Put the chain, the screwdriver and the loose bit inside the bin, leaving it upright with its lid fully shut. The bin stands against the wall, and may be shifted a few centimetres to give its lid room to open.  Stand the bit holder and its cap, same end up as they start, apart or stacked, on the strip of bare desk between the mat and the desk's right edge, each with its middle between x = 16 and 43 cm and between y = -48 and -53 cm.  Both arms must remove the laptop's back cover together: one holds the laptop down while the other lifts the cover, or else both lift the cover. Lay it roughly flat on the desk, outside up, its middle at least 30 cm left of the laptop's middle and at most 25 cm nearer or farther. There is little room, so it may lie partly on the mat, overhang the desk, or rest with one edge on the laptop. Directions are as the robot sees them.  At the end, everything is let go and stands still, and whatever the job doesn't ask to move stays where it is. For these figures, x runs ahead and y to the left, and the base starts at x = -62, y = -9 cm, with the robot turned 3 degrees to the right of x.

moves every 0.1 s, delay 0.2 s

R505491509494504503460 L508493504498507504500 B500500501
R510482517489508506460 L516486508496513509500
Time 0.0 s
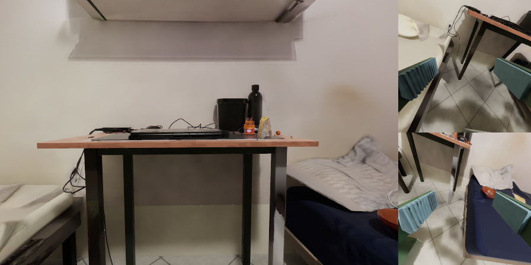C504 R616532291497535594595472513086e682552205 L382534312501537593595470511086e312548259 E500504

R513479520486510506460 L519483510495514510500
R513479520486511506460 L519483510495515511500
R512479520486511506460 L519484510495515511500
R511480520486510507478 L519484510495515510500
R512480520486510507500 L520484510495515510500
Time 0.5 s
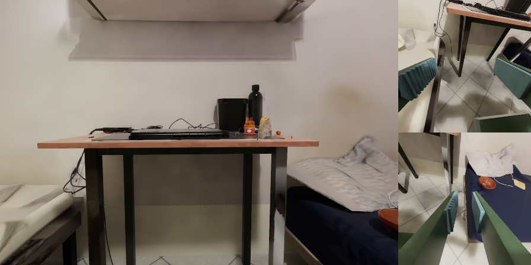C504 R622522300507554584598483503012e672530200 L390526316516545588598487489086e314543263 E500504

R512479520486510506500 L520484510495515510500
R512479520487510506500 L520484509495515510500
R512479520487511507500 L520484509495514510500
R512479519486511507500 L520484509495514511500
R512479519486510506500 L520484509495515511500
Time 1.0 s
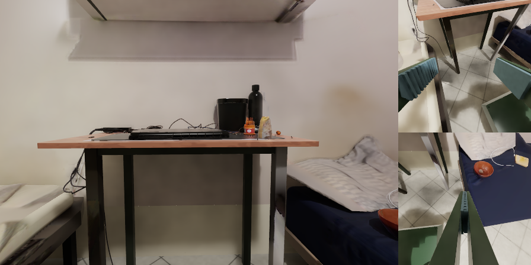C504 R628511310513574565599493487000e659504209 L400516322530556577593502462086e319533270 E500504

R512479520486510506500 L520485509494515511500
R512479520487510507500 L520485509494515511500
R512479520487511507500 L520484509495515511500
R512479519486511506500 L520484509495515510500
R511480519486510506500 L520484508495515510500
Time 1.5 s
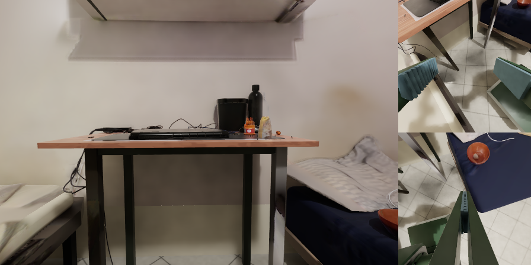C504 R634499320514590541595499470000e645486230 L409507327537569562576515437086e329520280 E500504

R511479520487511506500 L520484508495515511500
R513476523492507504500 L522482509495515511500
R515474526497503501500 L524480511495515511500
R516473526 L525479511495515511500
R514475525502502499500 L525479510495515511500
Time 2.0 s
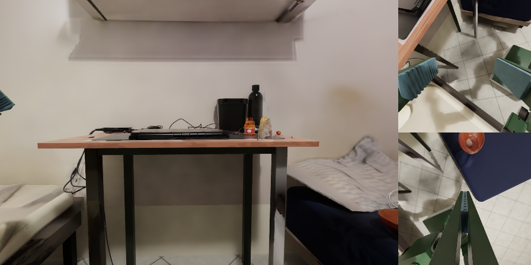C504 R641487332509597520590500457000e630478262 L419497332538581545552521417086e345506289 E500504

R510481514500501501500 L516486506497508507500
R511481513500501501500 L516486506497508507500
R509484509499501501500e502484516 L510489504497506505500e507473501
R511482513501501500500e504486519 L515486506497508506500e516468501
R509484510500501501500e505485515 L509489503498507505500
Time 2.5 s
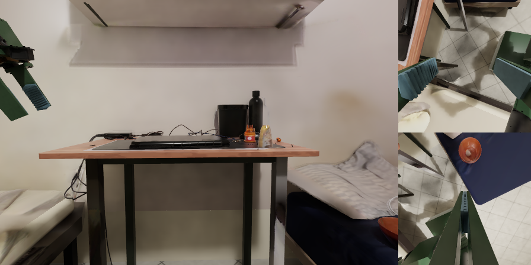C504 R644485340510597520590500456000e622479278 L427497336534589531530521407086e357498296 E500504

R511482513501501500500 L515486505497508507500
R509484509499501501500 L510489504498506505500
R511482513501502500500 L515485506497508506500
R510483510499501501500 L510490504498507505500e509472502
R510482513502501499500 L516486506497509506500e519467503
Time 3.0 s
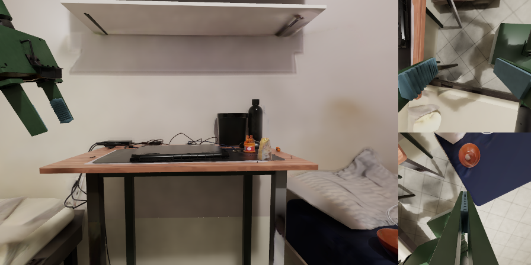C504 R652487347510598519590500456000e627480286 L436500337529593523516519403086e367494296 E500504

R509483509499501501500 L509489504498506506500
R511482512501501500500e507486514 L515486506497508507500
R509484509500501501500 L510489503498507505500
R506490504497501502500 L506496500499502502500
R509485509501501500500 L509489504498506505500e513473502
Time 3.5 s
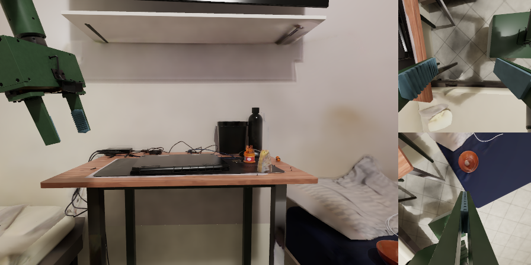C504 R655493352511597520589500454000e627487292 L441507343522596515499515401086e372494303 E500504

R509484509500501501500 L509488505498506505500e512471501
R511481512502501499500 L515485505497508507500
R509484509500501500500 L510489503498507505500
R505490503497501502500 L506496500
R509485509501501500500 L510490504498507505500
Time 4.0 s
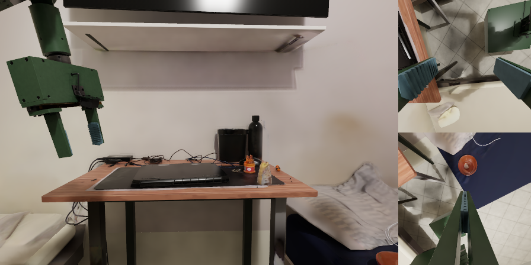C504 R656499360511598519589499454000e627491298 L443514347516598509487512402086e376494307 E500504

R509484510500501501500 L510489504498506505500e514472503
R510481512503501500500 L516486505497508507500e527467503
R509484509501501500500e499479507 L509488504497506505500
R506489503497501502500e499479506 L506496500499502503500
R509484509501501501500 L509489504498507505500
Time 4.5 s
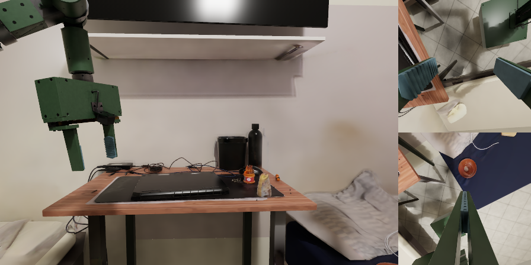C504 R655503364510598518589499454000e624492300 L443520347510599504476507403086e378493307 E500504

R509483510499501501500 L509489504498507505500
R510481512502501499500 L515486505497508507500e527470505
R509484509501501500500 L510489504498506505500e516471502
R506489504497501502500 L505495500
R504494500497501502500 L500498498
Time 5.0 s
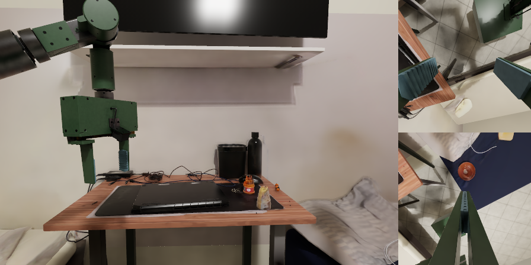C504 R663512373510598518589499455000e631498307 L454530351502600500466501406086e391497311 E500504

R503495499 L500498499
R502496498
R502497498
R503497498
R502498499
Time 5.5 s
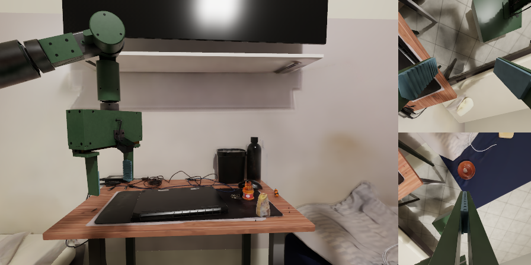C504 R664518372509598515589499454000e631502307 L454536349501600500465500406086e390499310 E500504

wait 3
B505501503
B510502505
B515503507
B518505509
B519505509
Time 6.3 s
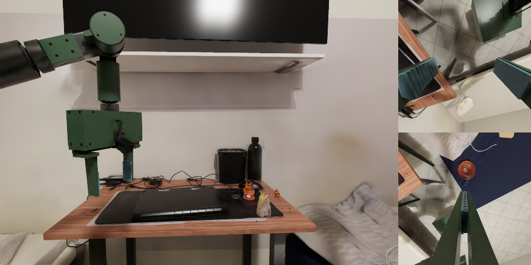C504 R664518373509598515589499454000e631502307 L454536349501600500465500406086e390499310 E500504

B519506509
B519505509
B519505509
B519505509
B519506509
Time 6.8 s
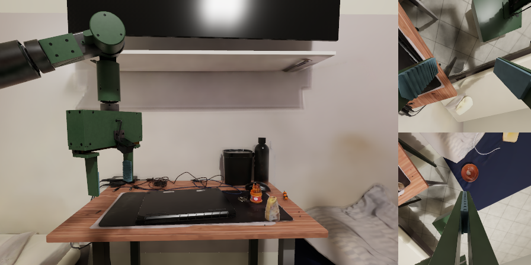C503 R667518372509598515588499453000e634501307 L456536351501600500464500407086e392498312 E500504

B519506509
B519506509
B519505509
B519505510
B519505510
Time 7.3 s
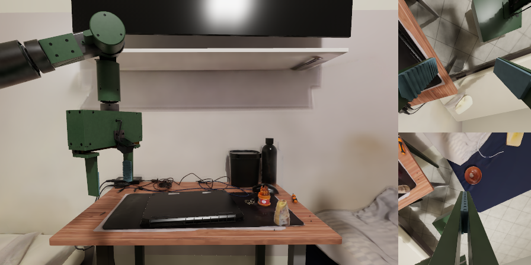C504 R668520371509598515589499453000e635503306 L458538349501600500464500407086e394500310 E500504

B519505509
B519506509
B519506509
B519506509
B519505510
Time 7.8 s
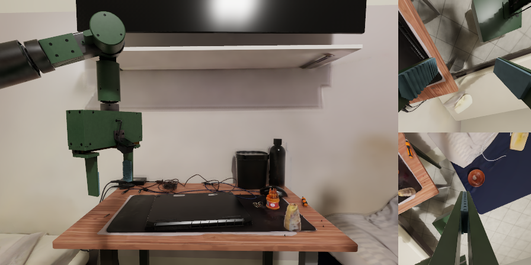C504 R662517373509598515589499454000e629500308 L452535351501600500464500407086e388497312 E500504

B519505509
B519505509
B519505509
B519505509
B519505510
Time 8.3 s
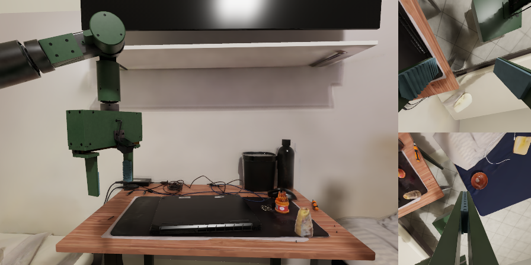C504 R663519373509598515589499454000e631503308 L453537350501600500465500406086e389500311 E500504

B519505510
B519506509
B519506509
B519506509
B519505509
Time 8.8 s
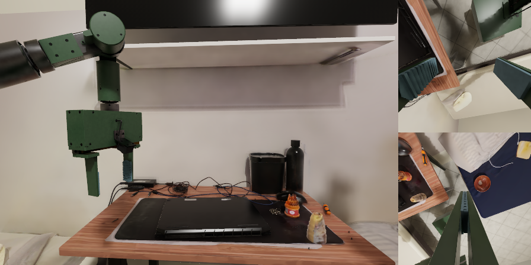C504 R661517377509598515588499453000e628500311 L451535355501600500464500407086e387497316 E500504

B519505509
B519505509
B519505509
B519505509
B519505510
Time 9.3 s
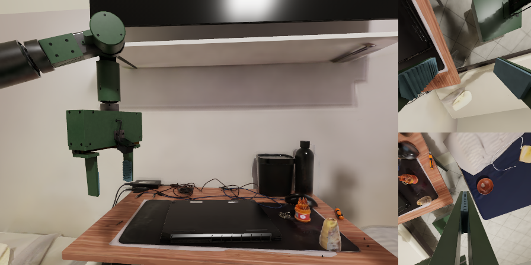C504 R663521375508598515589499455000e631505309 L453539348501600500466500406086e390502308 E500504

B519505510
B519506509
B519506509
B519506509
B519505509
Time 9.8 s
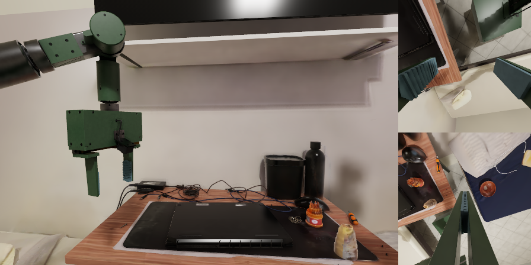C504 R666520370509598515589499455000e633503304 L456538345501600500466500406086e392500305 E500504

B519505509
B519505510
B519505509
B519505509
B519505510
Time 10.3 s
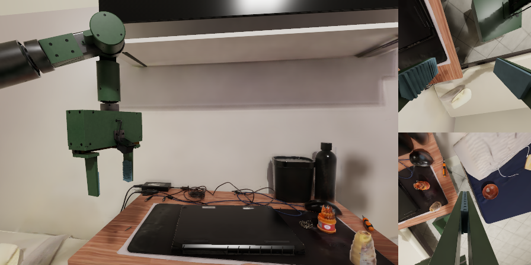C504 R664517373509598515589499454000e632501307 L454535350501600500465500406086e390498311 E500504

B519505509
B519505509
B519505510
B519505509
B519505509
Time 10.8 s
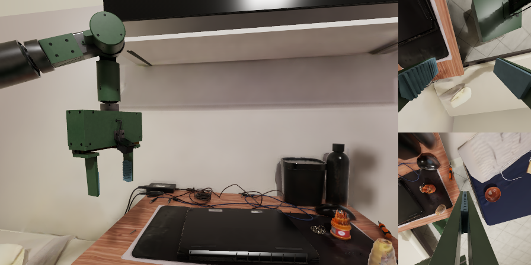C503 R666518376509598515589499454000e633501310 L456536352501600500465500406086e392498313 E500504

B519505509
B519505509
B519506510
B519506510
B519506509
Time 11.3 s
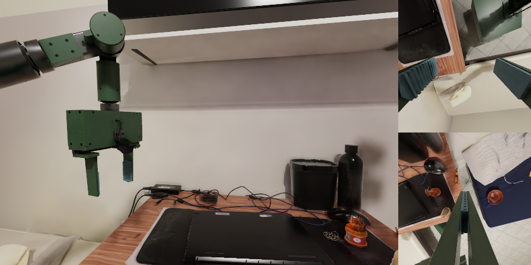C504 R665515374509598515589499454000e632499309 L455533351501600500464500407086e391495313 E500504

B519505509
B519505509
B519505509
B519505509
B519505509
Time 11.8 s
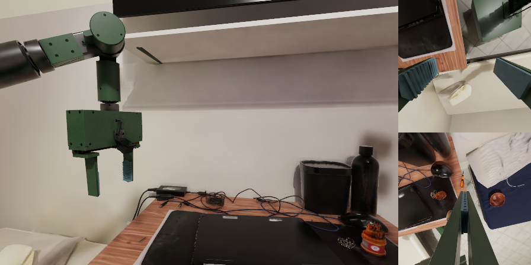C504 R664518372509598515589499453000e631502307 L454536350501600500464500407086e390499312 E500504

B519505509
B519505509
B519505509
B519505510
B519505510
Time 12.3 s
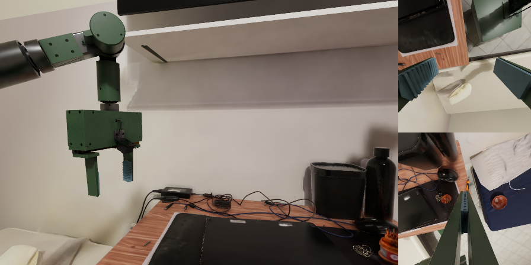C504 R664519375509598515589499454000e632503309 L454537351501600500465500406086e391500312 E500504

B519505509
B519505509
B519505509
B519505509
B519505509
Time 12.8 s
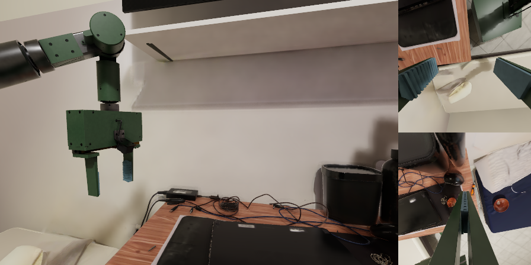C504 R661519368509598515589499454000e628503303 L451538346501600500464500407086e387500307 E500504

B519505509
B519505509
B519505509
B519505509
B519505510
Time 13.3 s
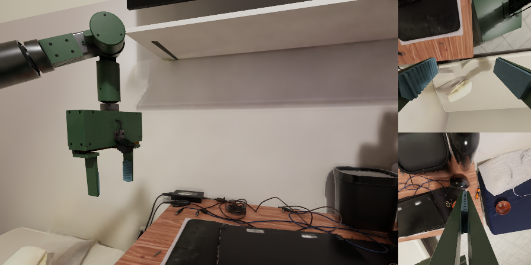C504 R664517376509598515589499455000e632501310 L454536351501600500465500406086e390498311 E500504

B519505510
B519505509
B519505509
B519505509
B519505509
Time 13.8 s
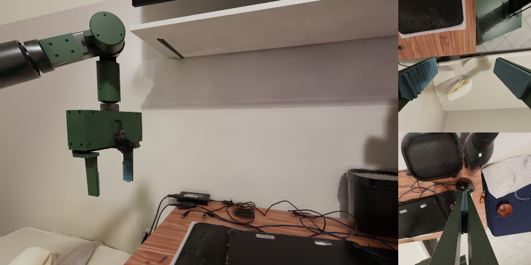C504 R662520371509598515589499454000e629503306 L452538349501600500464500407086e388500310 E500504

B519505509
B519505509
B519505510
B519505510
B519505509
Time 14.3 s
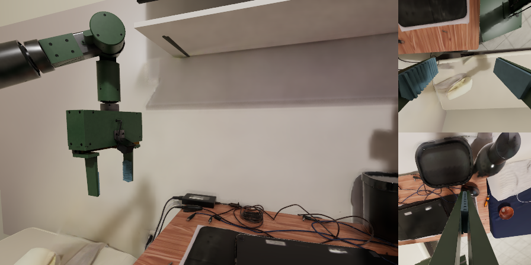C504 R665518372509598515588499453000e632501307 L455536350501600500464500407086e391498312 E500504

B519505509
B519505509
B519505509
B519505509
B519505509
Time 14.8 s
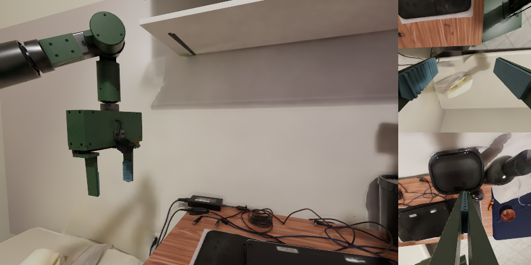C504 R660522374509598515589499454000e627505309 L450540352501600500464500407086e386502313 E500504

B520505509
B520505510
B515504507
B510502504
B505501502
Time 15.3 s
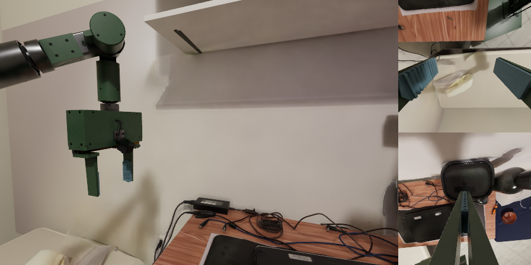C503 R663517375509598515589499455000e631500309 L453535350501600500465500406086e389497311 E500504

hold
hold
E305659
E305659
E346617
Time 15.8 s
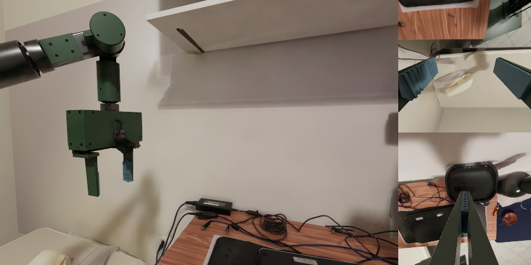C504 R665519376509598515588499453000e632502310 L455537354501600500464500407086e391499315 E496507

E416548
E476509
hold
hold
R502501501e501499500
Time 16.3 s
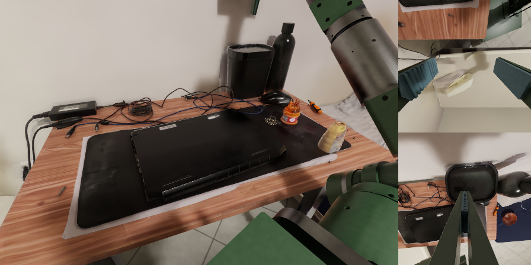C536 R543510441497598517598499520000e558494369 L393529292501600500531500405086e368491221 E461536

R506503505500503499500e505498499
R512507510501507498500e511495497
R519510513502509497500e516492495
R523513516503510496500e520491494
R526517518504511495500e524491493
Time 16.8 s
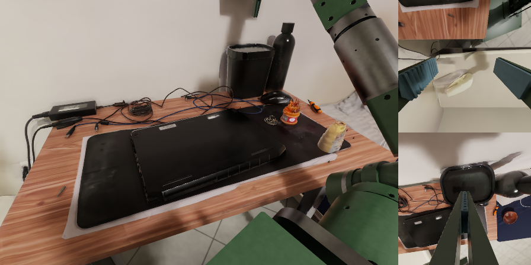C536 R546513444500598518599497513000e561493369 L393529291501600500531500405086e368491221 E461536

R529520519505511495500e528492492
R527520519507511495500e532493492
R524521518509509495500e534493491
R521521517510507496500e536493489
R516520516512505497500e536495489
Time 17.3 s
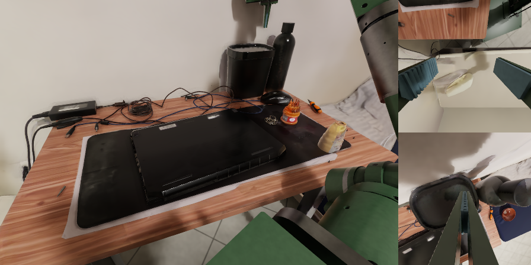C536 R560522454514595527599488492000e575489365 L393529291501600500531500405086e368491221 E461536

R509519515513502497500e536497489
R501516512514499499500e535499489
R493514509514498501500e533500489
R487510506514496502500e531501489
R482508502514494503500e529502490
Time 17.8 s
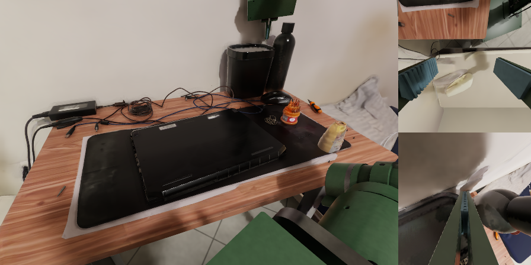C536 R564532462520586547598487483000e592487359 L393529291501600500531500405086e368491221 E461536

R480505499513493504500e527503490
R479503497511493504500e522504492
R480501496509494504500e517503495
R484500496506496503500e512503496
R491500497503497502500e507502498
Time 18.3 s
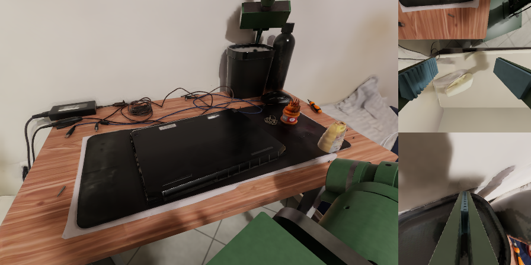C536 R554536462509574567600496491000e605488354 L393529291501600500531500405086e368491221 E461536

R497500499e504500499
hold
hold
hold
hold
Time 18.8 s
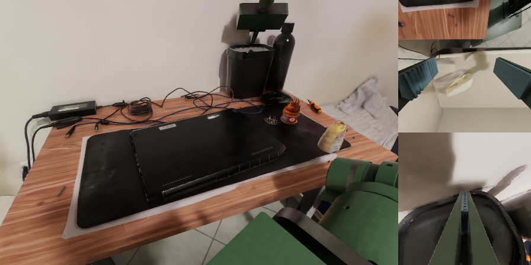C536 R551535461504571570600499495000e608489353 L393529291501600500531500405086e368491221 E461536

R500502500
R500504500
R500504500
R500504500
R500504500
R500504500
R500504500
R501504500
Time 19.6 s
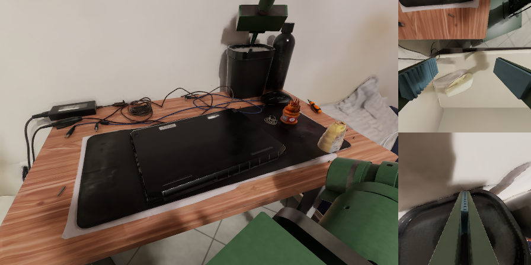C536 R550536461504571570600499495000e608489353 L393529291501600500531500405086e368491221 E461536

R501504500
R500504500
R500500500
R500500500
hold
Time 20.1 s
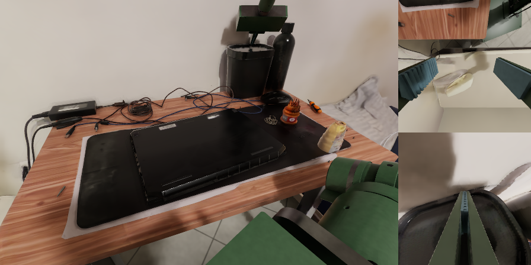C536 R550536461503570571600500495000e609489353 L393528291501600500531500405086e368491221 E461536

hold
R500502500
R500503500
R498502495
R495501489
R494501488
R494501488
R494502487
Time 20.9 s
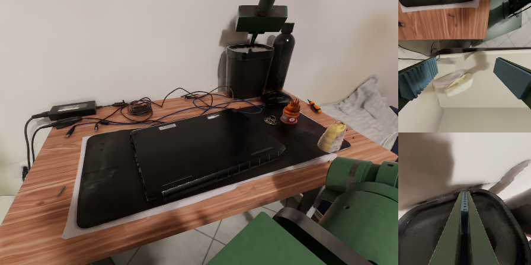C536 R549536459504570572600500495000e609488352 L393528291501600500531500405086e368491221 E461536

R494501488
R494501488
R494502487
R495501489
R497497494
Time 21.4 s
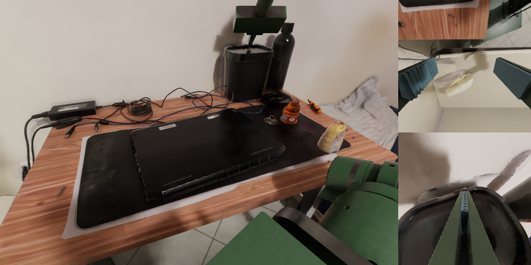C536 R546536453504570572600500495000e609487350 L393528291501600500531500405086e368491221 E461536

R499494498
R503478488
R506462476
R504472484
R501492496
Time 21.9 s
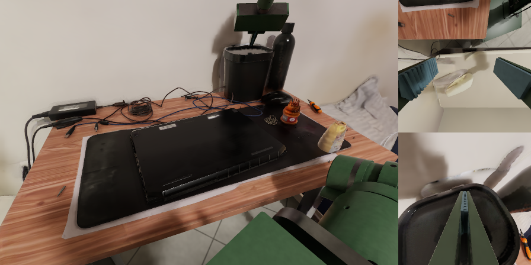C536 R547533447505571570600499494000e609485347 L393528291501600500531500405086e368491221 E461536

hold
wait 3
R501499498502499500500e505500496
R505497493505496500500e515500486
R509495486509492500500e527501474
R511497478512489500500e537504463
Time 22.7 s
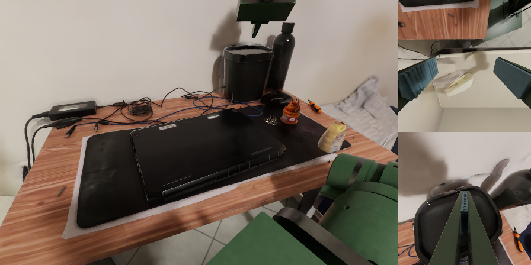C536 R547527444503569572600499497000e612484342 L393528291501600500531500405086e368491221 E461536

R511503470513487500500e542509457
R509510464512486501500e544515455
R505516461510485502500e542520457
R501520461508486503500e537522463
R498519467506489503500e528520472
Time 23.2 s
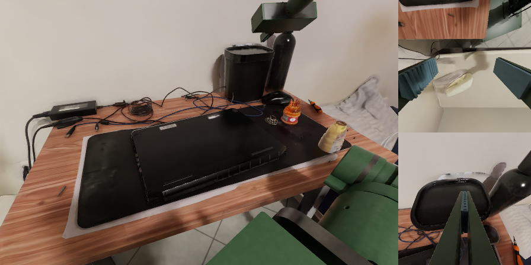C536 R552529430485554583598498519000e631487324 L393528291501600500531500405086e368491221 E461536

R498513479503494502500e516513484
R499505492e506506494
hold
hold
hold
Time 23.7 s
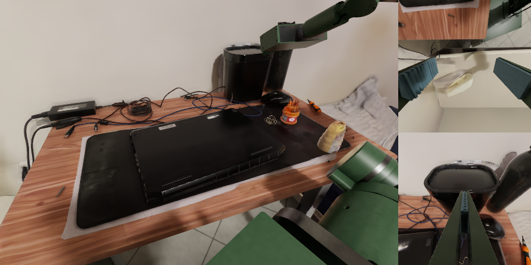C536 R551536418473547584595499532000e641494313 L393528291501600500531500405086e368491221 E461536

hold
R498506501501499500540
R496511503501499500540
R496514503500499500540
R496515503500499500540
R496513502500499500527
R497513503500499500510
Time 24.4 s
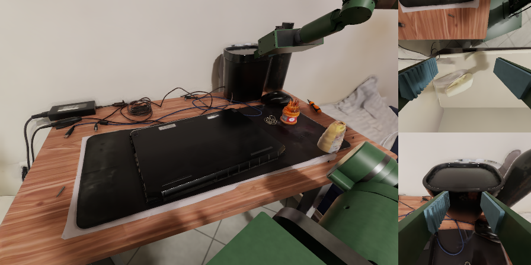C536 R550539419471546584594499533057e642494315 L393528291501600500531500405086e368491221 E461536

R499514504
R499515504
R499511503
R498507505
R497506508
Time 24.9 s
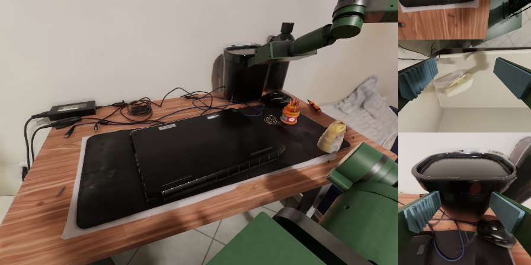C536 R549546421470546584594500534075e641495319 L393528291501600500531500405086e368491221 E461536

R498500505
R500493501
R500490500
R500491500
R499491502
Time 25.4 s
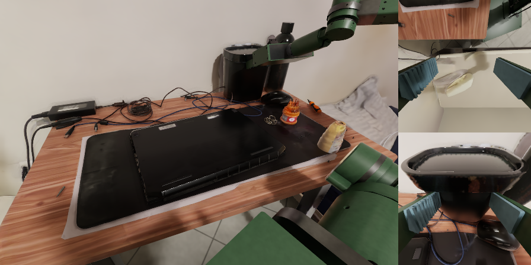C536 R549547423471547583594499533075e640495321 L393528291501600500531500405086e368491221 E461536

R499491504
R498488506
R497485507
R496480510
R496477513
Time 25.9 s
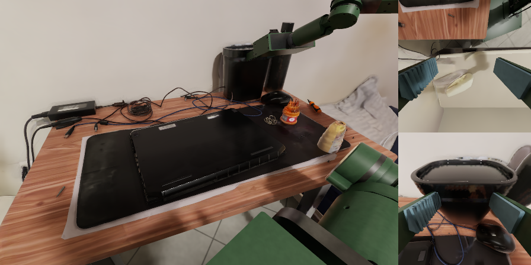C536 R548540425470546584594500533075e639493320 L393528291501600500531500405086e368491221 E461536

R494476518
R492477522
R491480524
R491482524
R493488519
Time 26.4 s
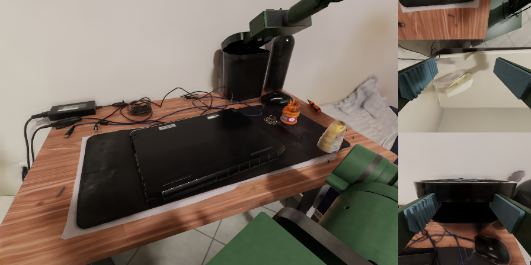C536 R545528434470546584594500534075e634490324 L393528291501600500531500405086e368491221 E461536

R494494514
R495496513
R496496513
R496496511
R496497511
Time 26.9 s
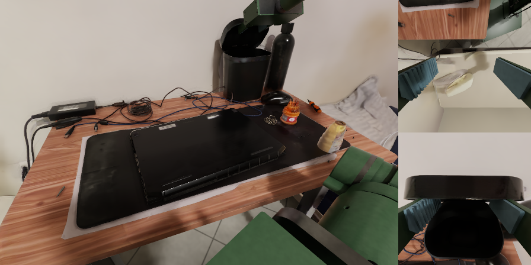C536 R542522443471546584594500533075e628488330 L393528291501600500531500405086e368491221 E461536

R495498512
R495498513
R495498513
R497499509
R501499498
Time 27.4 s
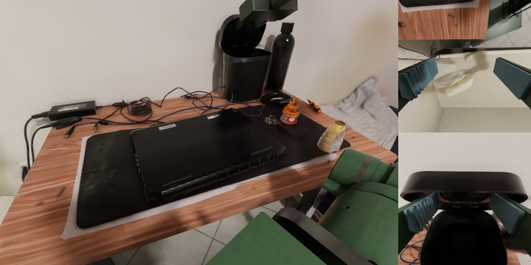C536 R539520449471546584594500533075e625487334 L393528291501600500531500405086e368491221 E461536

R503498489
R503499490
R511489481492501498500
R518478469484503496500
R519472465483503497500
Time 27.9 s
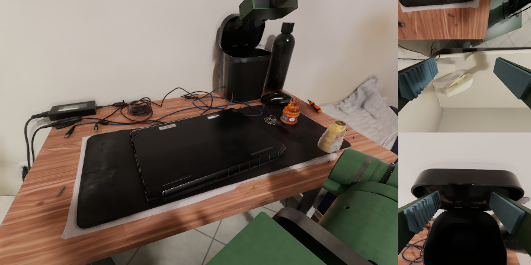C536 R540520447471549582594499533075e625487333 L393528291501600500531500405086e368491221 E461536

R520474465483503496500
R512485480490502498500
R501495494
hold
hold
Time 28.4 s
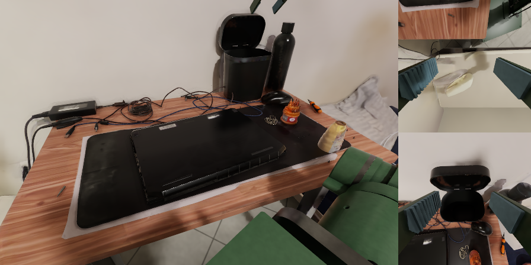C536 R548508433477568570596502529075e623483329 L393528291501600500531500405086e368491221 E461536

hold
R508522492493501498500e501501500
R528571469477504493500e505503498
R549614435460507489500e510505496
R560622406451509487500e512507494
R555596399454508489500e511506495
R536554427469505494500e508504495
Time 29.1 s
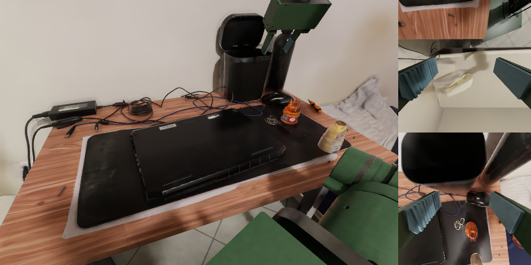C536 R563542413492593536598500521075e625484328 L393528291501600500531500405086e368491221 E461536

R514519470487502498500e504502498
R502504494
hold
hold
hold
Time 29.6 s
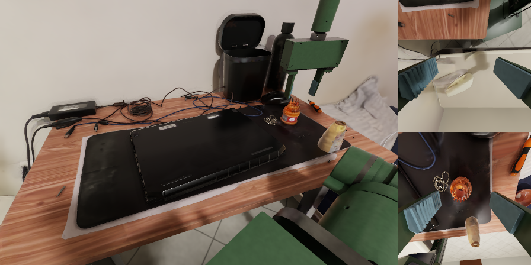C536 R576562389501600500599499515075e628485326 L393528291501600500531500405086e368491221 E461536

R499518501e505508507
R495550500e514523520
R492555498e516527523
R496529498e508515512
R499506500
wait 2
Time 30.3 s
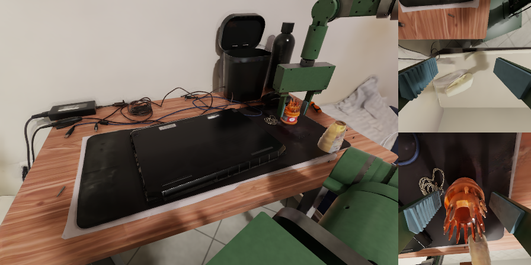C536 R574579388501600500599499515075e633493333 L393528291501600500531500405086e368491221 E461536

hold
R500501500500500500460
R500501500500500500460
R500501500500500500460
R500501500500500500460
R500500500500500500460
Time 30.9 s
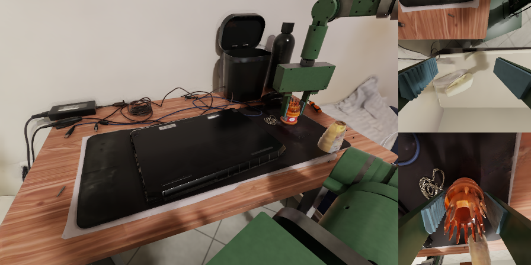C536 R574579389501600500599499515052e633493333 L393528291501600500531500405086e368491221 E461536

R500500500500500500460
R500496500
R500491500
R500486500
R500484500
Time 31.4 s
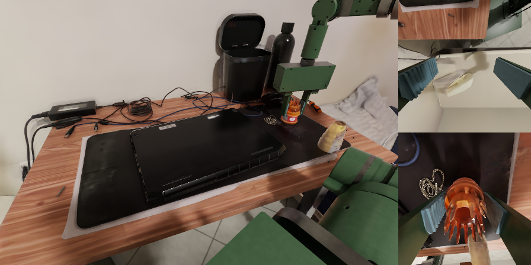C536 R574578389501600500599499515052e633493333 L393528291501600500531500405086e368491221 E461536

R500491500
R499498500
hold
hold
hold
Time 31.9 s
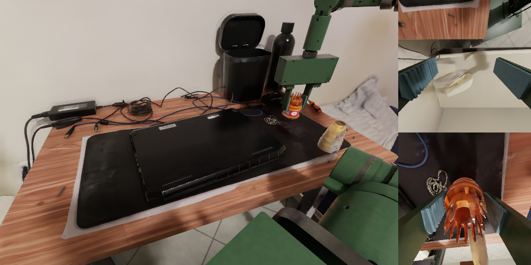C536 R574573389501600500599499515052e633491330 L393528291501600500531500405086e368491221 E461536

hold
R506499498e503500494
R523496492502499498490e508498479
R543492484503498496490e515497460
R559491474502499496490e521500445
R567494465501501497490e524506433
R568500457e525514427
R562507453500502502490e524522427
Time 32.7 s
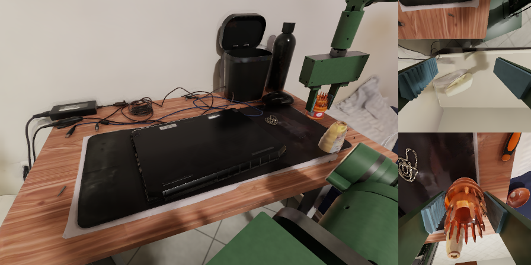C536 R590570382505600502598494517052e638491317 L393528291501600500531500405086e368491221 E461536

R550513454499502504490e521527434
R535514462499501505490e515526449
R520510476499501504490e509519469
R507504491e503508487
R501501499
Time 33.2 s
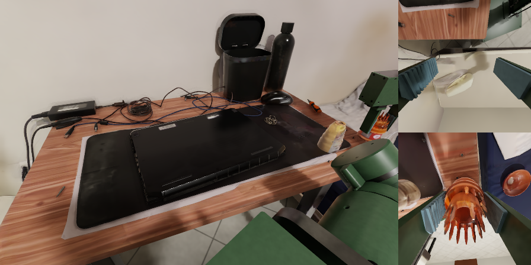C536 R620575359502600500599498515052e649501283 L393528291501600500531500405086e368491221 E461536

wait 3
R500502500
R500504500
R500504500
R500504500
R500504500
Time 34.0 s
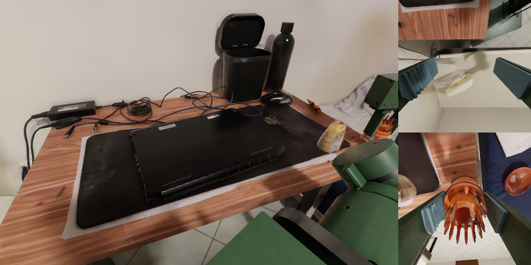C536 R621576357501600500599499515052e650503280 L393528291501600500531500405086e368491221 E461536

R500504500
R500504500
R500505500
R500505500
R500504500
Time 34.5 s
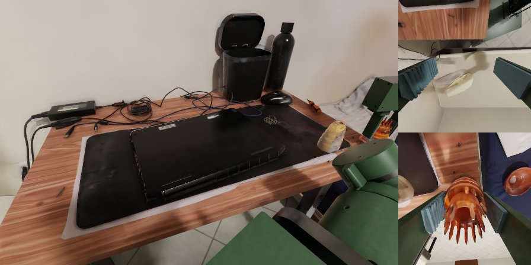C536 R621577357501600500599499515052e650503281 L393528291501600500531500405086e368491221 E461536

R500503500
R500504500
R500504500
R500504500
R500504500
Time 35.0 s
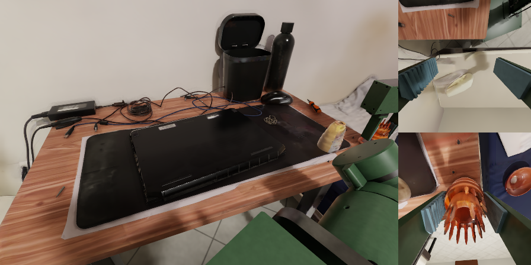C536 R621579357501600500599499515052e651504281 L393528291501600500531500405086e368491221 E461536

R500500500
R500500500
R500501500
R500499500
R500498500
R500499500
R501501500500500500520
R501501499500500500520
R500501499500500500515
hold
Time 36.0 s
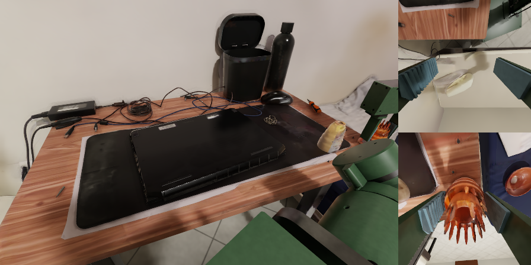C536 R621579357501600500599499515064e651504281 L393528291501600500531500405086e368491221 E461536

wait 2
R500485500
R500470500
R500465501
R500465500
R485469508500508500500
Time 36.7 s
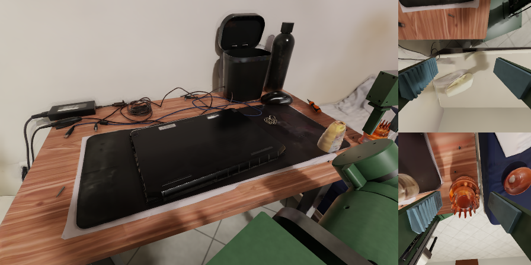C536 R621572357500600500599500515071e648501281 L393528291501600500531500405086e368491221 E461536

R470473516500516500500
R465474519500518500500
R465474518500518499500
R480485510500510499500
R495497503e499499506
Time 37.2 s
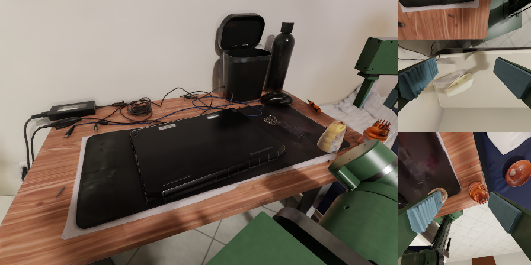C536 R609556363500600500600500492071e639488285 L393528291501600500531500405086e368491221 E461536

Re506505503
hold
hold
hold
R495503505e499499508
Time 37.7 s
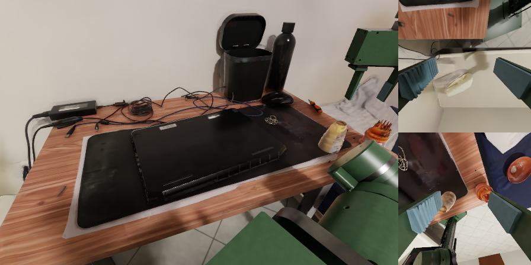C536 R606553365501600500599499487071e634484290 L393528291501600500531500405086e368491221 E461536

R480510520500501497500e493493526
R461520535501502495500e485488550
R444533542501502496500e479489567
R433544541500503498500e476495576
R429551534499503501500e475503577
R434550523498504504500e478510568
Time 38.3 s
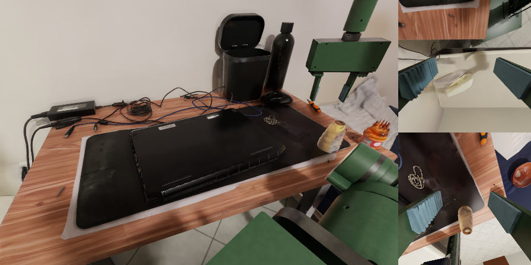C536 R591560378505600503598495483071e630481306 L393528291501600500531500405086e368491221 E461536

R447543513498504504500e483513553
R468528505498502503500e490510532
R487512501e496505512
R497502500
hold
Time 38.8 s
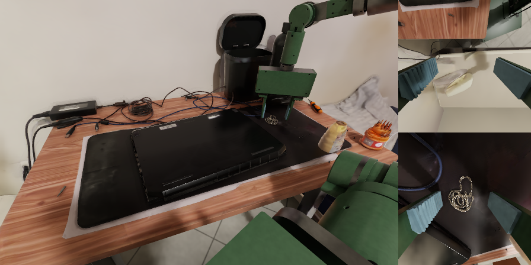C536 R561582389501600500597499477071e619484337 L393528291501600500531500405086e368491221 E461536

hold
hold
R499502500500502500482
R499503501500503500482
R498503501500503500493
R498504500500503500500
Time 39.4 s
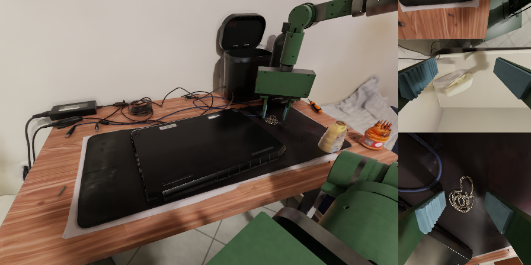C536 R560583389500600500597500475058e619484337 L393528291501600500531500405086e368491221 E461536

R498504500500503500500
R498503500500503500500
R499503500
R500504500
R500504500
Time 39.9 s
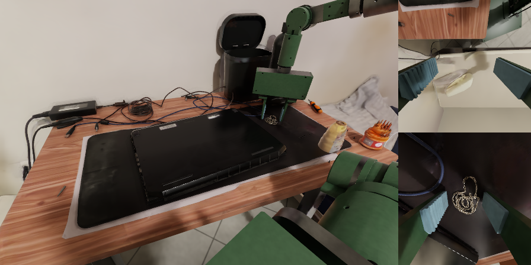C536 R559584390500600500596500471054e618484338 L393528291501600500531500405086e368491221 E461536

R500504500
R500504500
R500504500
R500504500
R500504500
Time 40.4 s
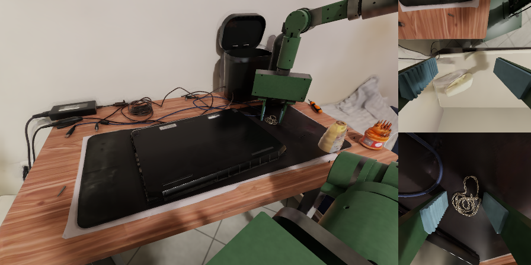C536 R559585390500600500596500470054e617484339 L393528291501600500531500405086e368491221 E461536

R500500500
R500500500
R500501500
R500499500
R500499499
R500499500
R500499500
R501500500500500500460
R501500500500500500460
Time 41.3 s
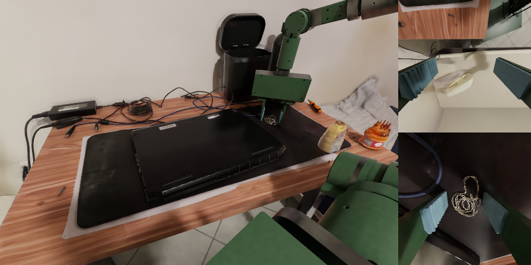C536 R558586390500600500596500470054e617484339 L393528291501600500531500405086e368491221 E461536

R500500500500500500461
R500501500500500500462
R500501500500500500462
R500500500500500500462
R500495500
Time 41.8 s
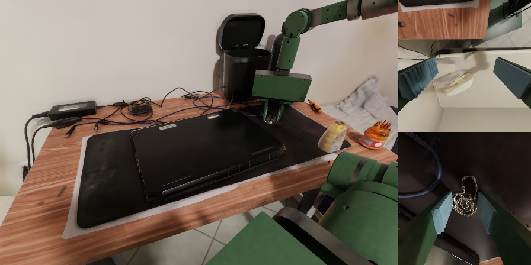C536 R559586390500600500595500470038e617484339 L393528291501600500531500405086e368491221 E461536

R500491500
R500487500
R500484500
R497470508502494500490
R494458516504489500490
R493453519504488500490
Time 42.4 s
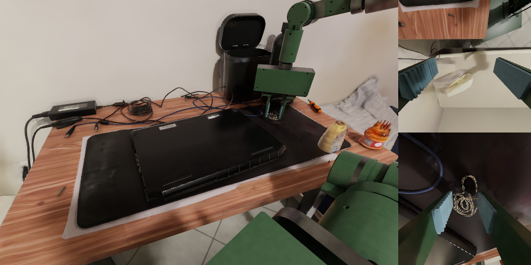C536 R559579390501600500596499471038e617482337 L393528291501600500531500405086e368491221 E461536

R493453519504488500490
R493453519505488500490
R494454519505488500490
R492459525504488500490
R489464531504489500490
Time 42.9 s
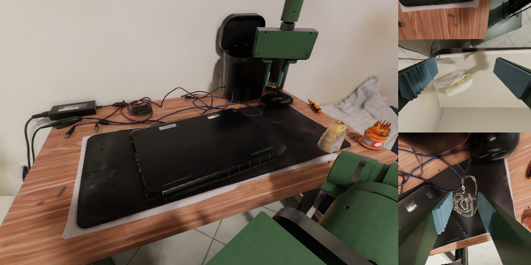C536 R556554400500600508600501494037e613480335 L393528291501600500531500405086e368491221 E461536

R487469536504489500490
R487472540504488500490
R487475541504488500490
R486475541504488500490
R486474541504488500490
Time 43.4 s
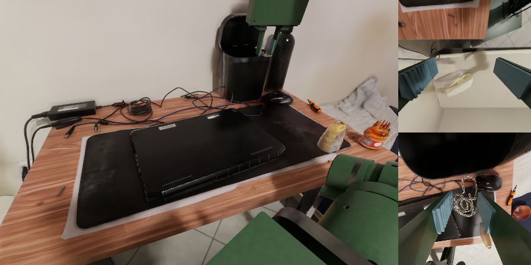C536 R551537416497599515599501515037e604478342 L393528291501600500531500405086e368491221 E461536

R486475541504488500490
R491486524502494500490
R497498506
hold
hold
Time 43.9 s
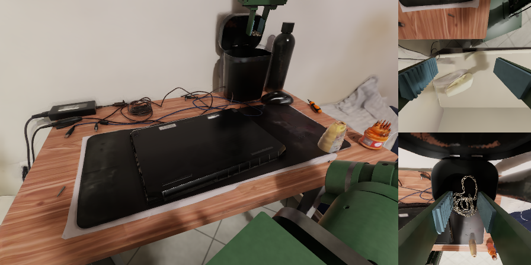C536 R544525435493598521594499534037e589481353 L393528291501600500531500405086e368491221 E461536

hold
R497526505497500499490e498507510
R494581512489501496490e493524531
R495622511482501494490e490538545
R501605503484501495490e492535537
R502549499493501498490e497517516
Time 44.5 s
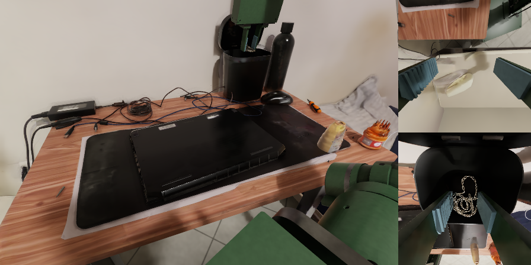C536 R542546438497599511594500534037e587485359 L393528291501600500531500405086e368491221 E461536

R502511500
hold
hold
hold
R499515501e500504503
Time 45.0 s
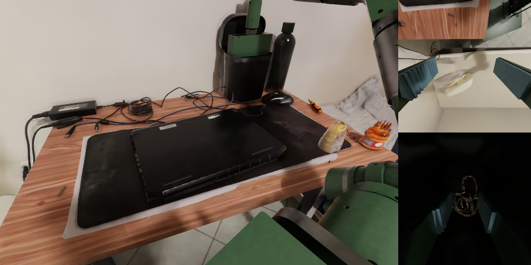C536 R543566438501600500595499532037e586494368 L393528291501600500531500405086e368491221 E461536

R499544501e505511508
R500551500e507513509
R501528499e503508506
R500506499
hold
hold
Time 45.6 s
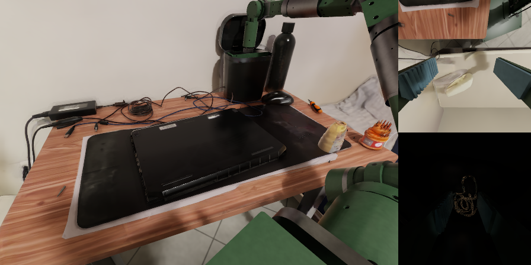C536 R543581438501600500595500533037e588497370 L393528291501600500531500405086e368491221 E461536

hold
hold
R500500500500500500514
R500500501500500500513
R500501500500500500510
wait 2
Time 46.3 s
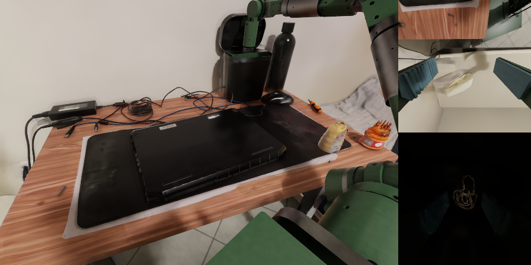C536 R543581438500600500595500532051e588496370 L393528291501600500531500405086e368491221 E461536

hold
R500482500
R500464500
R500456501
R499457500
R497456492500505500500
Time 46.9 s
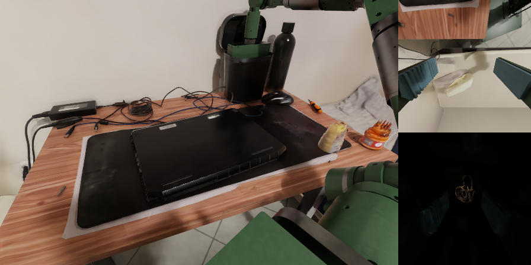C536 R543572438501600500595499532050e587494368 L393528291501600500531500405086e368491221 E461536

R494455484500511500500
R492454481500513500500
R492455481500513500500
R493455480500512500500
R493455480500512499500e491491491
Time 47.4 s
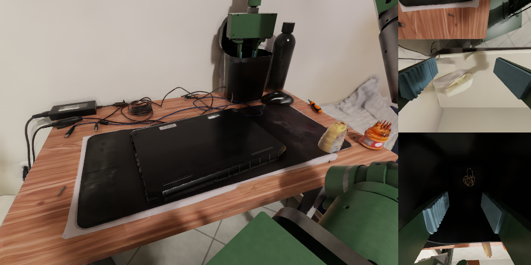C536 R540548432500600500599500517050e582488363 L393528291501600500531500405086e368491221 E461536

R495474489500507500500e495498497
R498493497
hold
hold
hold
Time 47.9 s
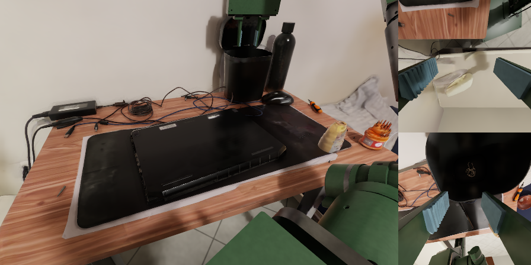C536 R538533426500600500600500503050e578483359 L393528291501600500531500405086e368491221 E461536

R495501500e496500501
R481502497501500499500e488499500
R461503493503501498500e478498500
R442505488504501498500e467498499
R426510481504500497500e458498498
R413515471504500497500e450500496
R403521460504500498500e445501493
R397528448504499499500e441504490
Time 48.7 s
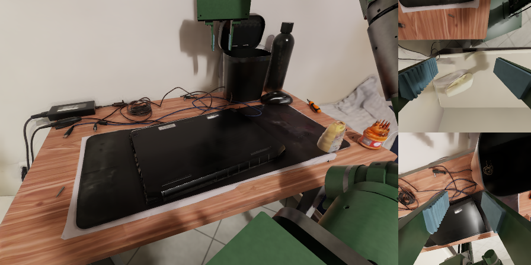C536 R511536419503600506600497501050e564483358 L393528291501600500531500405086e368491221 E461536

R396535436503499500500e439508487
R399541423e438512485
R405545412500498501500e438515482
R416548404499497501500e442517479
R428549399498498501500e446519477
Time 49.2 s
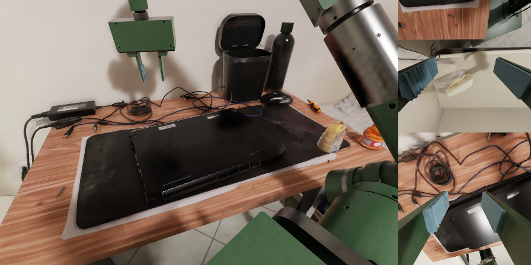C536 R458553387504599511600496500050e533487352 L393528291501600500531500405086e368491221 E461536

R441547397496498501500e451521477
R455542401495498501500e458520478
R468536411495498501500e466518479
R478529425495499501500e473516482
R487521444496499500500e480512486
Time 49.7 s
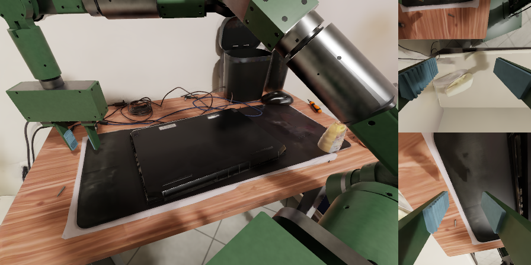C536 R426576336501600505600499502050e508496341 L393528291501600500531500405086e368491221 E461536

R494513467e488508491
R498506488e495503497
R499502497
hold
hold
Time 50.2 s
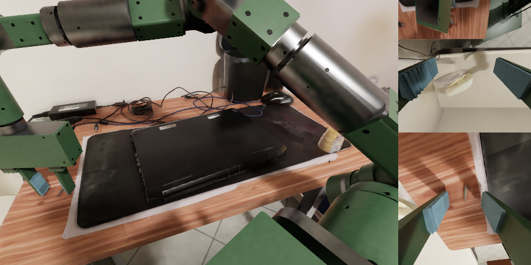C536 R421584315501600500600499504050e500500335 L393528291501600500531500405086e368491221 E461536

hold
R501501501500501500465
R501502502500501500465
R500503503500500500480
R500504502500500500495
R501504502
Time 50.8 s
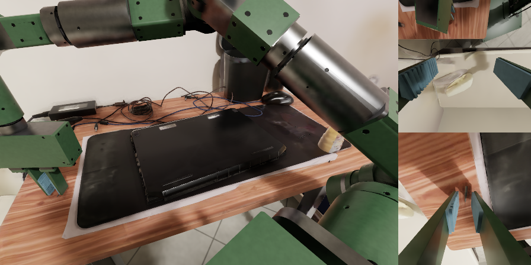C536 R421584315500600500600499503019e500501335 L393528291501600500531500405086e368491221 E461536

R501503502e501505508
R500503502e500506508
R500504501
R501504500
R500504500
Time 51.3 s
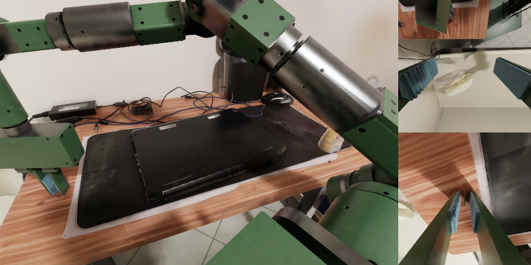C536 R421585317500600501600500503015e500502338 L393528291501600500531500405086e368491221 E461536

R500504500
R500504500
R500500500
R500500500
hold
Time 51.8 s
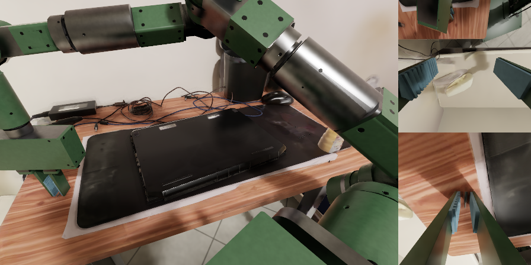C536 R421586316500600500600500503015e500503338 L393528291501600500531500405086e368491221 E461536

hold
R500501500500500500485
R500501500500500500485
hold
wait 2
R500495500
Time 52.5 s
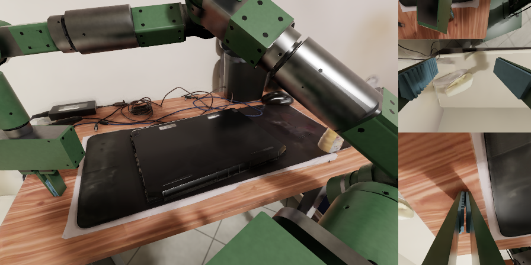C536 R421586316500600500600500503003e500503338 L393528291501600500531500405086e368491221 E461536

R500490500
R500487500
R500485500
R500490500
R500497500
hold
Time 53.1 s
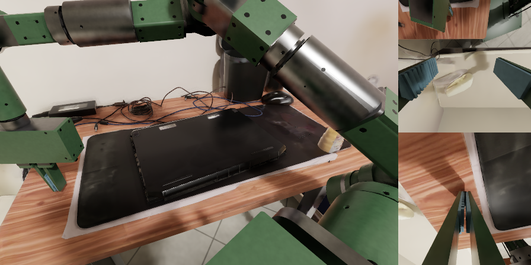C536 R422582317501600500600499502003e500502337 L393528291501600500531500405086e368491221 E461536

hold
R500498505e501500501
R502492518502499501498e506497505
R505485535503498502498e514493510
R510476553504497502498e521489515
R516468567506497502498e528486519
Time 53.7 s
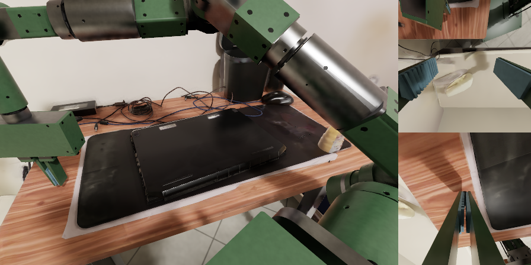C536 R422580321500600501600500505003e503500339 L393528291501600500531500405086e368491221 E461536

R524461579507497503498e536484522
R535456588507497503498e544483524
R546453592506497502498e549483524
R557452594506496501498e553485523
R568452592506496500498e558487522
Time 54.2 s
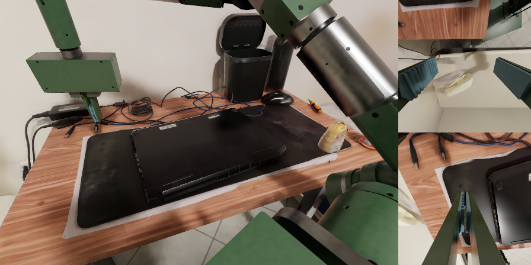C536 R434561360496599512599503513003e520493349 L393528291501600500531500405086e368491221 E461536

R579454588506497500498e562489520
R588459581504497500498e565492518
R595465573503497499498e566496515
R598472563501497499498e564500512
R598479554500497499498e562504509
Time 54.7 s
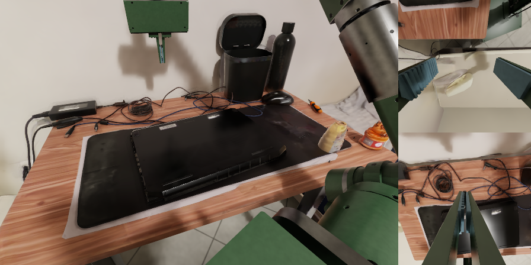C536 R474538406495598521598500522003e551487360 L393528291501600500531500405086e368491221 E461536

R595487544499497499498e559507507
R589493534498497500498e554509504
R580498526498497500498e548510502
R569501519498497500498e541511501
R555503513498498501498e532510500
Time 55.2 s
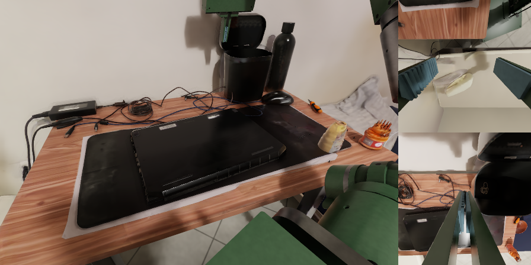C536 R518529428496598520596498529003e579488364 L393528291501600500531500405086e368491221 E461536

R540504508498499501498e524508500
R523503504e513505500
R508502501e505502500
hold
hold
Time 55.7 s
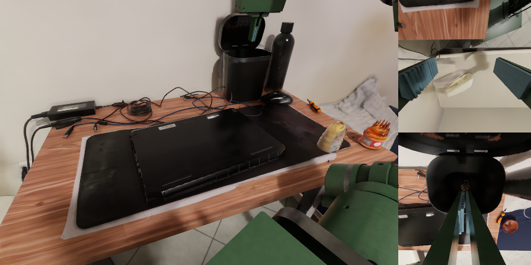C536 R543530435494598517595500532003e594493364 L393528291501600500531500405086e368491221 E461536

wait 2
R498522504497500499498e499508508
R496572509490500497498e499526523
R497609508485502495498e500540532
R501594502487502495498e501535526
R502543499494501498498e501516511
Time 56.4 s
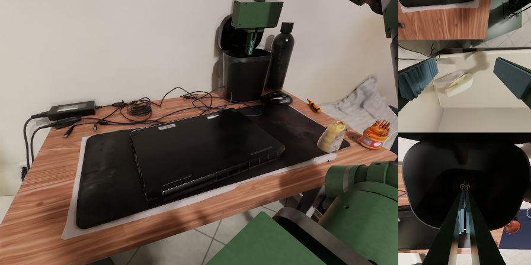C536 R542548437497600509595500532003e594498368 L393528291501600500531500405086e368491221 E461536

R501509499
hold
hold
hold
R499516501e503506502
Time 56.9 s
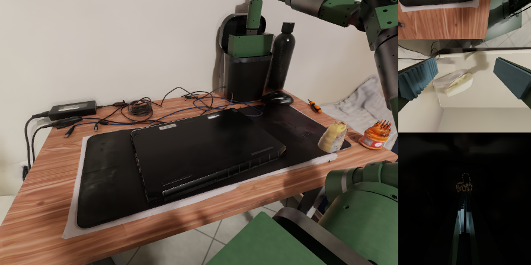C536 R543566437501600500595499530003e594506374 L393528291501600500531500405086e368491221 E461536

R499545502e510515506
R500549500e512517506
R502527499e506510503
R501507500
hold
hold
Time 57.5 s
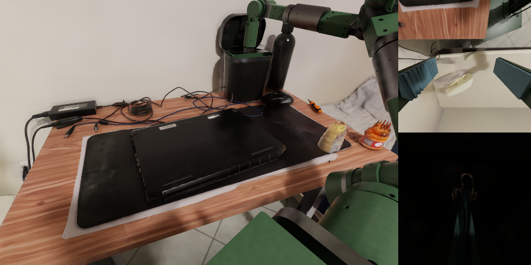C536 R543581437501600500595499530003e598510376 L393528291501600500531500405086e368491221 E461536

hold
R500500500500500500532
R500500500500500500532
R500500500500500500519
hold
hold
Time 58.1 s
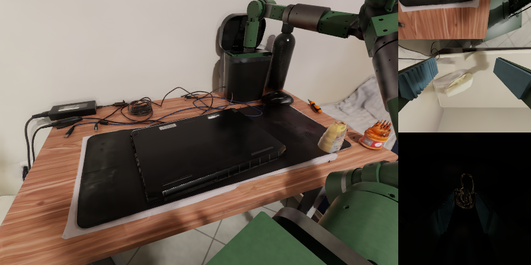C536 R543581437501600500595499530033e598510376 L393528291501600500531500405086e368491221 E461536

hold
R500482500
R500464500
R499456500
R499456499
R499452500
R499448500
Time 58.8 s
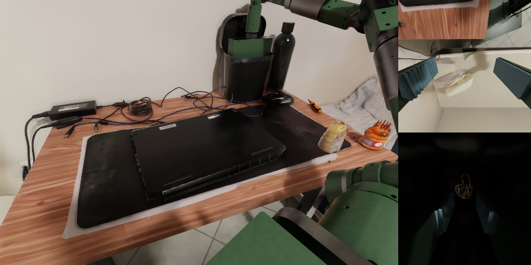C536 R544570438501600500596499529034e595507375 L393528291501600500531500405086e368491221 E461536

R498469499
R498492499
hold
hold
hold
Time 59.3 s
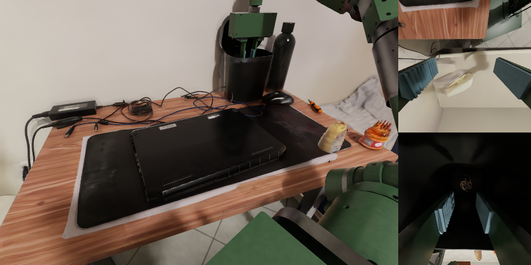C536 R542550437500600500595500530034e588500372 L393528291501600500531500405086e368491221 E461536

R501499501501500500500e501499498
R503494501504499499500e504493494
R506487502508499497500e508486487
R510481502512499496500e513480479
R514477502516499495500e519476472
R521474501518500495500e524473464
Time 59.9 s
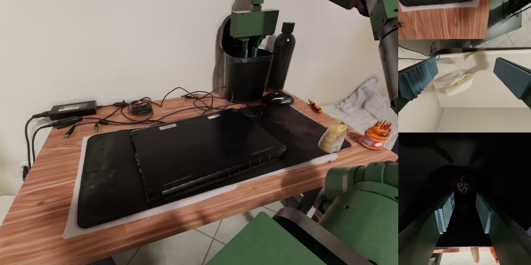C536 R545548438503600508595495531034e591496368 L393528291501600500531500405086e368491221 E461536

R528473498519500496500e529472457
R535474495519500496500e533474450
R542477491519501496500e536477445
R548483487519502498500e539483440
R555491482517503500500e542489435
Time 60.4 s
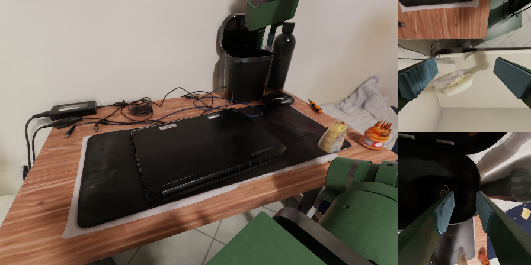C536 R559536438511591540594477526034e605484347 L393528291501600500531500405086e368491221 E461536

R558500477515504501500e542496433
R558510473513504503500e542504433
R556520469510504506500e541512434
R551528467508504509500e539519437
R542534465507503510500e536524441
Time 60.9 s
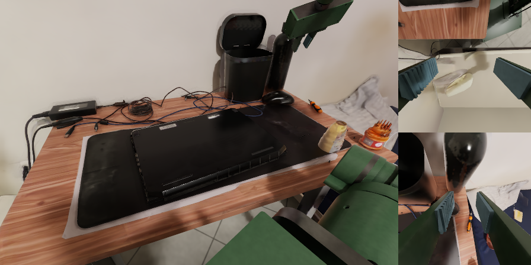C536 R587536427513577562595473513034e626480315 L393528291501600500531500405086e368491221 E461536

R532539465506503511500e531528446
R523539467504503511500e526529454
R515536471503502511500e521528461
R508530477503501510500e517525469
R503523482502501508500e512519478
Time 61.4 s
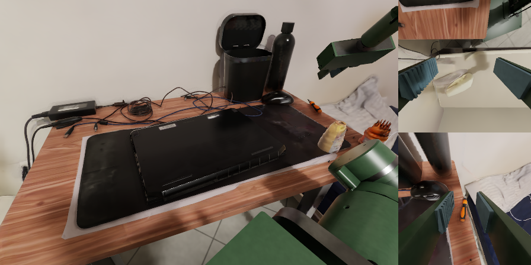C536 R605555409503572569599490506034e642492288 L393528291501600500531500405086e368491221 E461536

R501513490501500505500e506512488
R500504497e502505496
hold
hold
hold
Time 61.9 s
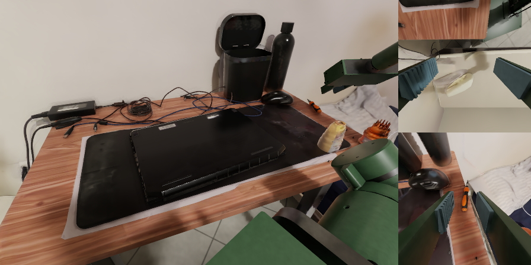C536 R607564403497571571600499505034e647499279 L393528291501600500531500405086e368491221 E461536

hold
R501504503500501499500e497496504
R503515510500504499500e494489516
R504527518500506499500e491483529
R502536521500505499500e489481539
R500539518500504499500e488483541
R498536513499502500500e489487536
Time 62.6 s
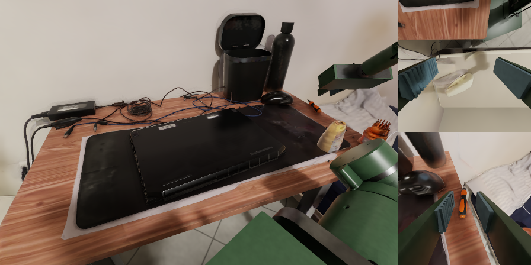C536 R608570409502569572600499498034e644494286 L393528291501600500531500405086e368491221 E461536

R497525507e493493524
R499511502e497498510
R500503500
hold
hold
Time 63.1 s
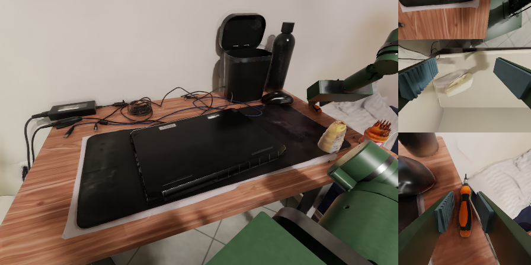C536 R607582414504570571600499496034e640489298 L393528291501600500531500405086e368491221 E461536

hold
R500502499
R500503498
R500503498
R500503498
R500502498
R500503499
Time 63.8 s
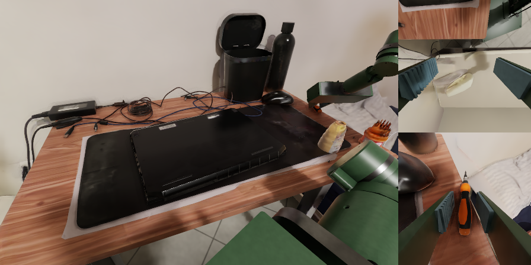C536 R608583413504570571600499496034e641490299 L393528291501600500531500405086e368491221 E461536

R500504500
R500504500
R500503500
R500503500
R500500500
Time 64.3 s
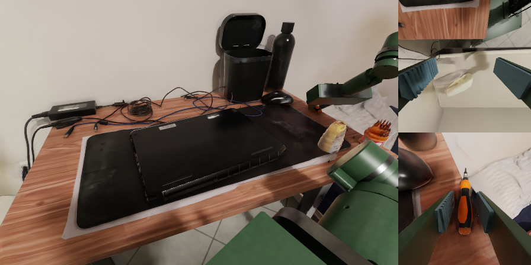C536 R608584413504570571600499496034e641490299 L393528291501600500531500405086e368491221 E461536

R500500500
hold
hold
R500500500
R500499500
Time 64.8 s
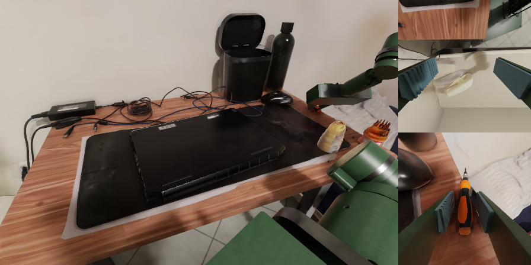C536 R607584413503570572600500496034e641490299 L393528291501600500531500405086e368491221 E461536

hold
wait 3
R500500500500500500466
R500500500500500500466
R500500500500500500481
R500500500500500500484
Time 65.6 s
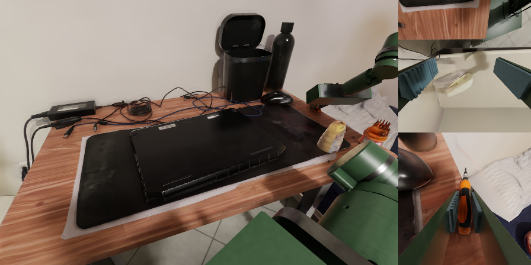C536 R607584413503570571600500496018e641490299 L393528291501600500531500405086e368491221 E461536

R500500500500500500484
R500500500500500500484
R497496499
R494491498
R489487496
R484484495
R483471499493496499490
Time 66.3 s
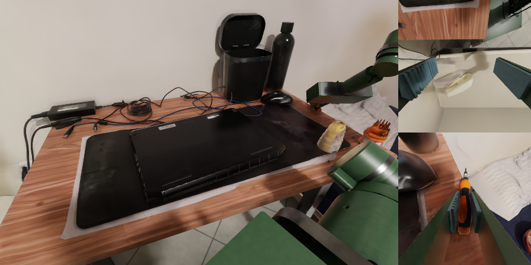C536 R606582412504570571600500495017e640489298 L393528291501600500531500405086e368491221 E461536

R483459504487492498490
R482454507485492500490
R481456505484491500490
R481456505484490499490
R481457506484490499490
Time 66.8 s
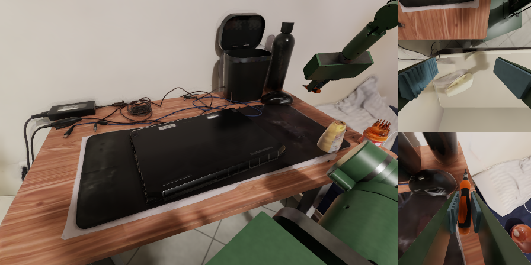C536 R597564412499582557600496507017e636485299 L393528291501600500531500405086e368491221 E461536

R489476504491495500490
R497495501
hold
hold
hold
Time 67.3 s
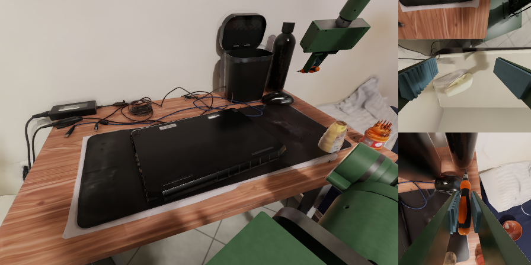C536 R591550414495591542598497519017e632483310 L393528291501600500531500405086e368491221 E461536

hold
R497497503500500499490e497498503
R491487509500499497490e490495512
R481475516499498496490e482491522
R470467521498497495490e473489533
R460464524498496495490e467490541
R452466524496496496490e462493546
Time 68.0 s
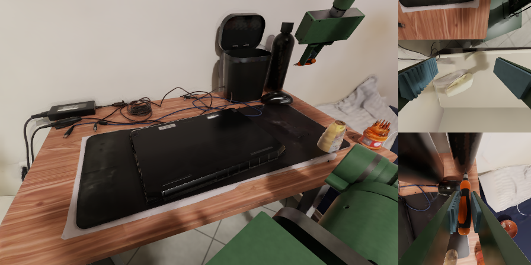C536 R586543419497591541598494520017e626481317 L393528291501600500531500405086e368491221 E461536

R447471522494496498490e458497550
R446478518493496500490e457502550
R448486514491497501490e459507547
R454493510490498502490e461511544
R463500507491498502490e468512536
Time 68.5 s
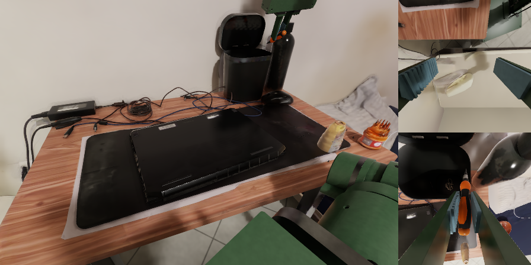C536 R560526429498595532596493527017e607479339 L393528291501600500531500405086e368491221 E461536

R474502504493499502490e477511526
R485503502495500502490e486508516
R494502501e494503506
hold
hold
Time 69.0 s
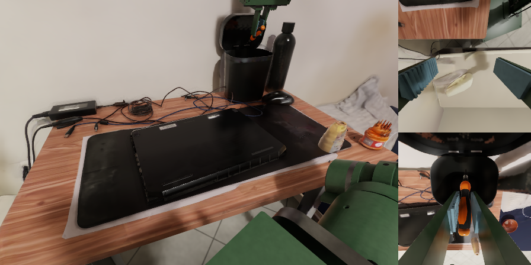C536 R546525432494598521595499530017e594484355 L393528291501600500531500405086e368491221 E461536

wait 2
R497525506496499499490e497508510
R493581516489499496490e492526532
R494623516483500494490e490541546
R499605507485501495490e492537537
R502549501493501498490e497518517
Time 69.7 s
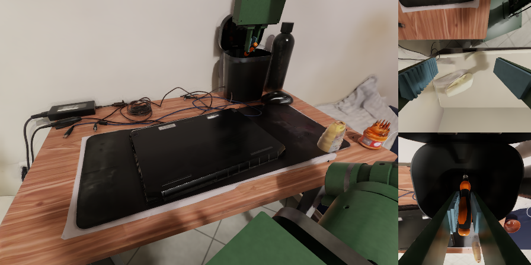C536 R543546436497599510595500531017e592489361 L393528291501600500531500405086e368491221 E461536

R501510500
hold
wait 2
R500509500e501503502
R500524501e504507504
R500527500e504508505
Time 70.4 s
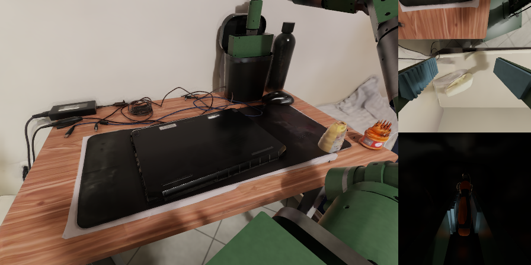C536 R543567437501600500595499530017e590497370 L393528291501600500531500405086e368491221 E461536

R500514500e502505503
R500503500
hold
hold
hold
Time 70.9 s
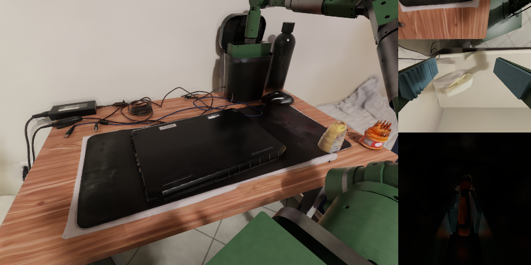C536 R543573437500600501595500530017e592499371 L393528291501600500531500405086e368491221 E461536

R500501500500500500526
R500501500500500500526
R500500500500500500517
hold
hold
hold
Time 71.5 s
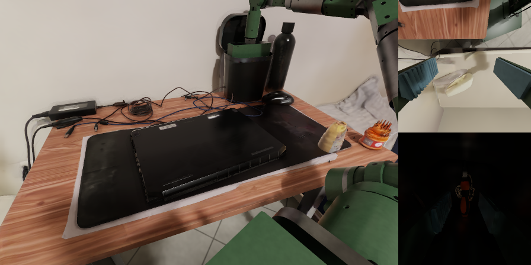C536 R543573437500600501595500530042e592499370 L393528291501600500531500405086e368491221 E461536

R500478500
R500455500
R500459499504492498500
R500471498507485496500
R501475498508484495500
R500474498509484496500
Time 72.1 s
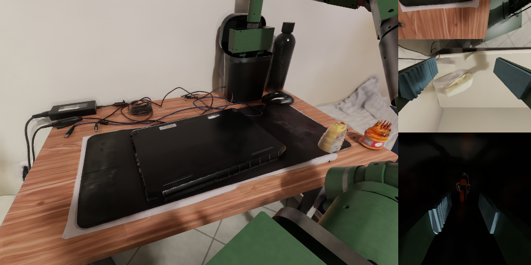C536 R544560437502600503593497537042e590495368 L393528291501600500531500405086e368491221 E461536

R500474499509483496500
R501474499509483495500
R500475499509484495500
R500475500509484496500
R500478501508484496500
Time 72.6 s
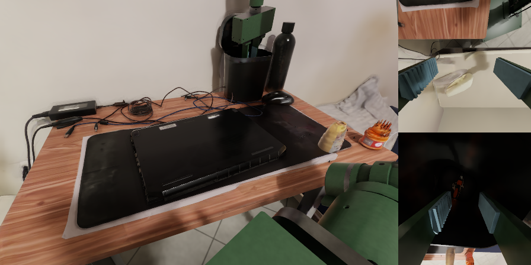C536 R544547436507598521577481561042e592488360 L393528291501600500531500405086e368491221 E461536

R500482502508484496500
R499485503509483495500
R499486504509483495500
R499486504509484496500
R499486504509484496500
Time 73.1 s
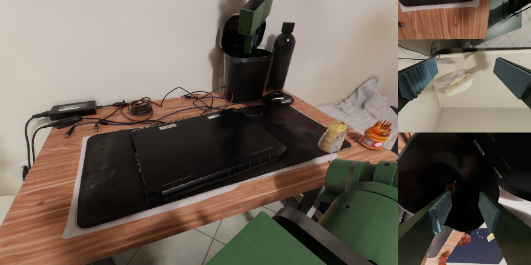C536 R543537438506592538552465578042e597484353 L393528291501600500531500405086e368491221 E461536

R499486504508484496500
R499486504508484496500
R499486504509483496500
R499486504509483495500
R500486504509484495500
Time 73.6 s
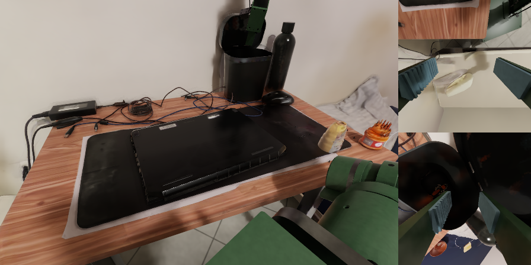C536 R543530440499585553524449583042e605484349 L393528291501600500531500405086e368491221 E461536

R499486504509484496500
R499487504508484496500
R499487505508484496500
R499486505508484496500
R499486504509484496500
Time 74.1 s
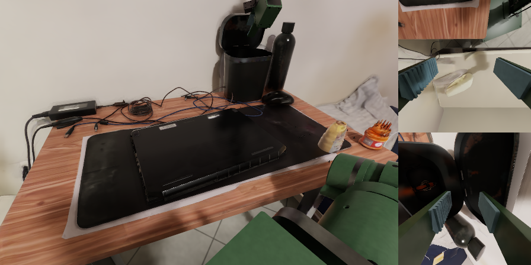C536 R542523442488576564494436576042e613487346 L393528291501600500531500405086e368491221 E461536

R497483508505491498500
R496478512
R495485514
R495496513
R496499513
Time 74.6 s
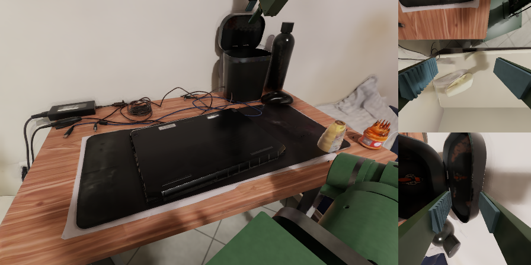C536 R541513447480570568479429567042e616489347 L393528291501600500531500405086e368491221 E461536

R496499513
R497499509
R497505507
R497510508
R497512508
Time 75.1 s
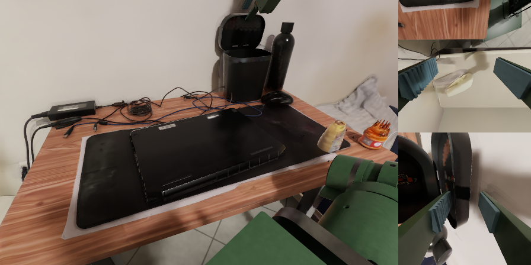C536 R539512452480571568479429567042e611489350 L393528291501600500531500405086e368491221 E461536

R498509506
R501506497
R504504489
R505503487
R504502487
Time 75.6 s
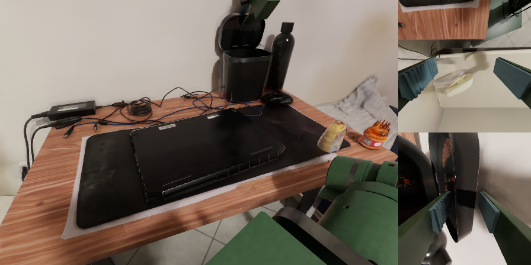C536 R537517454479571567478430567042e611490352 L393528291501600500531500405086e368491221 E461536

R504503487
R505503486
R504503487
R504504489
R504506489
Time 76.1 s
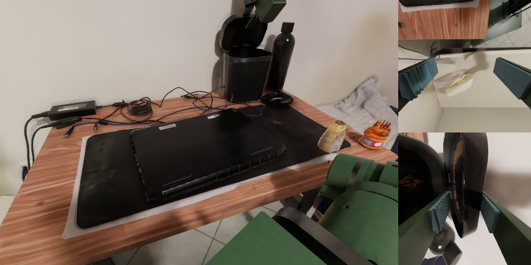C536 R540518447479571567478429567042e617490348 L393528291501600500531500405086e368491221 E461536

R504507488
R504506488
R504506488
R503504492
R503506494
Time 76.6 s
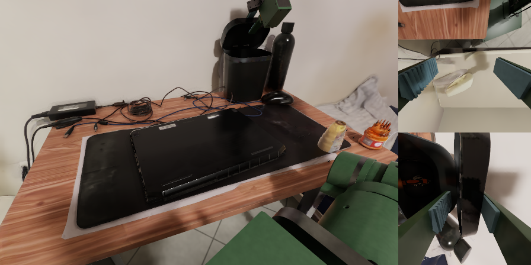C536 R542521441479571567478429567042e621492345 L393528291501600500531500405086e368491221 E461536

R502510492
R502511491
R503511491
R503511491
R503511492
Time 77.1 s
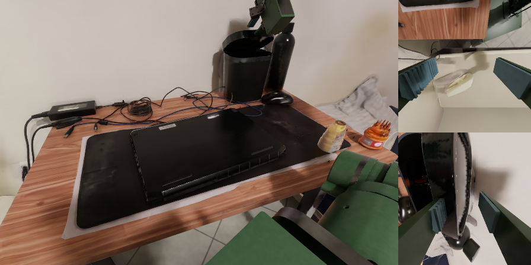C536 R543525437480571567478430568042e625493343 L393528291501600500531500405086e368491221 E461536

R503510492
R503511493
R502512494
R502513494
R502513494
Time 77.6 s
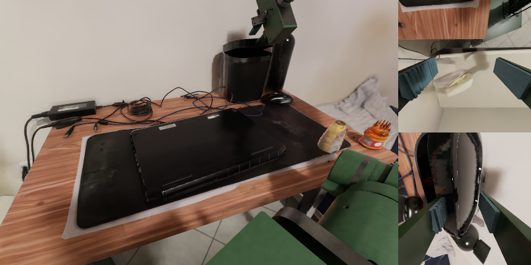C536 R545531432480571567478430568042e629496342 L393528291501600500531500405086e368491221 E461536

R502513494
R502511495
R504494488
R506479480
R507473477
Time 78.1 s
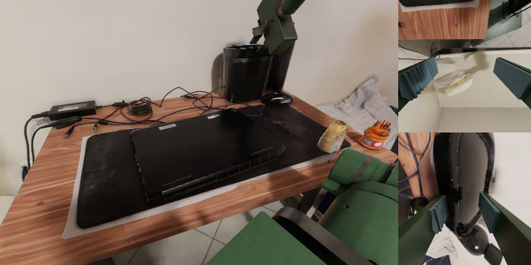C536 R546537429480571567478430568042e633498340 L393528291501600500531500405086e368491221 E461536

R506473478
R503484487
R501495496
hold
hold
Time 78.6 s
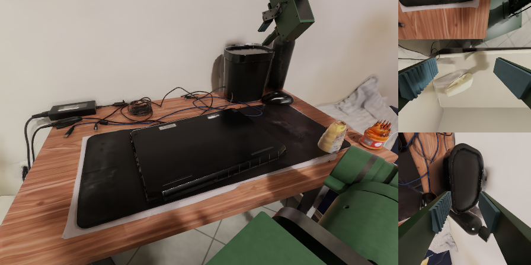C536 R548526420480571568478429567042e635497335 L393528291501600500531500405086e368491221 E461536

hold
R505506494497502500500e502501497
R518520478491507501500e508501487
R536537456483515503500e514501474
R550549435475522503500e519502463
R558553419471527503500e522505457
R559551409469530503500e524510453
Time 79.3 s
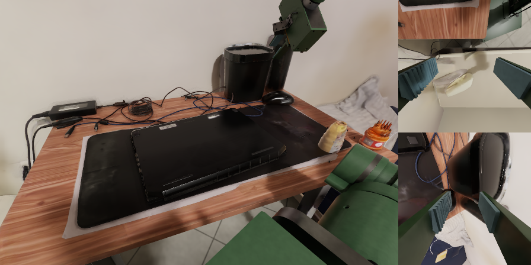C536 R560537407488582555492444582042e639498327 L393528291501600500531500405086e368491221 E461536

R554545406470530503500e523514453
R543535413473527502500e520516457
R530524430479520502500e515515467
R517513457487512501500e510511479
R506505484495505500500e504505492
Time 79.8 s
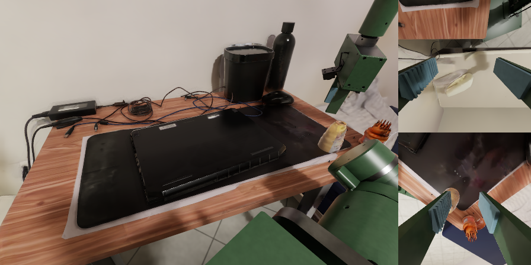C536 R586560361501600508540492591042e649502307 L393528291501600500531500405086e368491221 E461536

R501501497
hold
hold
hold
R498506501500500501532
R495511502500500501531
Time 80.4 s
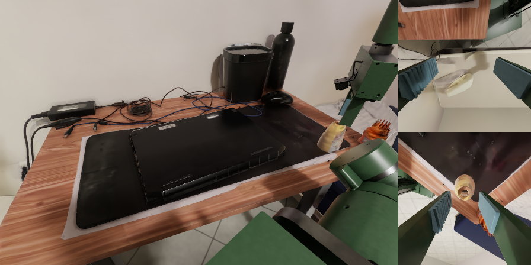C536 R589563354501600500547500588042e652505302 L393528291501600500531500405086e368491221 E461536

R496509502500500500517
R498509501
R500511501
R500512500
R500511500
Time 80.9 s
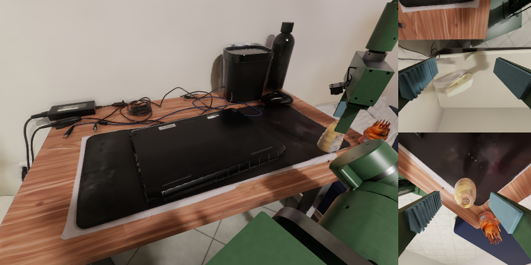C536 R588566354500600501547499588073e652505303 L393528291501600500531500405086e368491221 E461536

R500510500
R500509500
R500506500
R500506500
R500506500
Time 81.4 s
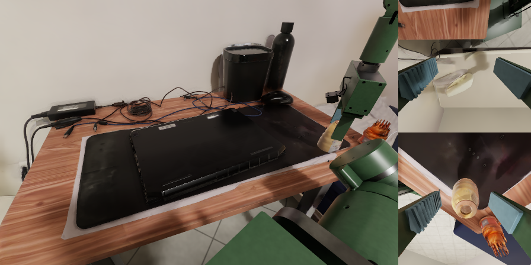C536 R588572354500600500547500588073e653507305 L393528291501600500531500405086e368491221 E461536

R500506500
R500506500
R500505500
R500504500
R500504500
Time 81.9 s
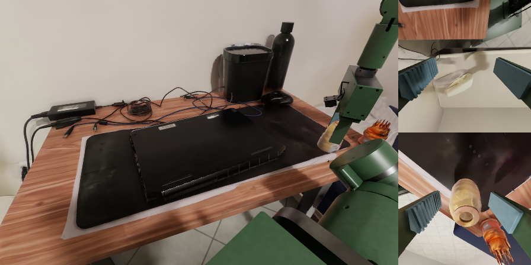C536 R588575354500600500547500588073e654508305 L393528291501600500531500405086e368491221 E461536

R500505500
R500504500
R500504500
R500504500
R500504501
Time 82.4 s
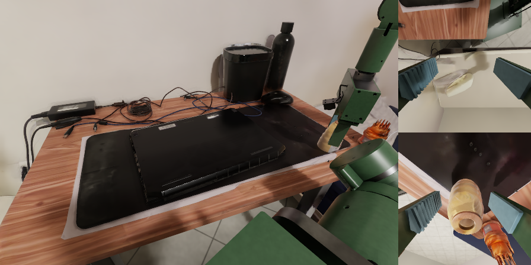C536 R588576354500600500547500588073e654509306 L393528291501600500531500405086e368491221 E461536

R500504500
R500504500
R500504500
R500503500
R500502500
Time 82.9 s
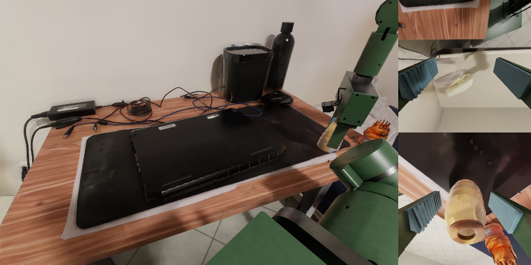C536 R588578354500600500547500588073e655510306 L393528291501600500531500405086e368491221 E461536

hold
hold
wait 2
R500500500500500500460
R500500500500500500460
R500501500500500500460
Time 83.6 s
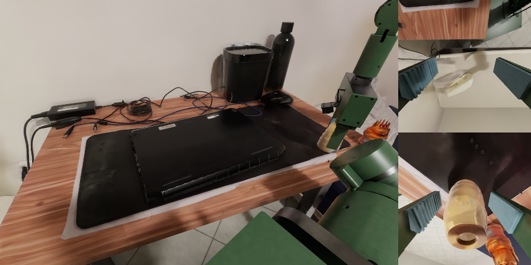C536 R588579354500600500547500588066e655510306 L393528291501600500531500405086e368491221 E461536

R500501500500500500460
R501500500500500500460
R500500500500500500460
R500495500
R500491500
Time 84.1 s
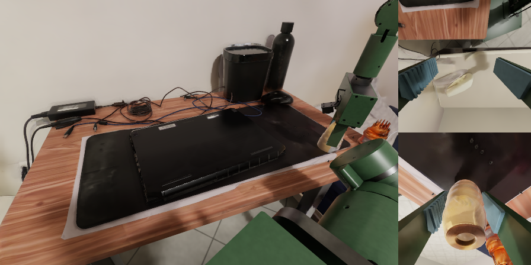C536 R588579354500600500547500588049e655510306 L393528291501600500531500405086e368491221 E461536

R500487500
R500484500
R500491500
R500498500
hold
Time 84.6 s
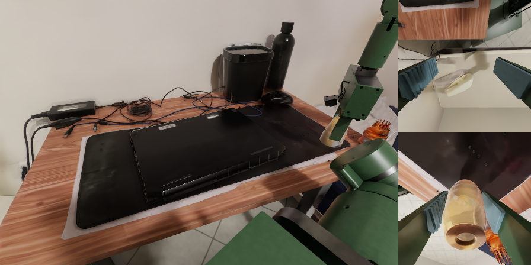C536 R588574354500600500548500588049e654509305 L393528291501600500531500405086e368491221 E461536

hold
R501499508499499501490e499499503
R505498531498499503490e494492511
R515499558498500503490e487484521
R529505575e483481528
R542510577500502499490e481482529
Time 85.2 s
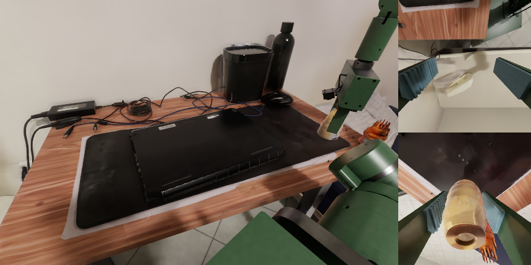C536 R589572364497600499546502589049e652506308 L393528291501600500531500405086e368491221 E461536

R546512565501502496490e483486526
R535509540501501496490e489492517
R515505514e496497506
R503502503
hold
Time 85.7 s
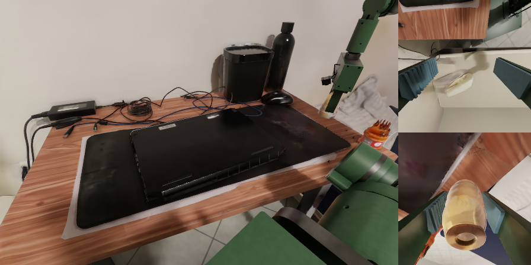C536 R607576394500600500548500588049e644499320 L393528291501600500531500405086e368491221 E461536

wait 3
R500501500
R500503500
R500504500
R500504500
R500504500
R500504500
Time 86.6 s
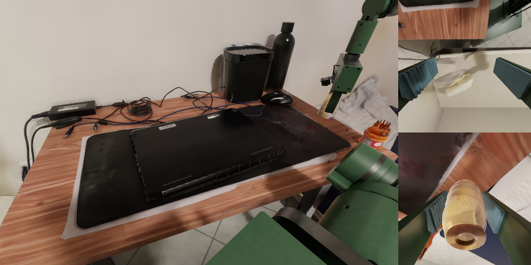C536 R608577394500600500547500588049e644499320 L393528291501600500531500405086e368491221 E461536

R500504500
R500504500
R500504500
R500503500
R500504500
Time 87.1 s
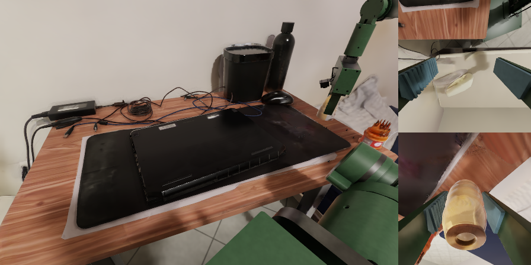C536 R607579394500600500547500588049e645500321 L393528291501600500531500405086e368491221 E461536

R500504500
R500504500
R500500500
R500500500
hold
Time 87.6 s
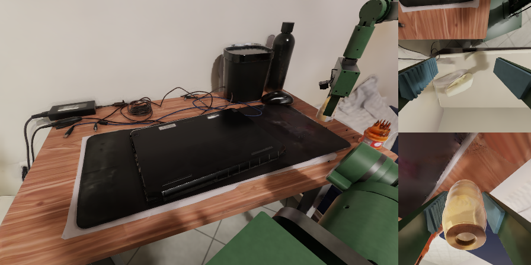C536 R607580394500600500547500588049e645500321 L393528291501600500531500405086e368491221 E461536

hold
R500501500500500500514
R500500500500500500513
R500500500500500500509
hold
hold
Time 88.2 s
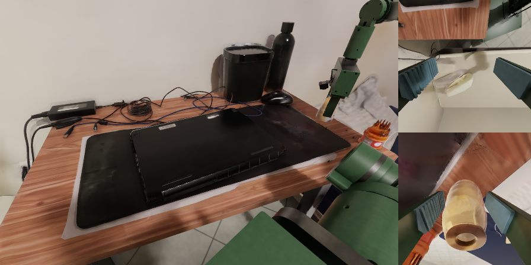C536 R607580395500600500547500588062e645500321 L393528291501600500531500405086e368491221 E461536

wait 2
R500486500
R500471500
R500464500
R500464500
R482467494500492499500
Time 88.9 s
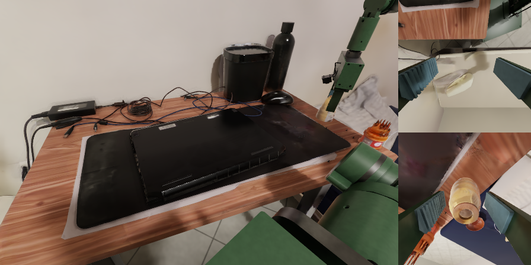C536 R608573394500600500547500588061e643497320 L393528291501600500531500405086e368491221 E461536

R465470487500484498500
R476483491500489498500
R494496498
hold
hold
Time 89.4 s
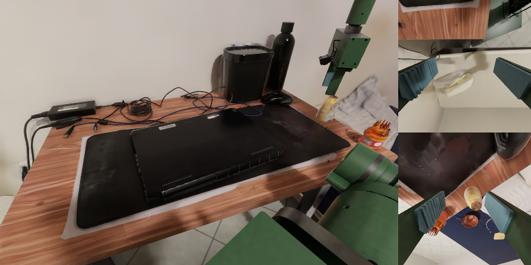C536 R598559391502600501534499594061e637490319 L393528291501600500531500405086e368491221 E461536

hold
R485502499501494499500e493495502
R446508495503477496500e474480510
R405521484503460493500e451467520
R389538466500451492500e436464527
R404546453497454493500e436471527
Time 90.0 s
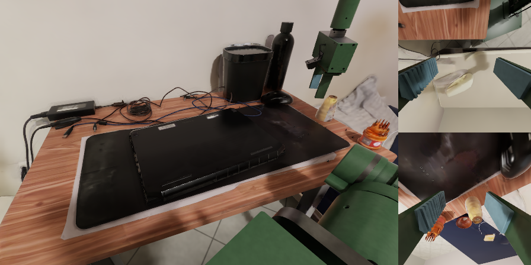C536 R583562390505600504512495599061e630486322 L393528291501600500531500405086e368491221 E461536

R441535460496470495500e455483519
R478516481498488497500e480494509
R496504496
hold
hold
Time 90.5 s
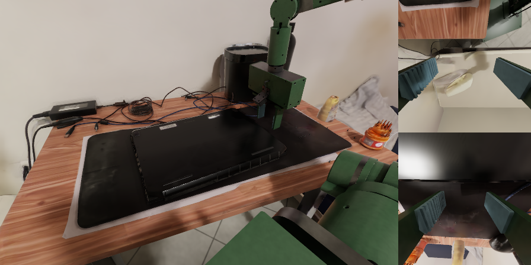C536 R550577373511599505458501591061e608475331 L393528291501600500531500405086e369491222 E461536

hold
L506507508e504502508
L524524530499498501500e515507528
L549547553499496502500e531515551
L573570567499496502500e544526566
L589584567499496501500e554535571
L599591557499497500500e560542566
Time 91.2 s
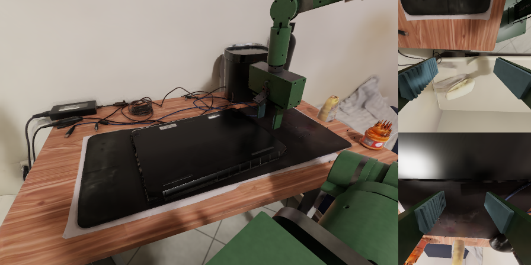C536 R550577374511599505458501591061e608475331 L407542307499600500536500407086e377496235 E461536

L598587541500499499500e559543554
L583571524e549537538
L554544511500500499500e532525522
L522518503e512510508
L504504501
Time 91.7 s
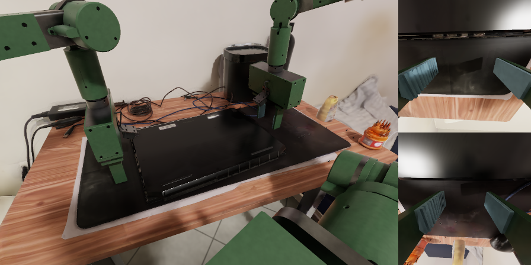C536 R550577373511599505458501591061e608475331 L453582330500600500539500408086e403513262 E461536

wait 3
L500502500
L500503500
L499503500
L500504500
L500503500
L500503500
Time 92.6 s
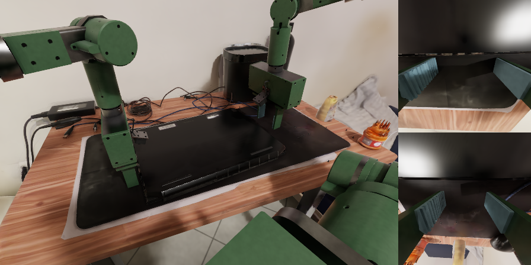C536 R550577374511599505458501591061e608475331 L456585330500600500540500408086e406516264 E461536

L500503500
L500504500
L500504500
L500500500
L500500500
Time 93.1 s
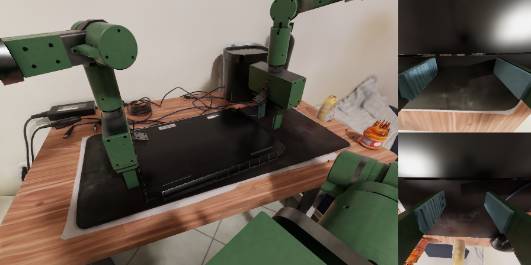C536 R550577374511599505458501591061e608475331 L456586330500600500540500408086e406516264 E461536

L500500500
hold
R500506500500500500460 L500498500
R499512500500500500460 L501495501
R499515500499500500460 L501493501
R499515500499500500473 L501493501
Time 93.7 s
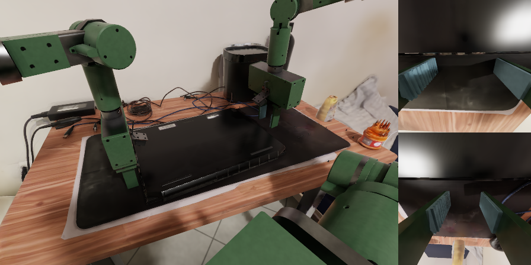C536 R549578374511599506457500591036e608475332 L455585330500600500540500409086e405516264 E461536

R499515499500500501487 L501494501
R499510499 L500496500
R496504498 L504499501
R493501497 L508500503
R491501496 L510501504
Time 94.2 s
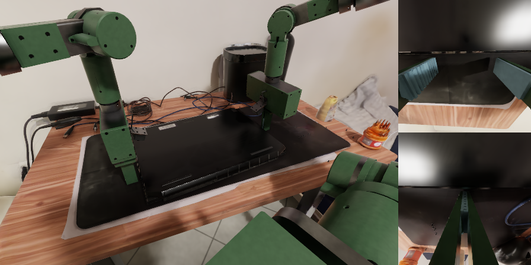C536 R549584374510599505457500590000e607476334 L455582331500600500541500409086e407515264 E461536

R490501495 L510501505
R492500496 L509501504
R495500498 L505501502
R497501498 L503501502
R497500498 L504500502
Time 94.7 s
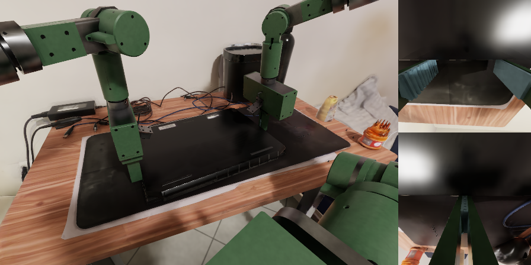C536 R547584373512599506457500590000e604475335 L458582332498600499541500409086e412516265 E461536

R497499499 L504499501
R498499498 L503499501
R497498498 L503499502
R497498499 L504499502
R497499499 L503499501
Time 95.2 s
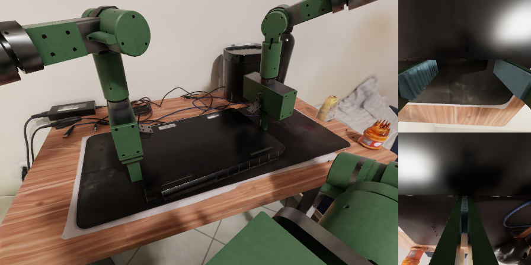C536 R547584373513599506458500591000e603475335 L458582332498600499541500409086e412516265 E461536

R497499498 L503498501
R497498498 L503498501
R497498498 L503498501
R497498498 L504499501
R497497498 L504498501
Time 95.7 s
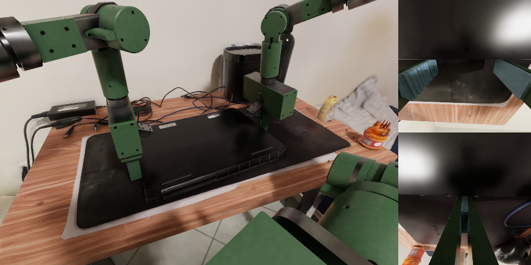C536 R547584372513599505458501591000e603475335 L458581332498600499541500409086e412516265 E461536

R498496499 L503497501
R498493499 L503494501
R497491498 L504491501
R497485499 L504485501
R497480499 L503481501
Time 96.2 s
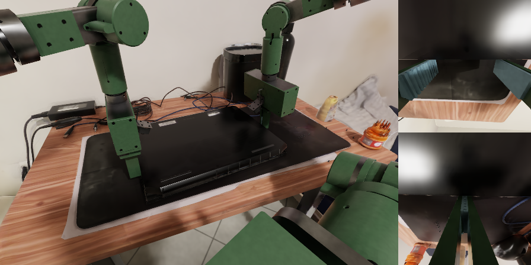C536 R547581372513599505458501591000e604474334 L457578332498600499540500408086e413515265 E461536

R497488499 L503489501
R497497499 L504497501
R497500499 L504501501
R497500499 L503501501
R497500498 L503501501
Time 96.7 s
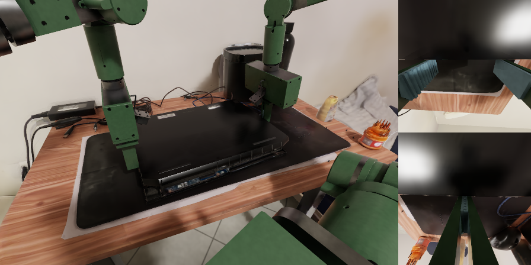C536 R547576372513599505458501591000e605474331 L457572332497600499540500409086e415513264 E461536

R497500498 L504501501
R497500499 L504501501
R497500499 L503501501
R492500497 L498501500
R486500495 L492500498
R484500494 L489500497
R483500494 L489501497
R483500494 L490501497
R484501494 L490500497
R484501494e491501508 L489500497
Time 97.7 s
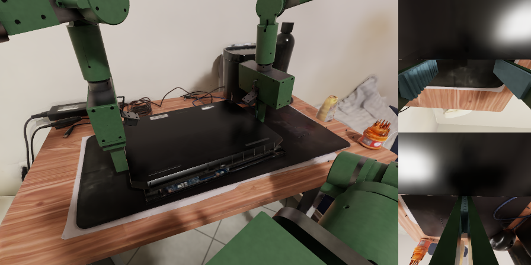C536 R541575370513599506458500591000e600472332 L452572330498600499540500409086e409511263 E461536

R485500495e493502509 L491501498
R485500495 L491501498
R484500495 L491501497
R484500494 L490500497
R484500494 L489500497
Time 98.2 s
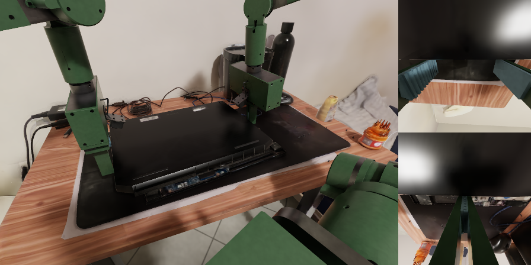C536 R535575368513599506458500591000e596472334 L446572328498600499541500409086e402511261 E461536

R483500494e490502508 L489501497
R483500494e491503510 L489501497
R484501494 L490501497
R486501495 L492500498
R485500495 L491500498
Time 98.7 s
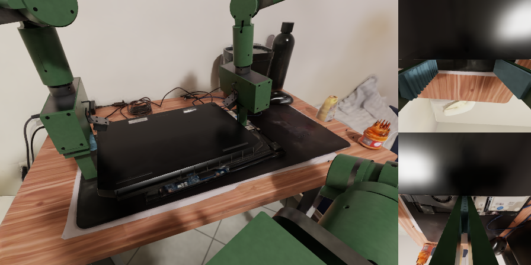C536 R527575366513599506458500591000e590471336 L438572325498600499541500409086e395510258 E461536

R484500495 L490501498
R484500494e490503508 L489501497
R484500494e490504510 L490501497
R483500494 L490500497
R483501494 L489500497
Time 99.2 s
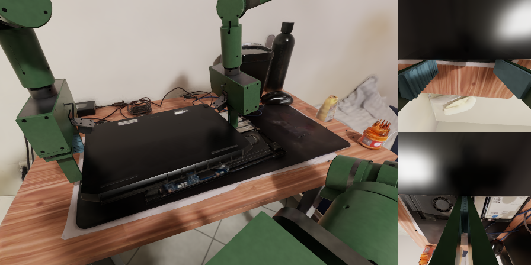C536 R521575364513599506458500591000e584471338 L431572323498600499541500409086e389510255 E461536

R484501494 L489501497
R486500495 L491501498
R485500495e491504508 L492501498e492497493
R484500494e490505510 L490501497
R484500494 L489500497
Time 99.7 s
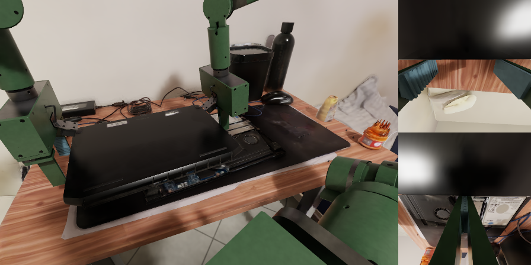C536 R514575362513599506458500591000e578471339 L424573321498600499541500409086e383510252 E461536

R484500495 L490500497
R484500494 L490500497
R483500494 L490501497
R483501494e488504507 L489501497
R486501494e491505509 L491500497
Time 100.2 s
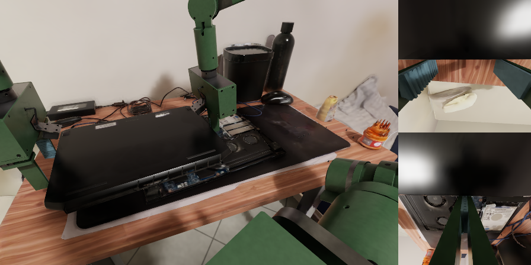C536 R507575359513599506457500591000e573471342 L418572319498600499541500409086e378509249 E461536

R486500495 L491500497
R484500495 L490501497
R483500494 L489501497
R484500493 L489501497
R484500494 L490501497
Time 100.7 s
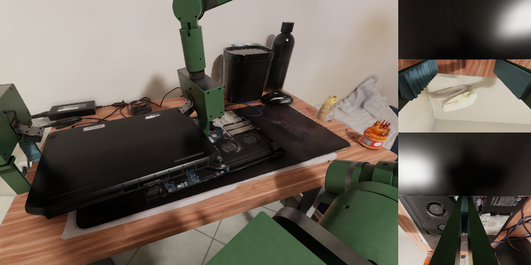C536 R500575357513599506457500590000e567472344 L411572317498600499541500409086e373510245 E461536

R484500494e488505507 L490501497
R484501494e488506509 L489500497
R485501495 L491500498
R485500494 L491501497
R485500494 L490501497
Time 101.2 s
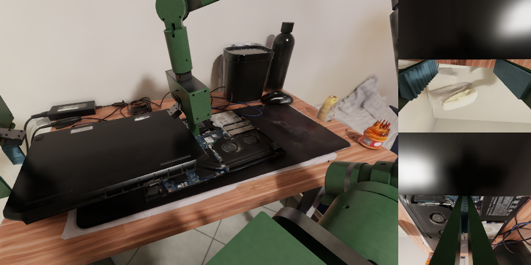C536 R493575355513599506457500590000e561474345 L404572314498600499541500409086e368510242 E461536

R484500494 L489501497
R484500494 L489501497
R484500494e487506506 L489500497
R483501494e487507507 L490500497
R483501494 L490501497
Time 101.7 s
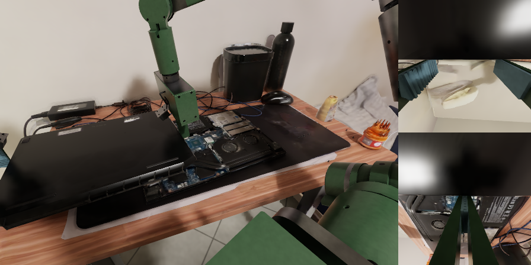C536 R487575353513599506457500591000e554474344 L397573312498600499541500409086e364511239 E461536

R486500494 L491501497
R486500494 L491500497
R485500494 L490500497
R484500494 L489501497
R483500494e486507504 L489501497
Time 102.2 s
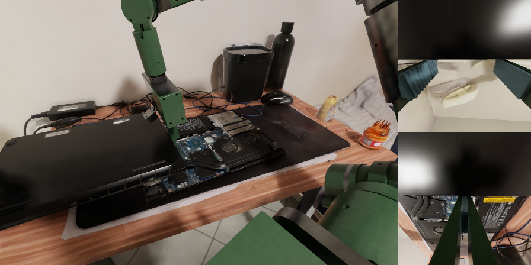C536 R480575351513599506457500590000e548476345 L391572310498600499541500409086e360512235 E461536

R483501494e486507505 L489501497
R484501494 L489501497
R484500493 L490501497
R486500494 L491500497
R492503496 L497506499
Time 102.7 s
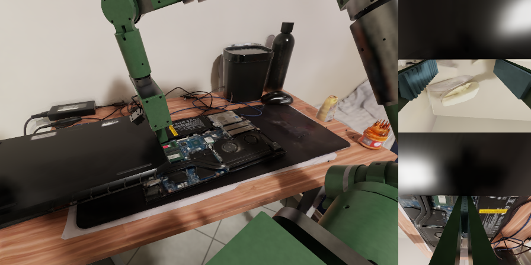C536 R473576349513599506457500590000e542478346 L383573307498600499541500409086e356513232 E461536

R496506498 L502513501
R497505498 L503512501
R497505498 L503511501
R497506498e498505506 L503513502
R498507499e498506507 L503515502
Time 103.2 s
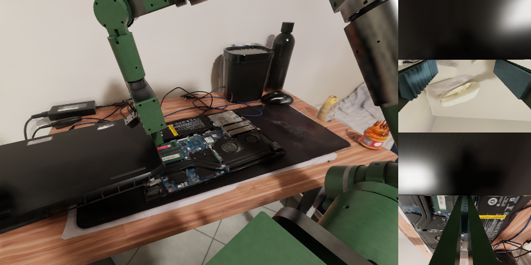C536 R470577348513599506457500590000e539479346 L381576306498600499541500409086e354515231 E461536

R498504499 L503511502
R497503499 L503509501
R497504498 L503509501
R497504498 L503509501
R498503499 L503507502
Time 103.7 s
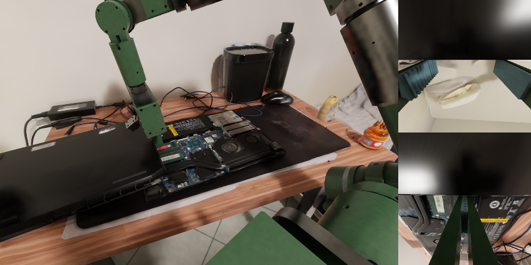C536 R470580348513599506457500590000e539480348 L381582306498600499541500409086e353518231 E461536

R503502501 L497504499
R508501503 L492502496
R506500503 L494501497
R506497503 L493498497
R507495503 L491496496
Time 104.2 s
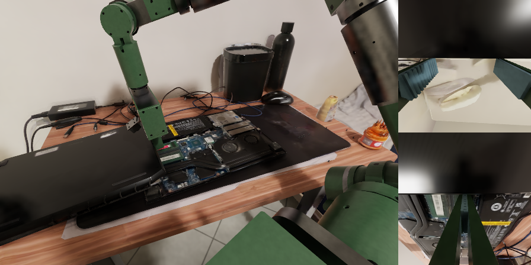C536 R470581347511599505457500590000e541480348 L381584306500600500540500409086e351519230 E461536

R507485504 L491486496
R507477504 L491476496
R506473502 L494471498
R504472501 L496471499
R501483501 L499484499
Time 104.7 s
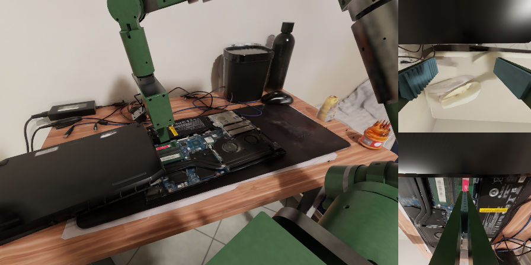C536 R474574349511599505458500591000e545479348 L377577304500600500540500408086e351517227 E461536

R500495501 L500496500
hold
hold
R502481501500500500540 L498481499
R505461502500500500540 L496461498
R503472501500500500540 L497472499
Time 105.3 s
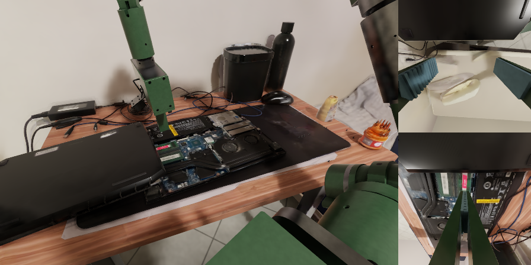C536 R475566350511599505458500591006e548477346 L376570304500600500540500409086e352513226 E461536

R501492500500500500540 L500492500
R500500500500500500537 L500501500
R500501500500500500519
hold
hold
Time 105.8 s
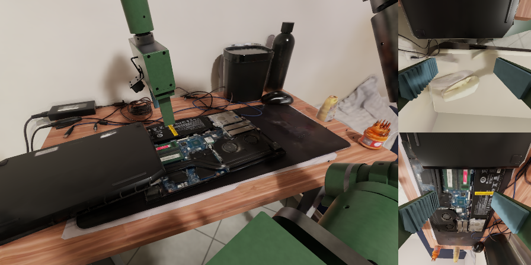C536 R476557350510599505457500591083e550475344 L375561304500600501541501409086e355510226 E461536

hold
hold
hold
hold
hold
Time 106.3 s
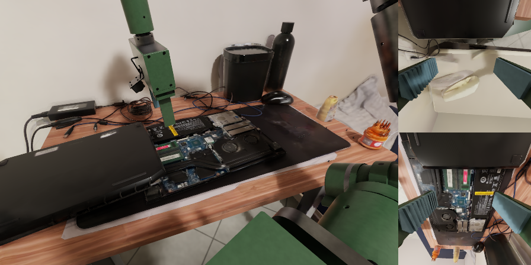C536 R476557350510599505457500590085e550475344 L375561304500600501541500409086e355510226 E461536

hold
hold
hold
hold
hold
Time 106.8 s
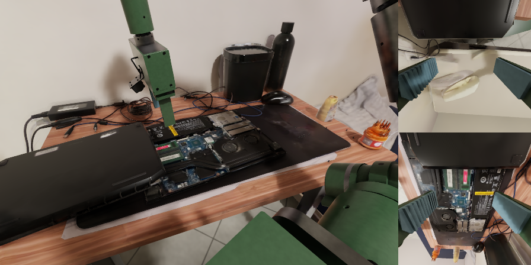C536 R476557350510599505457500590085e550475344 L375561304500600501541500409086e355510226 E461536

hold
hold
hold
hold
hold
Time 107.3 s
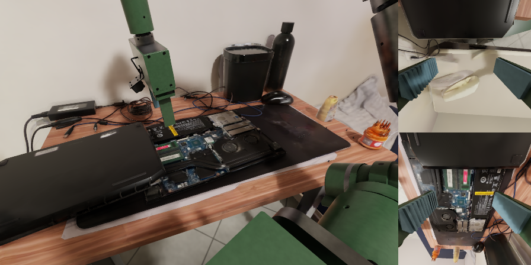C536 R476557350510599505457500590085e550475344 L375561304500600501541500409086e355510226 E461536

done
